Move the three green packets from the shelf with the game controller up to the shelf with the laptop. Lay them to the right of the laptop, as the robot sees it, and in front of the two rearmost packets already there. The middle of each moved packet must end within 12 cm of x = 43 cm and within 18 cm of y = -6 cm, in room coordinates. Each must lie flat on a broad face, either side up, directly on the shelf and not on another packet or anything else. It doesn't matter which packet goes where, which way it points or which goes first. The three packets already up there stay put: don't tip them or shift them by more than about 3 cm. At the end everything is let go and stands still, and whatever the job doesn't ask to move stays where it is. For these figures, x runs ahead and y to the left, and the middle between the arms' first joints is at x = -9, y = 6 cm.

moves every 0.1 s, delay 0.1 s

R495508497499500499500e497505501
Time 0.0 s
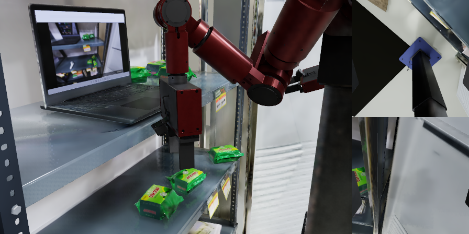C516 R618566581418537543535475590078e724519509 L503568398504600499475502597078e551534421

R482527488497499497500e489519503
R464547475494498495500e478535506
R447558464494497492500e467546509
R434557457497494491500e457551513
R428547457502492491500e450550517
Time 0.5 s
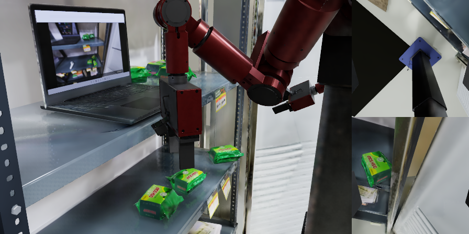C516 R601588569422550537529478593078e714533512 L503568398504600499475502597078e551534421

R429534462506493491500e447543518
R437519471509493493500e449534517
R450507481510494496500e459523514
R470501490507497498500e474513510
R487499497e490505504
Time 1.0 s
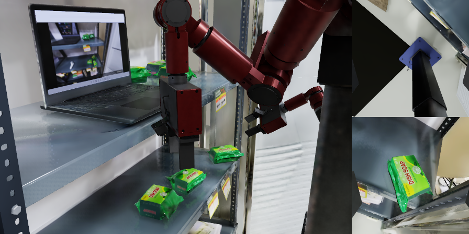C516 R572602554426557535515463592078e692551520 L503568398504600499475502597078e551534421

R497499500
hold
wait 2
R498503501499501500500e497501500
R494509504497504500500e490504502
R488516507495507500500e481507504
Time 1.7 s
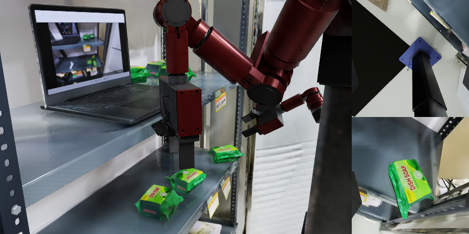C516 R569604554426557536516463592078e687553521 L503568398504600499475502597078e551534421

R482521511493510500500e472509506
R478524514491513500500e465510508
R474525515490515501500e459509509
R472524516490517501500e455506510
R471521517490518502500e453504510
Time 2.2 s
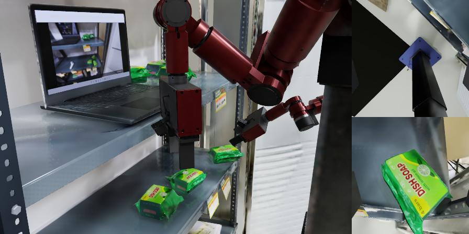C516 R560617560436564543538478590078e671557525 L503568398504600499475502597078e551534421

R470517516490517503500e453500510
R472513515491517503500e454497510
R474508513492517503500e457494510
R477504511493514503500e462493508
R480501508495511502500e469492506
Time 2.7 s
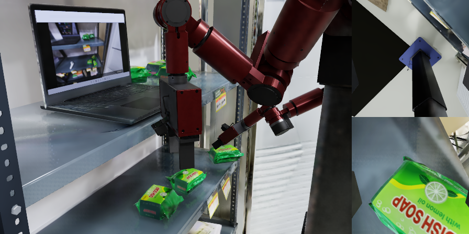C516 R547626568448569550566495575078e649556530 L503568398504600499475502597078e551534421

R486500506497509502500e476493505
R491498503498505502500e486496503
R496499501e495498501
hold
hold
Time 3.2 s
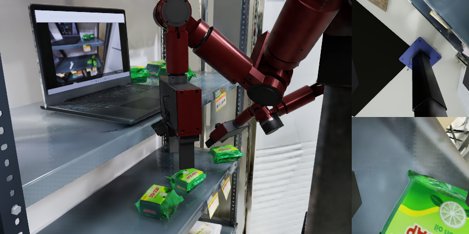C516 R542626570452571552574500568078e640554532 L503568398504600499475502597078e551534421

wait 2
R497504503
R495508506
R494509509
R493510509
R492509509
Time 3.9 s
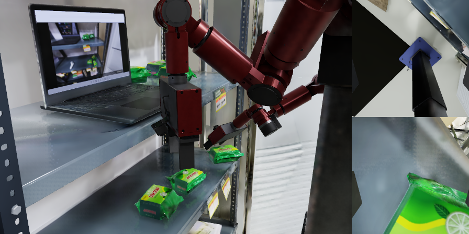C516 R540629572452571552574501567078e637553535 L503568398504600499475502597078e551534421

R493508509
R494507507
R502503501501502499500
R509500496501503499500
R512501493500503500500
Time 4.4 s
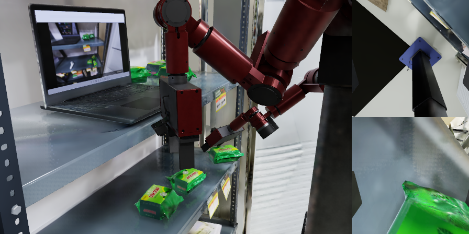C516 R539633575454571554575499566078e632551538 L503568398504600499475502597078e551534421

R508501496
R508501495499503500500
R511500494500504500500
R513501493500504500500
R508501495
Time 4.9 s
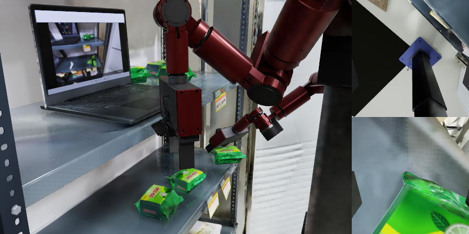C516 R544633572457570556579499561078e635552534 L503568398504600499475502597078e551534421

R508501496500502500500
R512501495500503500500
R514501493499504500500
R508501496
R508501496500502500500
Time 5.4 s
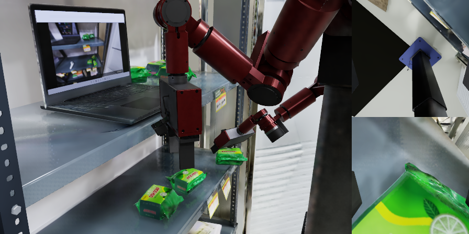C516 R550633570460571558582500557078e639553531 L503568398504600499475502597078e551534421

R512500495500503500500
R514501494500503500500
R508501496e505501502
R502501498e501501505
hold
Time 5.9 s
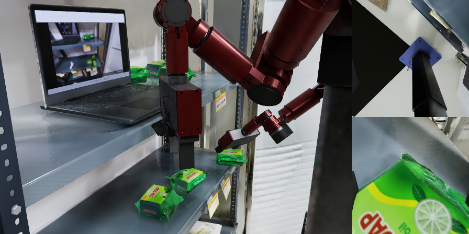C516 R554633568462571560584500554078e642554530 L503568398504600499475502597078e551534421

R500486498
R500472495
R508474492499497503500
R515480492499494507500
R521484494500493507500
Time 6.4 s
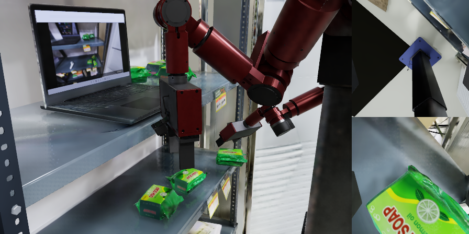C516 R555622566457569558582503557078e650555527 L503568398504600499475502597078e551534421

R521483494500493506500
R521483494499492507500
R521483493498492507500e545501505
R521483494498492507500e543499507
R520482494499491507500
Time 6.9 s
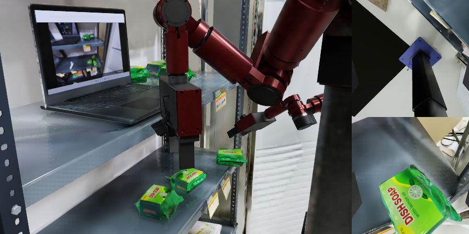C516 R564612562440562549572516568078e674557526 L503568398504600499475502597078e551534421

R521482494498492506500
R520482494497491506500
R519482494497491507500
R520483494497492507500
R513492497498495503500
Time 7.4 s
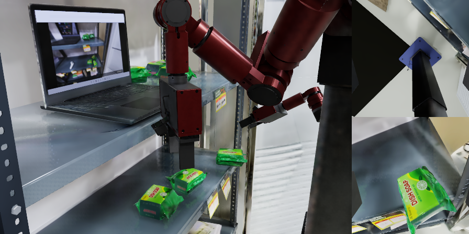C516 R573601558424555535556528578078e693554529 L503568398504600499475502597078e551534421

R505499500
hold
hold
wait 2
R499503500e499500499
R498510499497500500500e497501498
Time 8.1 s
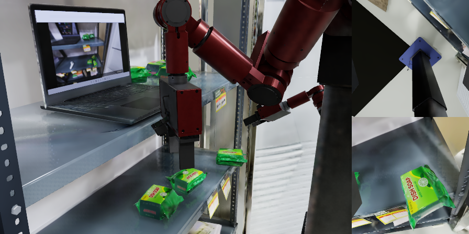C516 R575600558422554532554530579078e697553531 L503568398504600499475502597078e551534421

R497518499494499500500e494502498
R495526499492498500500e492503497
R495532498490499500500e489504496
R495535498487500501500e487505496
R494536497484501503500e485505495
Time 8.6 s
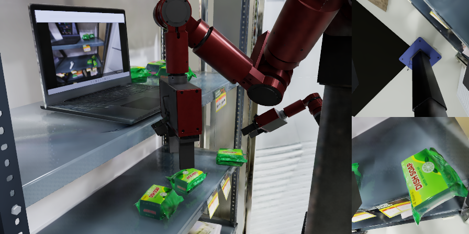C516 R573613556421558522551542575078e693554530 L503568398504600499475502597078e551534421

R494535496483502505500e483505494
R495532495481504506500e482505494
R496528495480507508500e482504493
R496522496480509511500e481504492
R497517497479511512500e480503492
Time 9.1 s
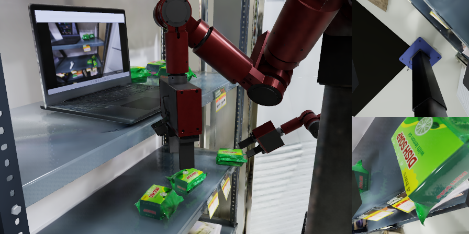C516 R571630553415552508548571552078e685556527 L503568398504600499475502597078e551534421

R499514499480513512500e481503492
R501510499482515512500e481502492
R503507500484516512500e483501492
R505505501486516511500e483501493
R506504501488515509500e485500494
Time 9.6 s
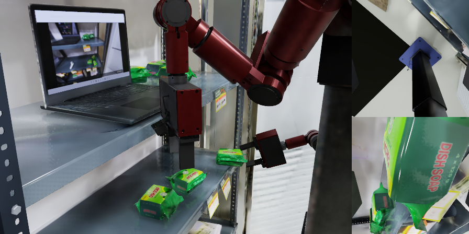C516 R572635553408534517537592512078e675557523 L503568398504600499475502597078e551534421

R507504501490513507500e487500495
R507503500492511506500e489500496
R505502500494509504500e492500497
R503502499497505502500e495500498
Re498500499
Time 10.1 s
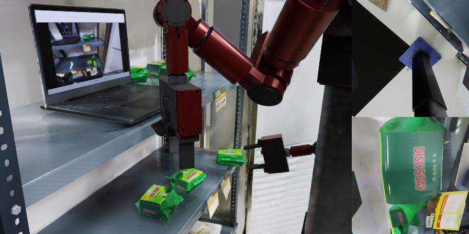C516 R575637554409528532526596492078e670557521 L503568398504600499475502597078e551534421

hold
hold
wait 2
R494501502
R489503504
R487503505
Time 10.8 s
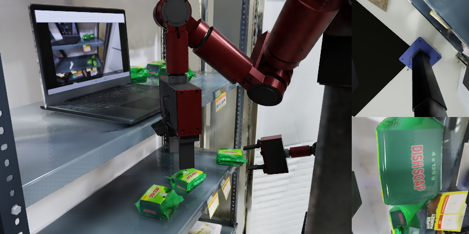C516 R574637554409527532526596491078e668558521 L503568398504600499475502597078e551534421

R486504505
R490503504
R490501504
R490501504
R489500504
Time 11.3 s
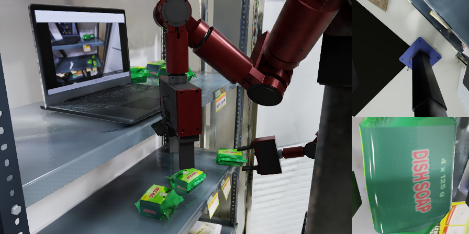C516 R568639556409527532526596491078e662559525 L503568398504600499475502597078e551534421

R491500504
R492500504
R492500503
R493500503
R494501503
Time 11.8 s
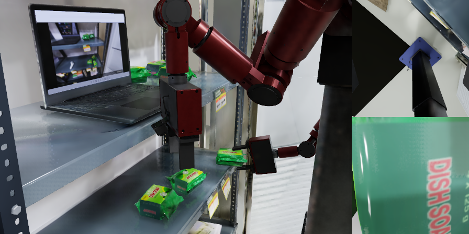C516 R563639557409527532526596491078e658559528 L503568398504600499475502597078e551534421

R495501503
R495500502
R496500502
R498500501
hold
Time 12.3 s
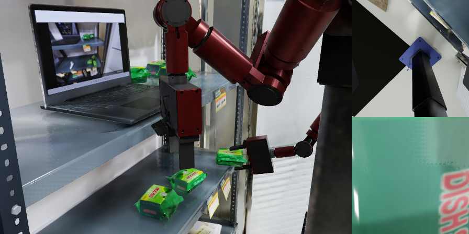C516 R561639558409527532526596491078e655559530 L503568398504600499475502597078e551534421

R500491500
R500483500
R501489498
R501497499
hold
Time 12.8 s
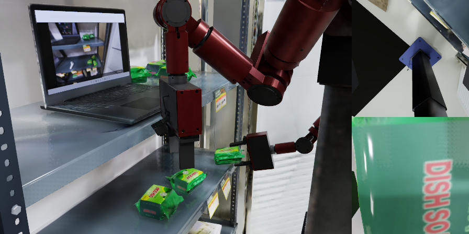C516 R561635559409527532526596491078e660558524 L503568398504600499475502597078e551534421

hold
hold
R500500500499501500460
R500500500499501500460
R500500500500500500460
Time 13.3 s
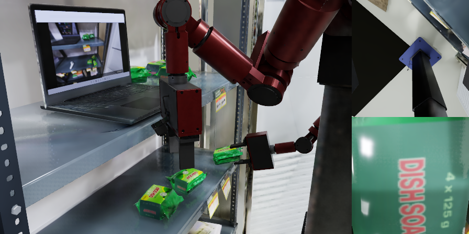C516 R561635559410528532526596490060e660558524 L503568398504600499475502597078e551534421

R500500500500500500460
R500500500500500500460
R500500500500500500460
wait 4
R504494498500498501490
R508488496501497501490
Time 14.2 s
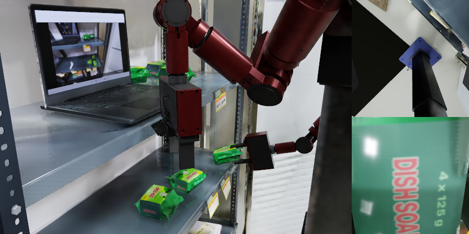C516 R561635558409527532526596491058e662558523 L503568398504600499475502597078e551534421

R516480492501494502490
R520472488501492503490
R525467485502491503490
R527462483501490504490
R528461482501489504490
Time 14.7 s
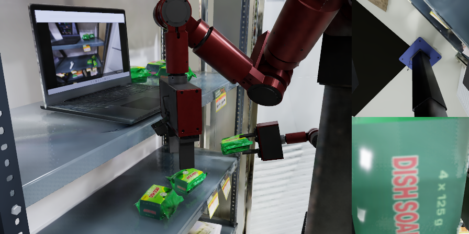C516 R570620553404521520521598495058e679555519 L503568398504600499475502597078e551534421

R527461482502489503490
R525460481501490503490
R523459480501491504490
R520458480501491504490
R518457480500491504490
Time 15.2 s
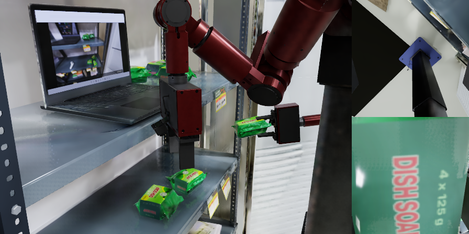C516 R582597543401514502514599500058e701547519 L503568398504600499475502597078e551534421

R514456480500491504490
R511455480500492503490
R506454481500494503490
R502453482500494504490
R495453484500495504490
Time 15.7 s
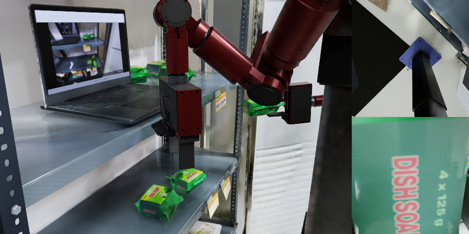C516 R587573533401507489507600501058e715539523 L503568398504600499475502597078e551534421

R490453486500497503490
R483453489500498503490
R479454491
R474455495500500503490
R470456497500501503490
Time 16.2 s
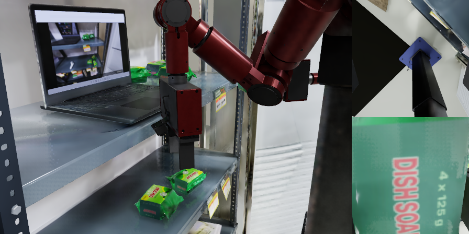C516 R578549528401503485503600500058e715541530 L503568398504600499475502597078e551534421

R466459501500502502490
R465460502500503502490
R463461505501503502490
R461462506501503503490
R465466507501503503490
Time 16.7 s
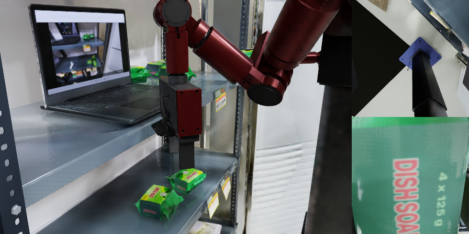C516 R560531530400502491502600499058e694555543 L503568398504600499475502597078e551534421

R469471507500503502490
R476478506501502501490
R483484504501502501490
R492491502
R498496500
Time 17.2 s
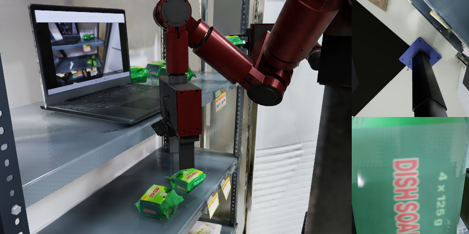C516 R548520533400501496501600500058e672560547 L503568398504600499475502597078e551534421

R500499500
R500500500
hold
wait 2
R492505513500503498490e493500501
R475517545502511493490e476501503
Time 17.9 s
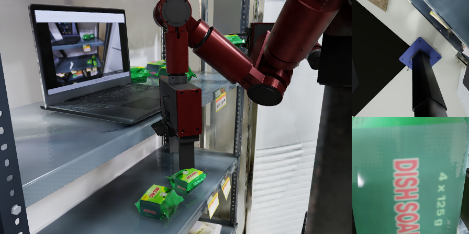C516 R547520534400501497501600500058e669560547 L503568398504600499475502597078e551534421

R461527580502520488490e457499505
R459530599499525485490e445496506
R466528595495524484490e442491505
R476523574493519486490e450489503
R486513542494511492490e468491501
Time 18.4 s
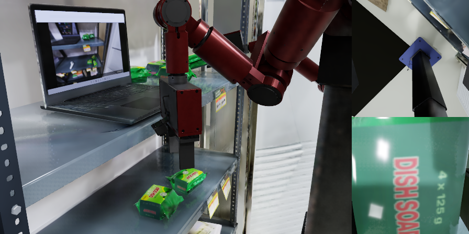C516 R530537576410528532527596492058e649558549 L503568398504600499475502597078e551534421

R495502514497504497490e487496500
R499499502
hold
hold
hold
R500500500500500501522
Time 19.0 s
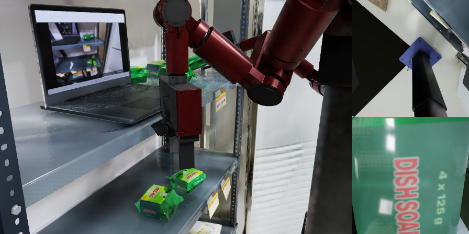C516 R528539584414534537531594486058e642556549 L503568398504600499475502597078e551534421

R500500500500500501522
R500501500500500500516
hold
hold
hold
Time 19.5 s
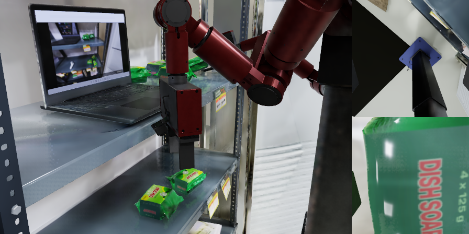C516 R528539583413533537531594487079e642556549 L503568398504600499475502597078e551534421

R499504501498500494500
R498508501495499488500
R503501498497499493500
R509497496
R512500494
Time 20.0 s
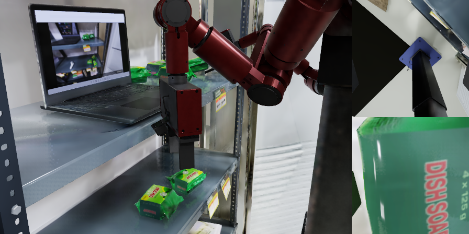C516 R529541583417544535541590483079e637554550 L503568398504600499475502597078e551534421

R513501494500500499500
R513501494
R508501496
R507495489
R509487481501500502500
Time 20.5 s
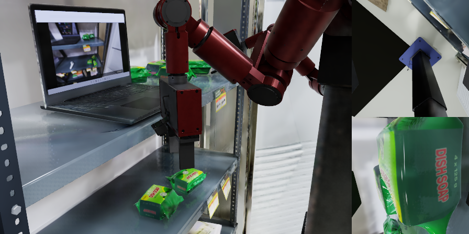C516 R535540580418545535542589483079e641556548 L503568398504600499475502597078e551534421

R509484477501500504500
R510486478501500503500
R510486478501500503500
R510486477501500503500
R510486477501500503500
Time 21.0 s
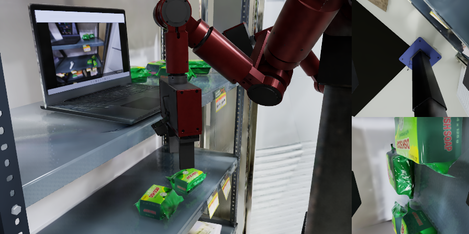C516 R540532569416539537536592485079e643556540 L503568398504600499475502597078e551534421

R509486477501500503500
R505492486
R501498496
hold
hold
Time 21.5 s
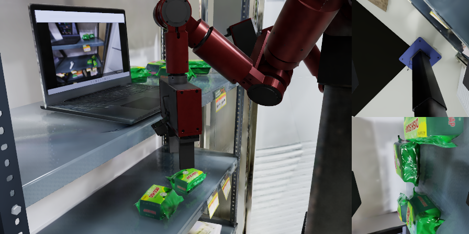C516 R543528563415536537534593486079e645555535 L503568398504600499475502597078e552535420

L498504496499500501500e501503498
L493516487496499503500e506512490
L488530475493498506500e512524480
L485541464490498508500e519532471
L486547457488499509500e527536463
L490550454488501510500e534536457
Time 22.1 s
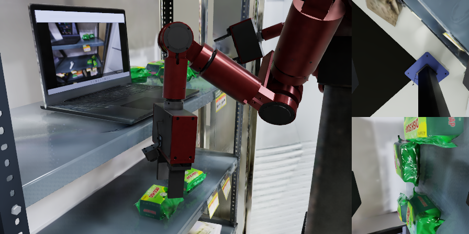C516 R543528563415536537534593486079e645555535 L496582386492599487472510595078e558545411

L494549456490503510500e539533453
L500546461492504509500e541526451
L504541467494505508500e541519453
L508535475496505506500e536512459
L509526483498504504500e528507468
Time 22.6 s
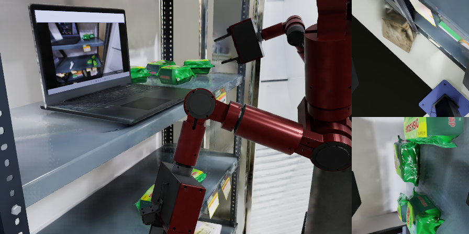C516 R543528563415536537534593486079e645555535 L493605367472593475475518595078e576558389

L508515490499503502500e517503481
L504506495e507501492
L501501499
hold
hold
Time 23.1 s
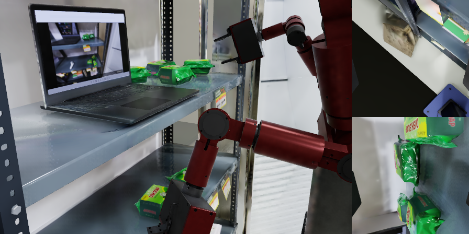C516 R543528563415536537534593486079e645555535 L495610364469592475478518596078e583560381

hold
L495503510502503500500e498500501
L482509541506511502500e494501502
L470514582510521505500e489501505
L469515619515529506500e486501508
L479511646518534507500e482500510
L497503661520537508500e481500511
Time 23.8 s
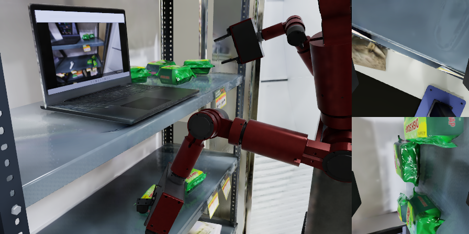C516 R543528563415536537534593486079e645555535 L483616405458591506512499599078e578560384

L520497661520537507500e480499512
L540492649519535506500e481498513
L553489627517531505500e483497513
L555490598513526503500e485497511
L547493567509519502500e488497509
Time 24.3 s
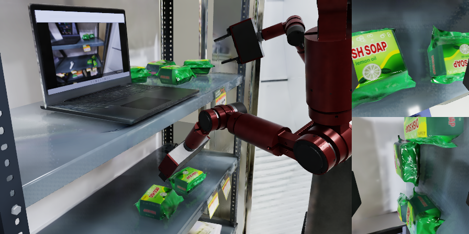C516 R543528563415536537534593486079e645555535 L500613482470574560568473568077e569559390

L529496537506511501500e494498505
L512499513502504500500e498499502
L502500502
hold
hold
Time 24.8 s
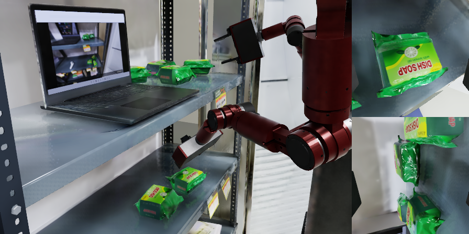C516 R543528563415536537534593486079e645555535 L511612496478569569577469555077e564559391

hold
L500501503500503503500e493500497
L501505508500511509500e476500489
L501515506499520514500e457497480
L496528493497524517500e445492474
L487537475494522517500e443487472
L479537464492517515500e452485475
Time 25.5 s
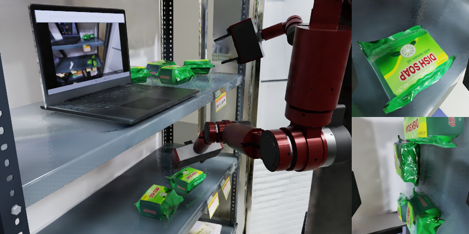C516 R543528563415536537534593486079e645555535 L511619497485566574595488530077e549557384

L481525470494510510500e469488484
L490510486497503504500e487494493
L497502497
hold
hold
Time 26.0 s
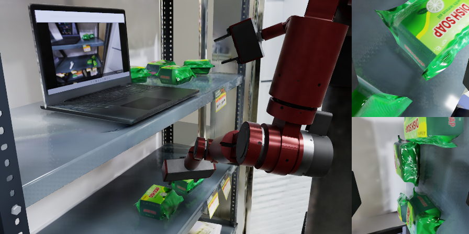C516 R543528563415536537534593486079e645555535 L506628488486569571598500519077e537553379

hold
L499504504
L499508508
L499509511501501500500
L498509511
L498509511
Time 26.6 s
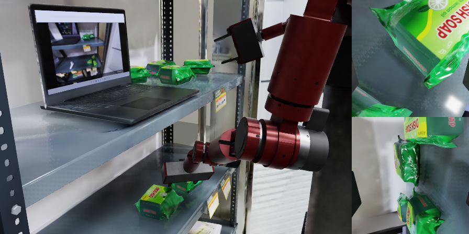C516 R543528563415536537534593486079e645555535 L505631491487569572598500518077e537552383

L499506509
L502502510
L505500512500501499500
L506499514
L505498514500502501500e509499516
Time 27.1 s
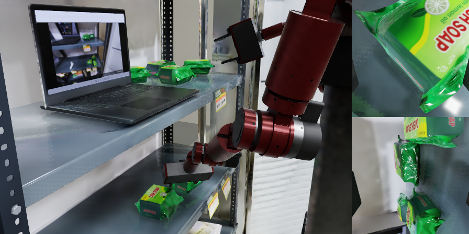C516 R543528563415536537534593486079e645555535 L506634496488569572598499517077e537550391

L506499514e510499516
L508499515501501499500
L505499512
L506498511
L509499511500501500500
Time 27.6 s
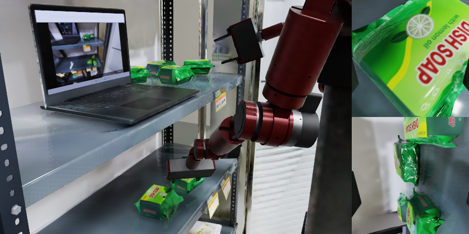C516 R543528563415536537534593486079e645555535 L509633503489569572599500515077e539548399

L511500512
L510499512500502500500
L510499512
L509499511500502500500
L509499510
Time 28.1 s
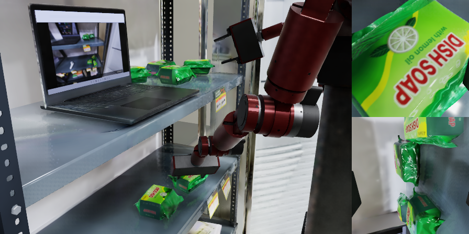C516 R543528563415536537534593486079e645555535 L514633508491569572599500512077e542546405

L509499509e509497511
L512499508500502500500
L514499509
L512500508
L513500508500501500500
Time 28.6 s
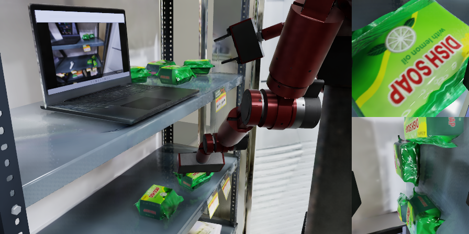C516 R543528563415536537534593486079e645555535 L519633512493569572600500510078e545544410

L514500508500502499500
L512500507
L511499505
L513499505500501500500
L515500504501501500500
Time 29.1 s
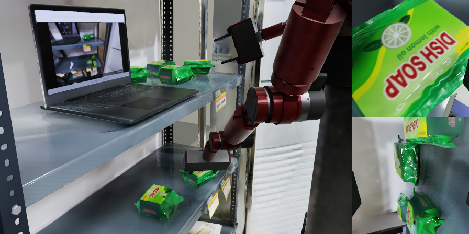C516 R543528563415536537534593486079e645555535 L525633516495569572600500507078e549544413

L515500504500502500500
L515501503
L514500503500501500500
L513500503
L507500502
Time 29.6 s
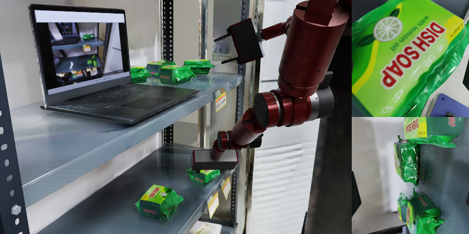C516 R543528563415536537534593486079e645555535 L532633517496569572600500505078e553546412

L503500501
L498489497
L496478493
L498481491
L498486494502499500500
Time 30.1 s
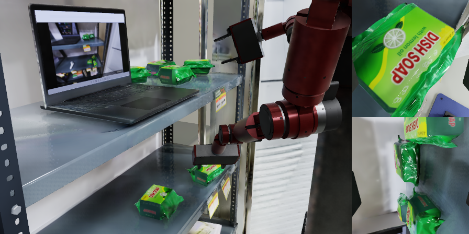C516 R543528563415536537534593486079e645555535 L533627516496569572600500505078e555550406

L498486496
L499486496501499500500
L499486497501498500500
L499487496
L500492498
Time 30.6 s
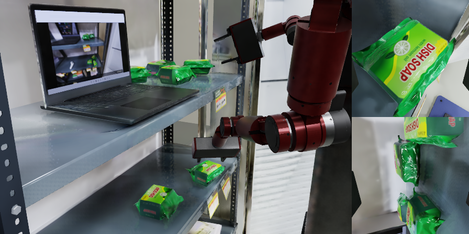C516 R543528563415536537534593486079e645555535 L532619514495567574600500507078e556554400

L500498499
hold
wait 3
L496500496500498500500e502502496
L484501483497494502500e502505489
L469500466493489504500e502508481
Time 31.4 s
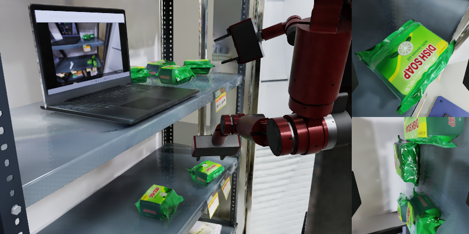C516 R543528563415536537534593486079e645555535 L530618512492568573599500510078e556556397

L456496451491485505500e502509474
L447491440490480507500e503509470
L443484434492476508500e503508469
L448479436494477508500e503507471
L459480445496480507500e502504477
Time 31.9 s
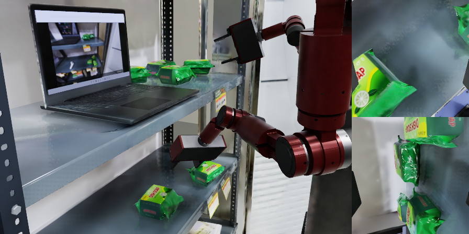C516 R543528563415536537534593486079e645555535 L504612483461575553589516543078e558560384

L475486465498487505500e502503485
L491494487499496502500e501501494
L499499498
hold
hold
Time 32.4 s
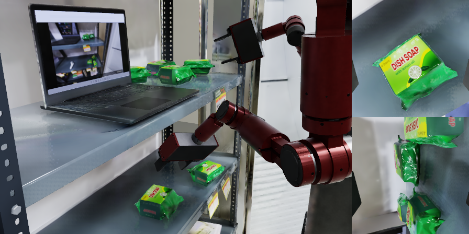C516 R543528563415536537534593486079e645555535 L495608471449574544580522555078e557561378

hold
L499502503501500500500e497499500
L498507513503502499500e489497501
L497514522505503498500e478494502
L493521524507503498500e469491503
L489526519506503496500e464487503
L483530510505502494500e463484504
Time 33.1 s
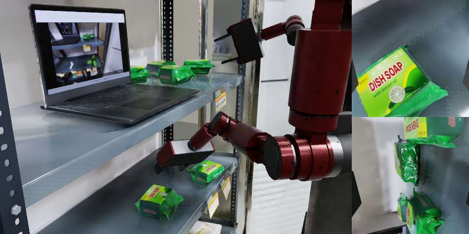C516 R543528563415536537534593486079e645555535 L494615481455571553583513554078e549558379

L477528501504500494500e464483504
L474525492502498495500e469483503
L475518490501498496500e476486502
L483509492500499497500e485491501
L492502496e494496500
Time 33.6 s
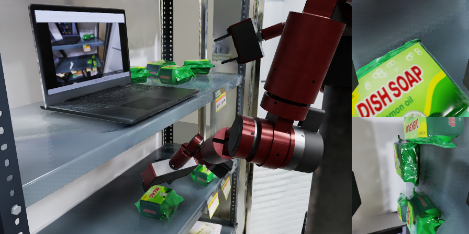C516 R543528563415536537534593486079e645555535 L484628480462572557583500555078e533551381

L498500499
hold
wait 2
L498505504
L496509507
L495509509
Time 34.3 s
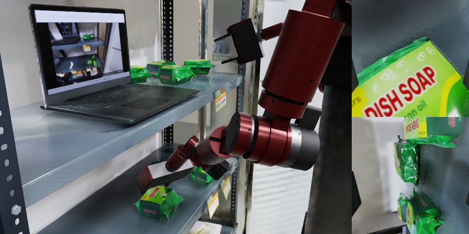C516 R543528563415536537534593486079e645555535 L482630480462573557583500555078e533550383

L495509509e512501522
L495509510e514500524
L497510510501499500500
L501505501501493500500
L506501492501487499500
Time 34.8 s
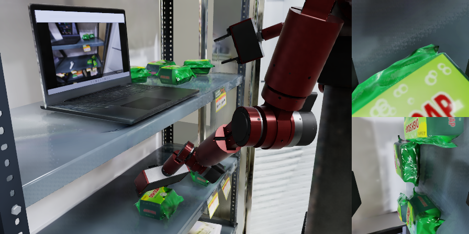C516 R543528563415536537534593486079e645555535 L479635483460572556582501557078e539550393

L508501490501488499500
L508502489500488499500e518509495
L508502487500487499500e518508497
L508501489500488500500
L508502489500488499500
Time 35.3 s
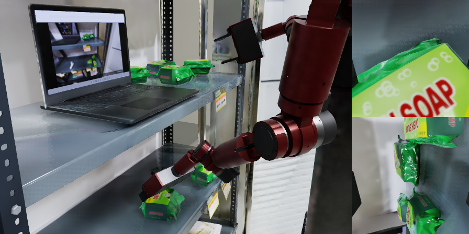C516 R543528563415536537534593486079e645555535 L481634478448572546567501575078e550555393

L509501488501487499500
L508501488501488500500
L508502489500488500500
L508502488500487499500
L508502489500488499500
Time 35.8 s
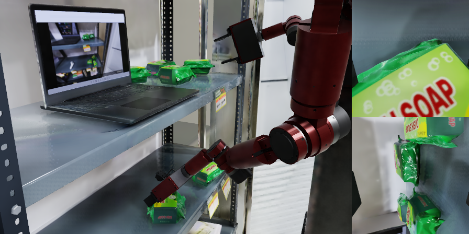C516 R543528563415536537534593486079e645555535 L484634471438572533547501588078e559557394

L508501488500488499500
L508501487500487499500
L508501489501488500500
L508501490501488500500
L508502488500487499500
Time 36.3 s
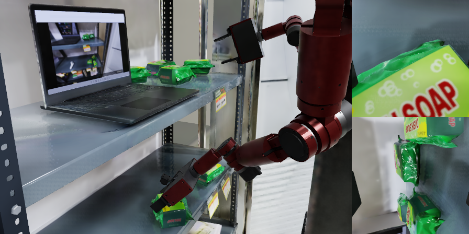C516 R543528563415536537534593486079e645555535 L487634465433572519528500596078e564556397

L507501489500488499500
L507501489500488500500
L508501488500488500500
L508501489500488499500
L508501488500488499500
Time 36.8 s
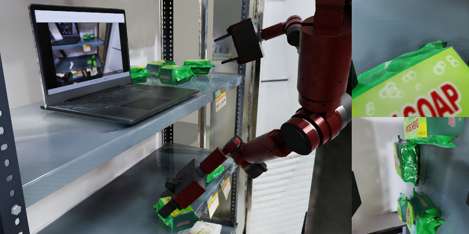C516 R543528563415536537534593486079e645555535 L491634458431572501503500600078e566555402

L507500488501488500500e496497506
L507501489501488500500e494497506
L503500495500494500500
hold
L503487503
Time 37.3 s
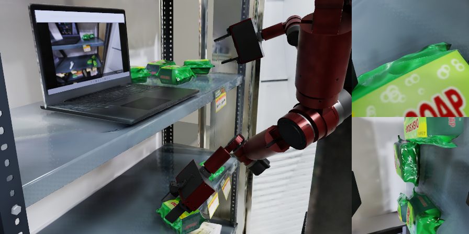C516 R543528563415536537534593486079e645555535 L494635453432572490485500599078e567554404

L505474506
L516476498507504501500
L523480489513509501500
L529485479514511500500e541520434
L528484480515511499500e531513433
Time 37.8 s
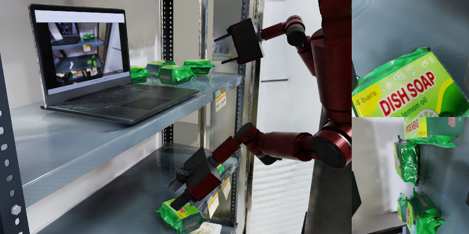C516 R543528563415536537534593486079e645555535 L500623452430571506495487599078e581559391

L527483481514512497500
L526482480514511496500
L516491488508506498500
L505500494
hold
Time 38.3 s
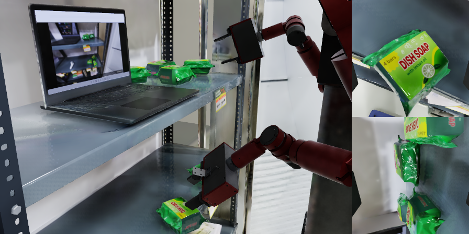C516 R543528563415536537534593486079e645555535 L510615445436570532510467594078e592561365

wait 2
L503502503501501499500e500500500
L509510509503503496500e500500500
L517519517505506493500e500500500
L525524523507509490500e500500500
L531527527510509488500e501500500
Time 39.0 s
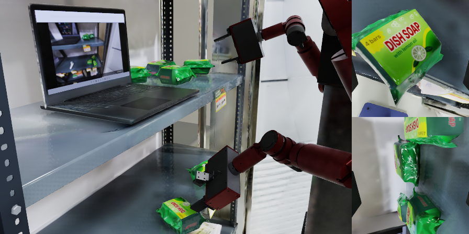C516 R543528563415536537534593486079e645555535 L516621450444573540513460591078e592561365

L534526528514508487500e501500500
L535524527516507486500e501499500
L533519524517504486500e501500500
L528513521518501486500e501500500
L521508516518498488500e501500500
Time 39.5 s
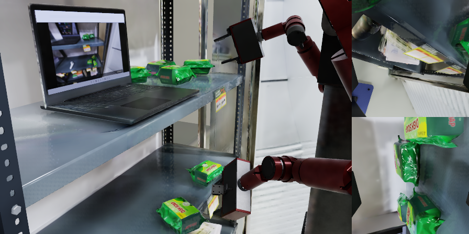C516 R543528563415536537534593486079e645555535 L534633465469567567510432573078e592561365

L512504510517495490500e501500500
L506503504515493492500e501500500
L499501500513491493500e501500500
L497501497510492495500e500500500
L496501496507493497500e500500500
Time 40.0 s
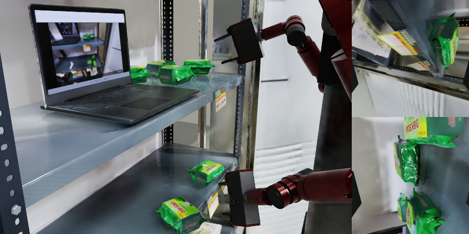C516 R543528563415536537534593486079e645555535 L538634469470550581490414549078e592561365

L497502497504496498500e500500500
Le499500500
hold
hold
hold
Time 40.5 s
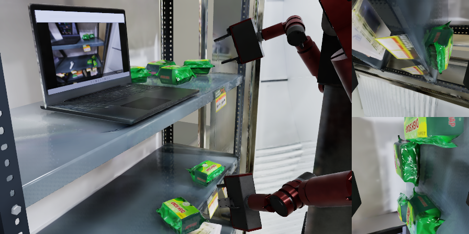C516 R543528563415536537534593486079e645555535 L538635468467546582486411544078e592561365

hold
L499500500501499500500e501500501
L495500498504496500500e498500502
L490502495507493500500e495501502
L484504488509489500500e492502502
L477506479509486501500e491502503
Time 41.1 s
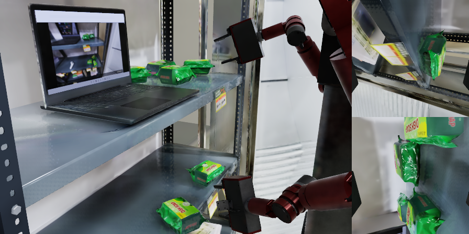C516 R543528563415536537534593486079e645555535 L534635466460539583483408535078e591561366

L472508470507483502500e490502503
L470510463505481503500e490502503
L472510460502482504500e491501503
L478508464500486504500e493501502
L487504477500492503500e496501501
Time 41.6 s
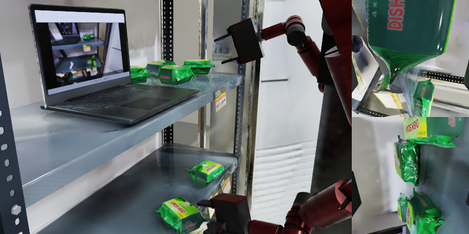C516 R543528563415536537534593486079e645555535 L520639449434529569479404520078e587562367

L495502491500497501500e498500501
L499501498
hold
hold
hold
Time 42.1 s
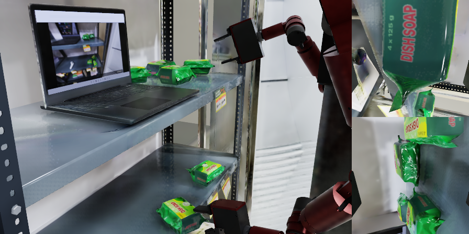C516 R543528563415536537534593486079e645555535 L518640445430528566480404519078e585562368

L496500504
L493501509
L491501512
L494500508
L494499506
L492501507
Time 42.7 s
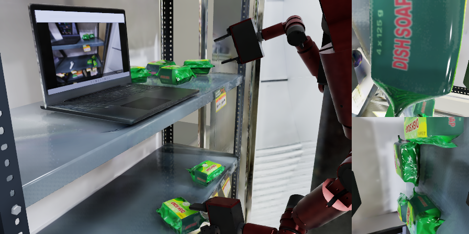C516 R543528563415536537534593486079e645555535 L515640449430528566480404519078e582562371

L491501508
L492500507
L493499506
L494500506
L495500505
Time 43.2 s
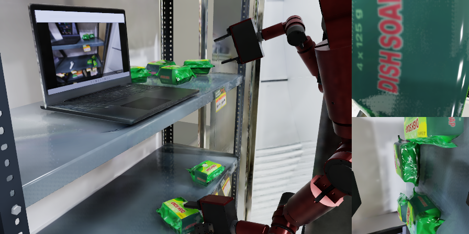C516 R543528563415536537534593486079e645555535 L511641452430528566480404519078e578562375

L495500505
L496500504
L496500504
L497500503
L498499502
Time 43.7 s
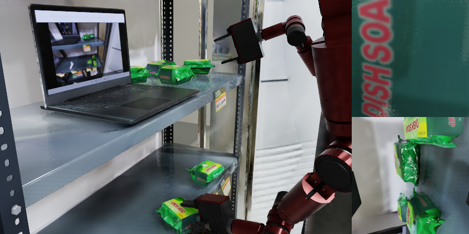C516 R543528563415536537534593486079e645555535 L509641454430528566480404519078e576562377

hold
L500491500
L501483500
L501489497
L501497497
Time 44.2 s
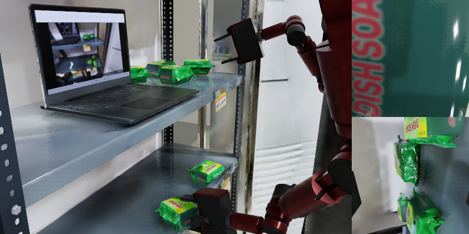C516 R543528563415536537534593486079e645555535 L508637455430528566479404519078e580562375

hold
hold
hold
hold
L500500500499499500460
L500500500499499500460
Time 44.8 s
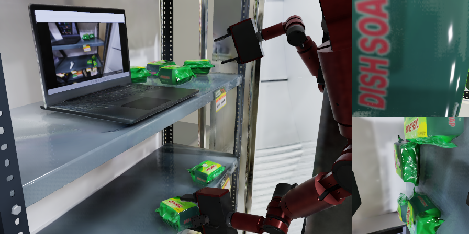C516 R543528563415536537534593486079e645555535 L508636454430528566480404519070e581562374

L500500500501500500460
L500500500500500500460
L500500501499500500460
L500500500500499500460
hold
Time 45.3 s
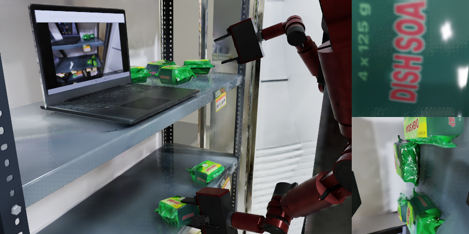C516 R543528563415536537534593486079e645555535 L509636454430528565479404519058e582562374

hold
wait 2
L505495503500503500490
L511490507501506500490
L519483511501509501490
L525478514500512501490
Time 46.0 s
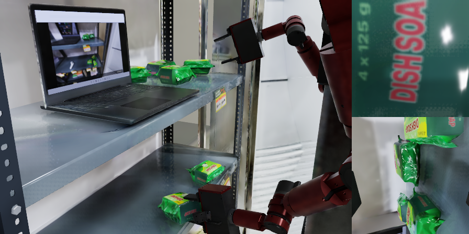C516 R543528563415536537534593486079e645555535 L512633457434527570481404520058e584562371

L530472518500514500490
L534468521501515500490
L535467522501516501490
L534468522500516500490
L532466523500516500490
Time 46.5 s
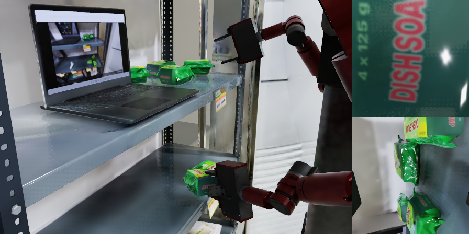C516 R543528563415536537534593486079e645555535 L529618468455527585487404524058e590561360

L532465524500516500490
L530465525500516500490
L528464525500516500490
L526461525500516500490
L525460525499516500490
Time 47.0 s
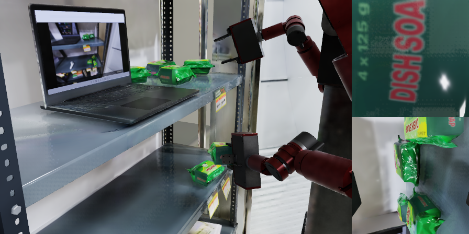C516 R543528563415536537534593486079e645555535 L545599481484529594494404528058e586561356

L522458525499516501490
L519456526499516501490
L516455525499517501490
L514453524499516501490
L509452523498516501490
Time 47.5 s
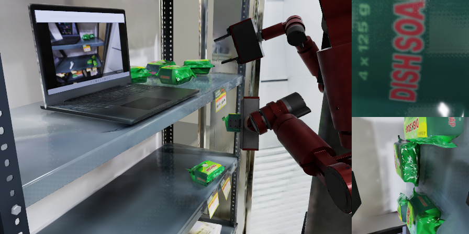C516 R543528563415536537534593486079e645555535 L557578494513532594504405532058e569563364

L506449523498516501490
L501447521498515503490e455485544
L499447520499515503490e459480547
L496445519499514502490
L492446517498513502490
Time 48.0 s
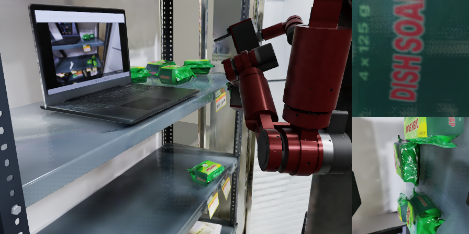C516 R543528563415536537534593486079e645555535 L561553504539538584515407535058e545555384

L490451515499511502490
L489457512499510503490
L491468508499507502490
L493476506500504501490e491481518
L497489503e499492510
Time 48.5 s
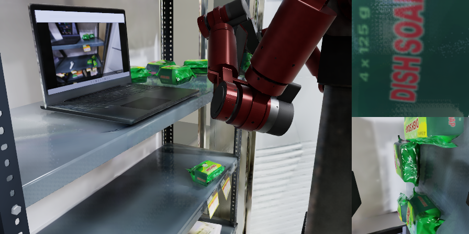C516 R543528563415536537534593486079e645555535 L557533509553542574524409535058e528539400

L499495502
hold
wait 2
L472508504498493502490e495497496
L417521507494479504490e486494488
L406522503493477503490e485493486
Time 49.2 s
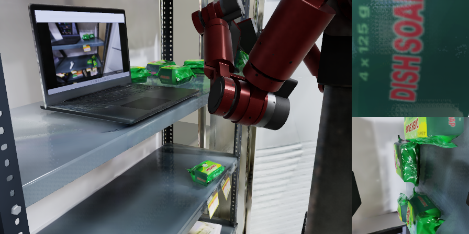C516 R543528563415536537534593486079e645555535 L546533511545545577523411539058e526537401

L452511499497489502490e492496493
L490502499
hold
hold
hold
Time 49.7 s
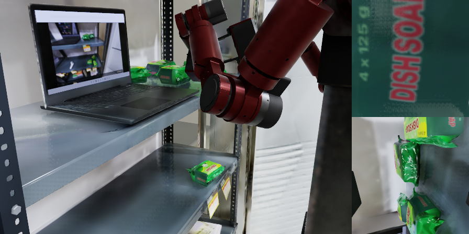C516 R543528563415536537534593486079e645555535 L528537512533549581519413545058e523535398

L499503499500499499521
L498506497499499499521
L497508493496500501515
L495508489494500502500
L495507489494500502500
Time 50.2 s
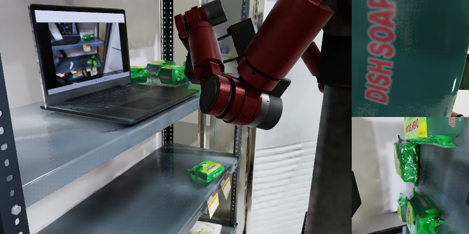C516 R543528563415536537534593486079e645555535 L527540510532552579519415548079e522535397

L495508489494500503500
L495508489494500503500
L496505492496500502500
L492493482
L488482471
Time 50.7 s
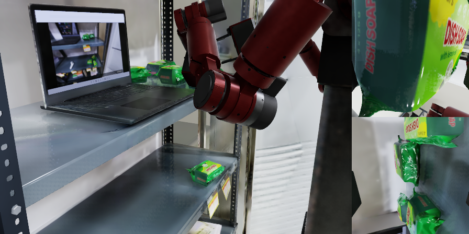C516 R543528563415536537534593486079e645555535 L525542503530560574522420556079e519533395

L485479467
L485479468500498500500
L491488482
L496497495
hold
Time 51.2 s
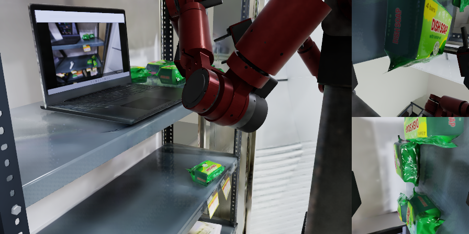C516 R543528563415536537534593486079e645556536 L519534491529560574522420556079e514531386

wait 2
R499497498503499501500e501501503
R496490493511495501500e502502511
R493482486522490502500e503503523
R491478476533486503500e505504534
R492482463541483501500e506502542
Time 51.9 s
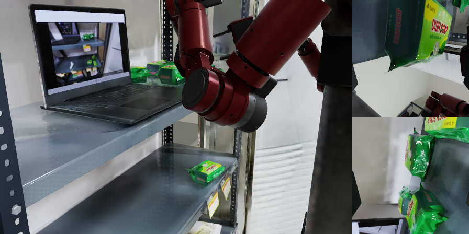C516 R540522558410525535531594512079e646556543 L519534491529560574522420556079e514531386

R495493451547479500500e507500548
R500509442551476499500e511497553
R509531438552475497500e514493555
R519552439552474496500e516489554
R530571447550473494500e519486552
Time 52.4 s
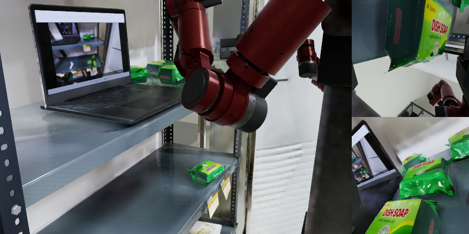C516 R541526527400506504507543590079e651555568 L519534491529560574522420556079e514531386

R539584459546473493500e520483548
R547588473540475492500e520482542
R550584486534478491500e519483535
R548571495527482492500e517484528
R539553502519487493500e513488520
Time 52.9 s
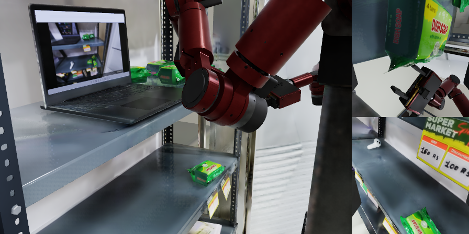C516 R564568509409529470462473589079e661547589 L519534491529560574522420556079e514531386

R524532503510492495500e508492512
R509512502503497498500e503497505
R502502501
hold
hold
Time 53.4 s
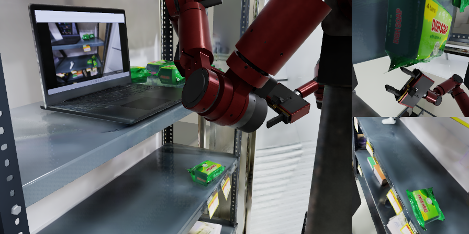C516 R572579510414538465452465580079e663544594 L519534491529560574522420556079e514531386

hold
R499505499e498502498
R495518495501500496500e492504494
R491534491501499492500e484506490
R486545488501498489500e477507486
R481554488501499487500e471507482
R477556487500500486500e466506477
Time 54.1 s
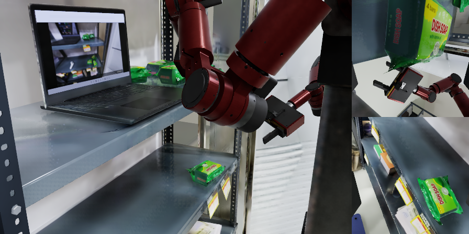C516 R568596506421550465446471579079e656546589 L519534491529560574522420556079e514531386

R473554488500501485500e463505474
R469548490500502486500e461502471
R465541492499504487500e461499469
R462531494498506489500e463496468
R459519494497507492500e466494468
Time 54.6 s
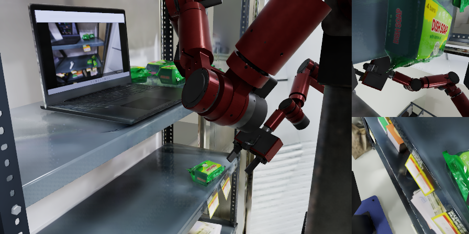C516 R553624502436570468445488582079e637547575 L519534491529560574522420556079e514531386

R459510495496508494500e470492470
R462502495496507496500e474491473
R467497496496506497500e480492477
R474495497497505499500e486494482
R485496497498503500500e492496489
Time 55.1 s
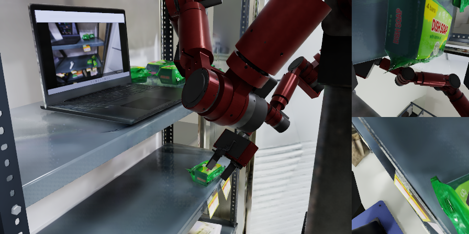C516 R534628501439574471455499590079e624544561 L519534491529560574522420556079e514531386

R494498499e497498496
hold
hold
hold
hold
R496504498500500500477
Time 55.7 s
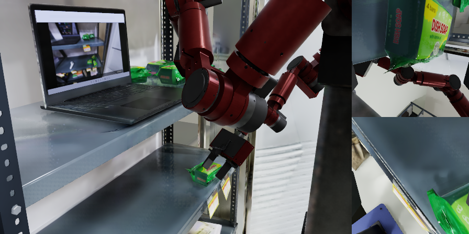C516 R531627501439574471457500590079e622543558 L519534491529560574522420556079e514531386

R493509496500500500477
R492510494500500500491
R492510494
R492510494
R493509495
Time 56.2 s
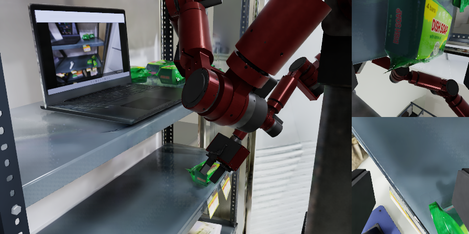C516 R527632499439573471457500590057e621543550 L519534491529560574522420556079e514531386

R494505502500501500500
R495501509500503500500
R496500513500503500500
R496500514500503500500
R496500514500503500500
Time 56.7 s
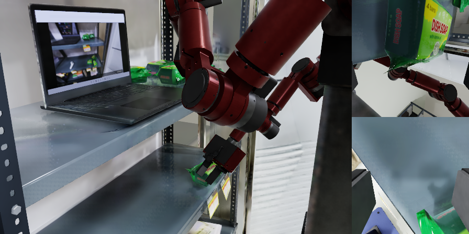C516 R525633502438573473460500592057e621543544 L519534491529560574522420556079e514531386

R496500514500503500500
R496500513
R498500513500503500500
R500500515500503500500
R501501514500503500500
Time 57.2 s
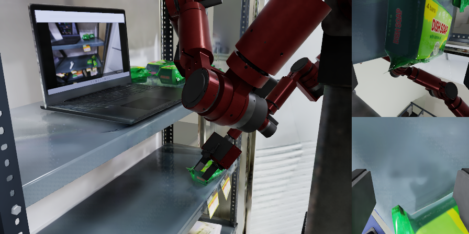C516 R523633509436573476464500593057e621544547 L519534491529560574522420556079e514531386

R501501516500504500500
R501501514500503499500
R501501515500503499500
R501501515
R504501513500503500500
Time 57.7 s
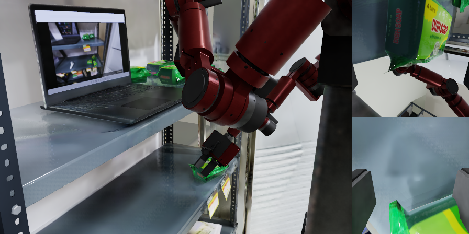C516 R523633516436574479469500595056e623544552 L519534491529560574522420556079e514531386

R505500514500504500500
R507501513499503500500
R507501514500503500500
R507501515500504500500
R506501514499503500500
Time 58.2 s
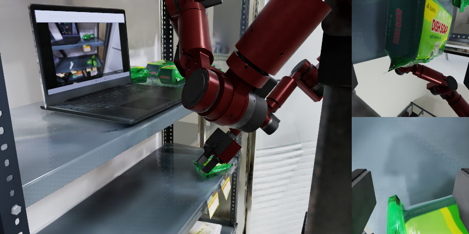C516 R526633523434573483474499597056e627546558 L519534491529560574522420556079e514531386

R506502512499503499500
R508502512500503499500
R510501512500503500500
R511501511500503500500
R512501511500503500500
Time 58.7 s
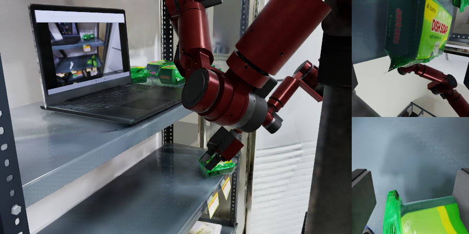C516 R529633529433573486479499598056e631548564 L519534491529560574522420556079e514531386

R511501511500503500500
R511502511499504499500
R510501509499503499500
R506501505
R502501502
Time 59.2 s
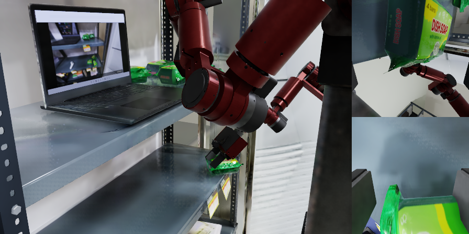C516 R534633534433573489484500599056e637549569 L519534491529560574522420556079e514531386

R503488500
R504475499
R514475505498501506500
R524479510497501511500
R532486513496502511500
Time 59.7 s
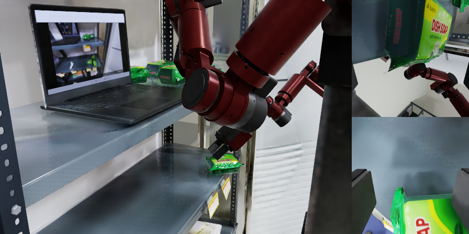C516 R538623535428569488484501599056e644550574 L519534491529560574522420556079e514531386

R531485513495502511500
R532486513495502511500
R532485513495502512500
R525482509495502511500
R523495508497502505500
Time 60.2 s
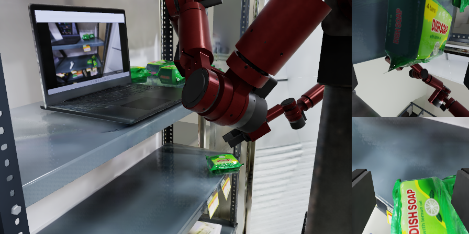C516 R552612540414548484484505599056e674556568 L519534491529560574522420556079e514531386

R527496511495503506500
R528486510493502511500e527498422
R530483512491504512500
R529482511493503511500
R529482511494502511500
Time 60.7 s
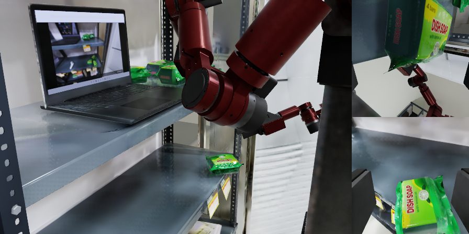C516 R566605545407531482485511598056e690557537 L519534491529560574522420556079e514531386

R517491507497501506500
R505500503
hold
hold
R496501499e497501502
R484502497499499500500e490505508
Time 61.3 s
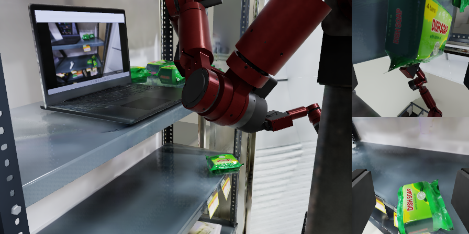C516 R571602547404523482485513598056e692556533 L519534491529560574522420556079e514531386

R470505493499499499500e480508516
R460510491500498497500e472510522
R455515488501497495500e465510527
R455521492503497492500e460508529
R459527496506497490500e458504530
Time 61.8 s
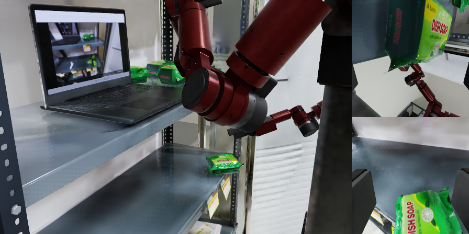C516 R553609544407530480484515598056e680559543 L519534491529560574522420556079e514531386

R465530504508498489500e459501529
R473531511510499488500e462498526
R480527518511500489500e467496522
R486520517509500491500e475496517
R492511513506500495500e485497511
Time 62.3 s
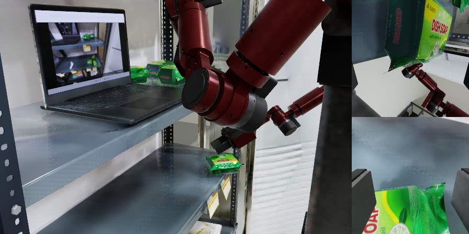C516 R539625548416552486485503599056e662560555 L519534491529560574522420556079e514531386

R497503506e494499505
hold
hold
hold
hold
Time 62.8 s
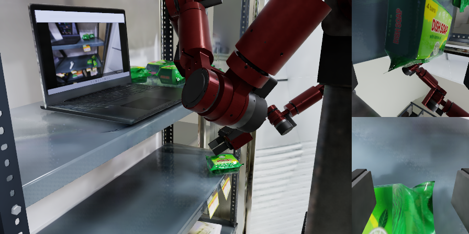C516 R538626551417555487485500599056e658559557 L519534491529560574522420556079e514531386

R495504499500500500492
R490507498500500500492
R487506497
R487506497
R487507497
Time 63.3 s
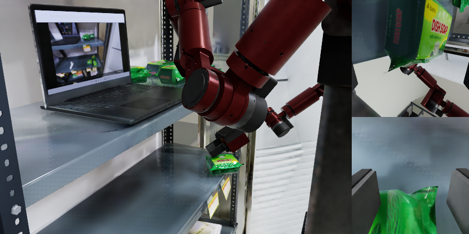C516 R534629550417555488485499599049e653559553 L519534491529560574522420556079e514531386

R487507497
R487506497
R487506497
R495503501499501500500
R503499504499503500500
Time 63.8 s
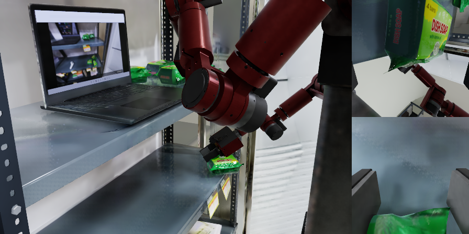C516 R529633550417555488485500599049e644557548 L519534491529560574522420556079e514531386

R509500507500504500500
R509500506500504500500
R509501506500504500500
R509501506500504500500
R509501505499504500500
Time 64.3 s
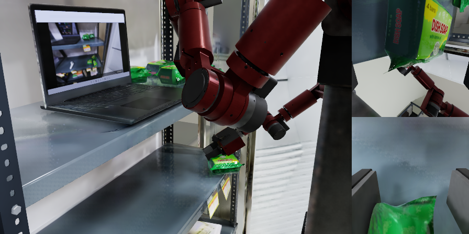C516 R532633553416555493492500600049e648558546 L519534491529560574522420556079e514531386

R509501505499504500500
R506501503
R502501500
R502487499
R504474498
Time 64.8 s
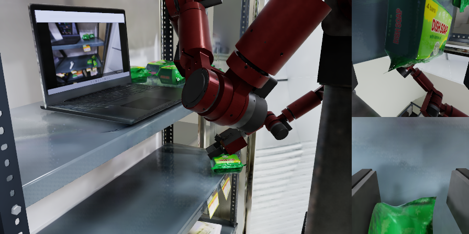C516 R535632555416554497497501600049e653559544 L519534491529560574522420556079e514531386

R517477494501501501500
R527482492501502503500
R530483490500503503500
R530484490500503503500
R529484490499503503500
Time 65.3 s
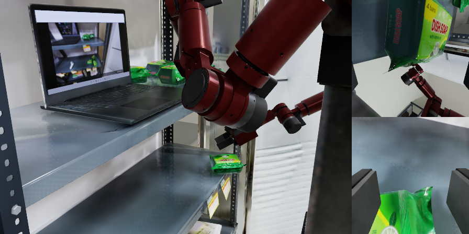C516 R545620551414551500500500600049e669560542 L519534491529560574522420556079e514531386

R530483490499504503500e534494478
R530482490500504503500
R530484490500503503500
R530483490499503504500
R530483490499504503500
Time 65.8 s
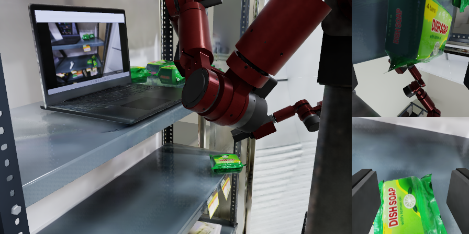C516 R560609546411545505506500600049e685556529 L519534491529560574522420556079e514531386

R529483490500504503500
R529483490500504503500
R517492494
R505499498
hold
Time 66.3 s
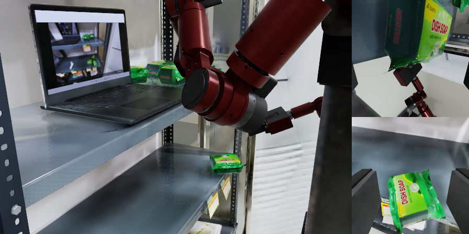C516 R571602543409541510512501599049e694548514 L519534491529560574522420556079e514531386

hold
R500503499498500500500e500501502
R499511497492501501500e496503503
R498521496485503502500e492506504
R497530496479505502500e487509506
R497534495473507502500e484510508
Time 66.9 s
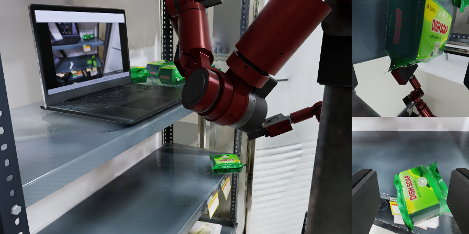C516 R571609541409540506515518597049e692549515 L519534491529560574522420556079e514531386

R498537497468509502500e481511510
R498537499465511503500e479512511
R498534502464513503500e477511511
R498531503463514504500e477510511
R498526504464515504500e477509511
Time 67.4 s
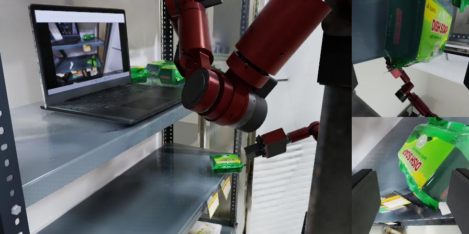C516 R570628540407536500528573562049e682555520 L519534491529560574522420556079e514531386

R499521506466515504500e479507510
R499516506470514505500e480506509
R499512505475512504500e483505508
R499508503481509503500e488503506
R500505502489505502500e493502503
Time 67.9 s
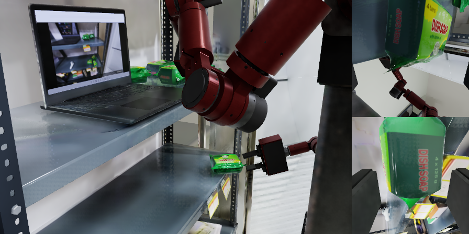C516 R570637542405530505530595505049e672558525 L519534491529560574522420556079e514531386

R500502501496502500500e497501501
hold
hold
hold
hold
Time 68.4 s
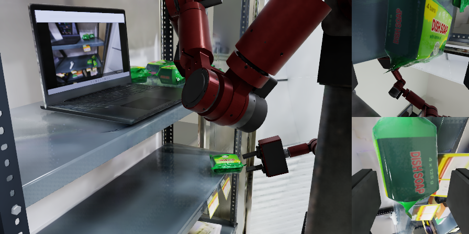C516 R570638542405530506529596498049e671559526 L519534491529560574522420556079e514531386

R495501500501499500530
R489501499501499500530
R486501501500500501514
R486501501
R485501502
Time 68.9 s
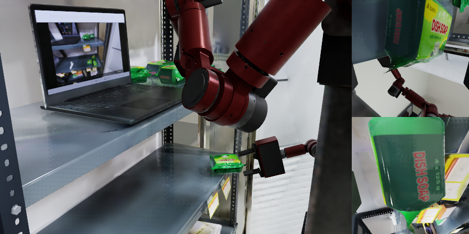C516 R566639542404529506529596499079e667559527 L519534491529560574522420556079e514531386

R488500501
R489500501
R489501501
R488500501
R489500501
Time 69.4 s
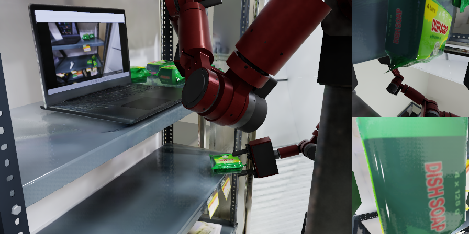C516 R560639543404529506529596499079e661560530 L519534491529560574522420556079e514531386

R491500501
R492500501
R493500501
R493500501
R494500500
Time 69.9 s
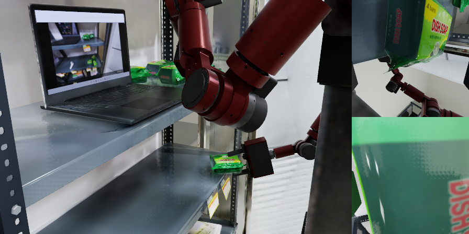C516 R556639543404529506529596499079e656560532 L519534491529560574522420556079e514531386

R495500500
R497500500
hold
hold
R500491501
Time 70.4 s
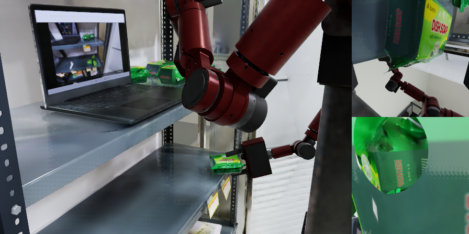C516 R554639543404529506529596499079e655559532 L519534491529560574522420556079e514531386

R500483501
R501488498
R501497498
hold
hold
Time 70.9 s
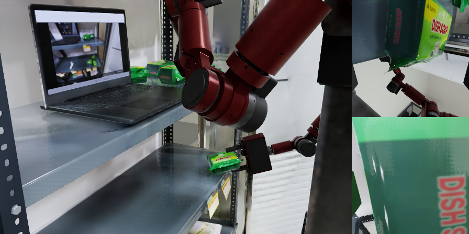C516 R554635543404529506529596499079e660559528 L519534491529560574522420556079e514531386

hold
hold
R500500500500500500460
R500500500500500500460
R500500500500500500460
R500500500500500500460
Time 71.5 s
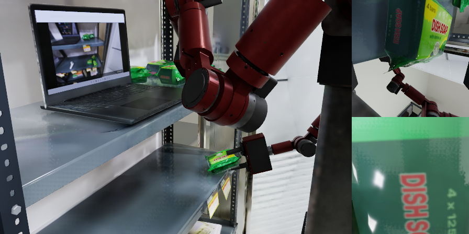C516 R554635543404529506529596499058e660559528 L519534491529560574522420556079e514531386

R500500500500500500460
R500500500500500500460
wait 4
R502493499
R503486497
R507476493500498502490
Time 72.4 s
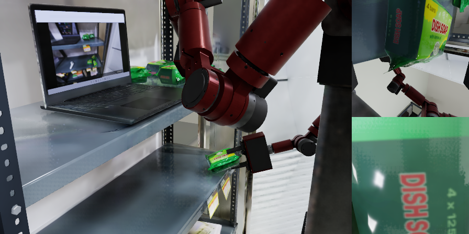C516 R555633543404529506529596498058e663558526 L519534491529560574522420556079e514531386

R510468491500497504490
R515462489501497504490
R517458488501498503490
R520458486500498503490
R521458486500498504490
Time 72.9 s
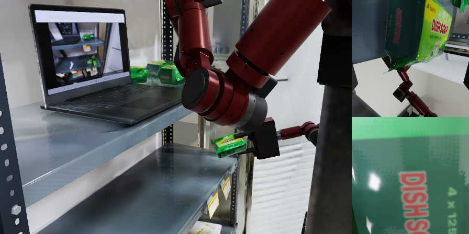C516 R561614538403523502523597500058e679554518 L519534491529560574522420556079e514531386

R522459486500498503490
R521459486500498503490
R521458486500498503490
R521459486500498503490
R521458487500499503490
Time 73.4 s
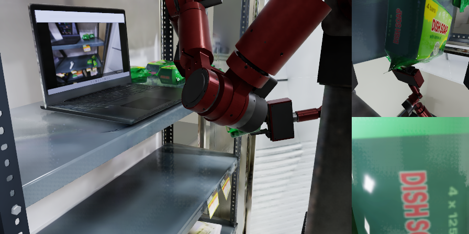C516 R571591531401517498517599501058e697546512 L519534491529560574522420556079e514531386

R520458488500499503490
R517456488
R515455489500500502490
R512453492500500503490
R508454494499500502490
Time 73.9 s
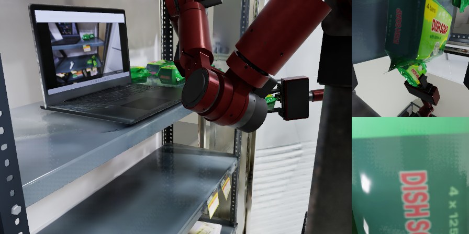C516 R579567525401512497512599501058e710535508 L519534491529560574522420556079e514531386

R500453497500500502490
R493452501500501503490
R484455506500501503490
R477459510500501502490
R473465511501501503490
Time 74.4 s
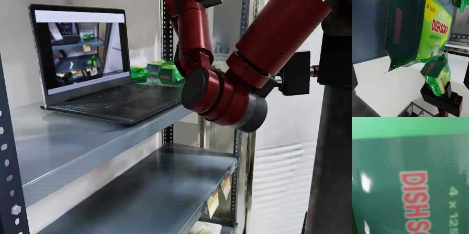C516 R576544526400509500509600499058e713534513 L519534491529560574522420556079e514531386

R473471511501501503490
R483482507
R493491502
R498497501
R498498501
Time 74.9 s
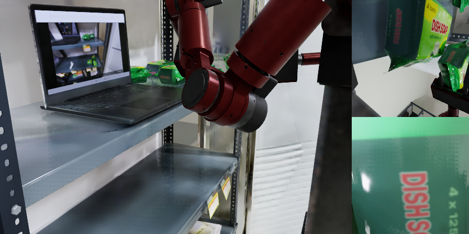C516 R567535530400507501507600500058e703547525 L519534491529560574522420556079e514531386

R498498501
R498498501
R498498501
R498498501
R498498501
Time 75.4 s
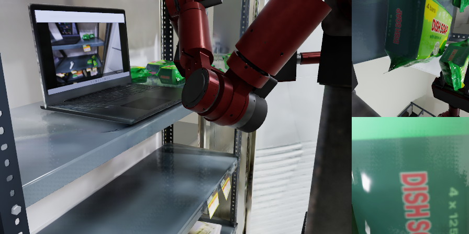C516 R566534531400507501507600500058e702548527 L519534491529560574522420556079e514531386

R498498501
R498498501
R498498501
R498498501
R499498501e497503507
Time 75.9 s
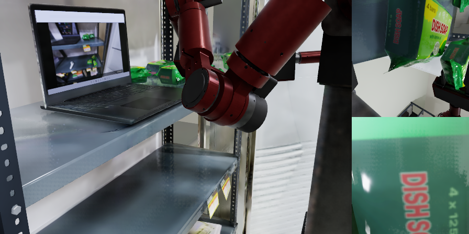C516 R565534531400507501507600500058e701550528 L519534491529560574522420556079e514531386

Re498503506
hold
hold
hold
R497501503500501499490e496502500
R489505511500503497490e485508503
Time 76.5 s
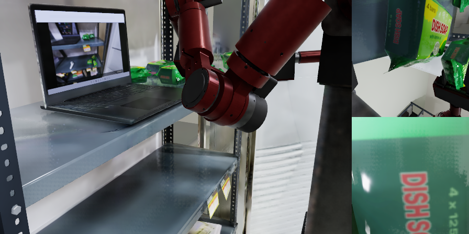C516 R565534531400507501507600500058e698551530 L519534491529560574522420556079e514531386

R479509520500505496490e472514508
R472510525500507494490e461517512
R469508527499507493490e453517514
R469504525499506493490e451513515
R473502521500505493490e454509514
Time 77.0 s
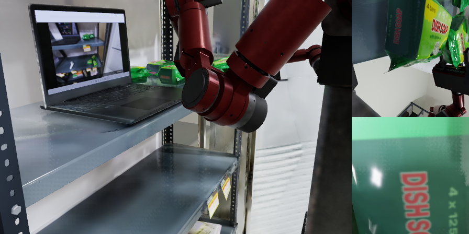C516 R553540543403520511520598497058e683557534 L519534491529560574522420556079e514531386

R478499515500503495490e464505511
R486498509500502497490e477502507
R495498504e491501503
R499498501
hold
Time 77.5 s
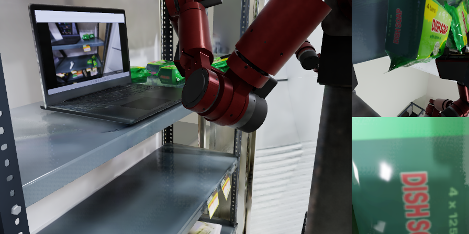C516 R545540548405527516526596496058e669560538 L519534491529560574522420556079e514531386

hold
hold
hold
R500500500500500500522
R500500500500500500522
R500500500500500500515
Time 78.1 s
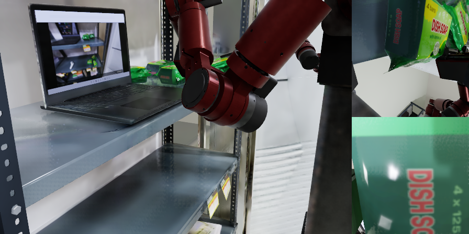C516 R545540548405527516526596496071e668560538 L519534491529560574522420556079e514531386

hold
hold
hold
R498501500499500495500
R497502500499499490500
R495497500498499490500
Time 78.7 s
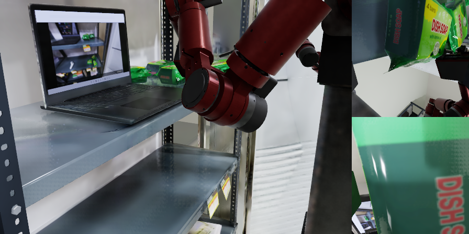C516 R545542549407533515532594495079e666559539 L519534491529560574522420556079e514531386

R495497500498500489500
R502496499499500495500
R509495497500499501500
R514501498500499501500
R514501498500499502500e520501492
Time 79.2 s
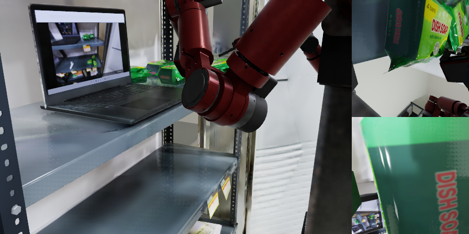C516 R547540548410542514542591494079e657559538 L519534491529560574522420556079e514531386

R515501498e521501490
R515502497500500501500
R509501498
R509499499501501505500
R512493498502503510500
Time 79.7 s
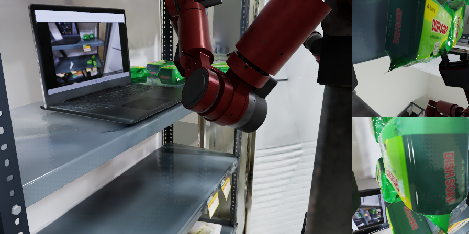C516 R553539547408538514537593495079e668559535 L519534491529560574522420556079e514531386

R516496497502503509500
R516495497501503509500
R516495498502503510500
R515496497502503510500
R515497498502503509500e536482474
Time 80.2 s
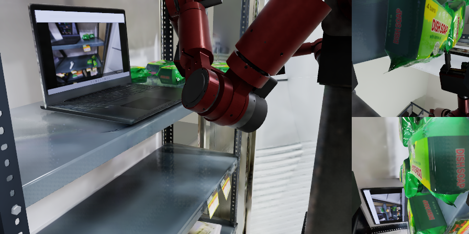C516 R560534546403516520516599497079e687555530 L519534491529560574522420556079e514531386

R515496498502503509500
R510500499501502504500
R503505500
hold
hold
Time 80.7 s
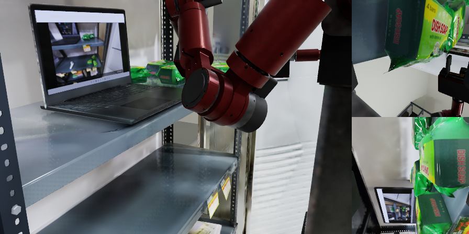C516 R565532545403506524506600499079e697549521 L519534491529560574522420556079e514531386

hold
hold
hold
hold
hold
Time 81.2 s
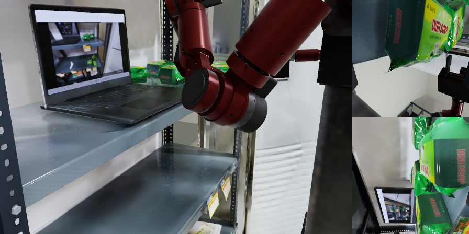C516 R565532545403506524506600499079e697549521 L519534491529560574522420556079e514531386

hold
hold
hold
hold
hold
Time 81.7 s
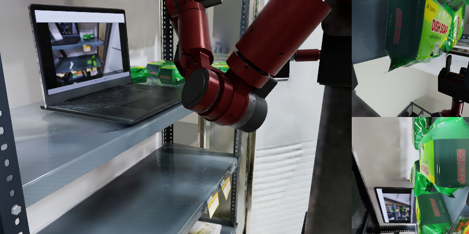C516 R565532545403506524507600499079e697549521 L519534491529560574522420556079e514531386

done
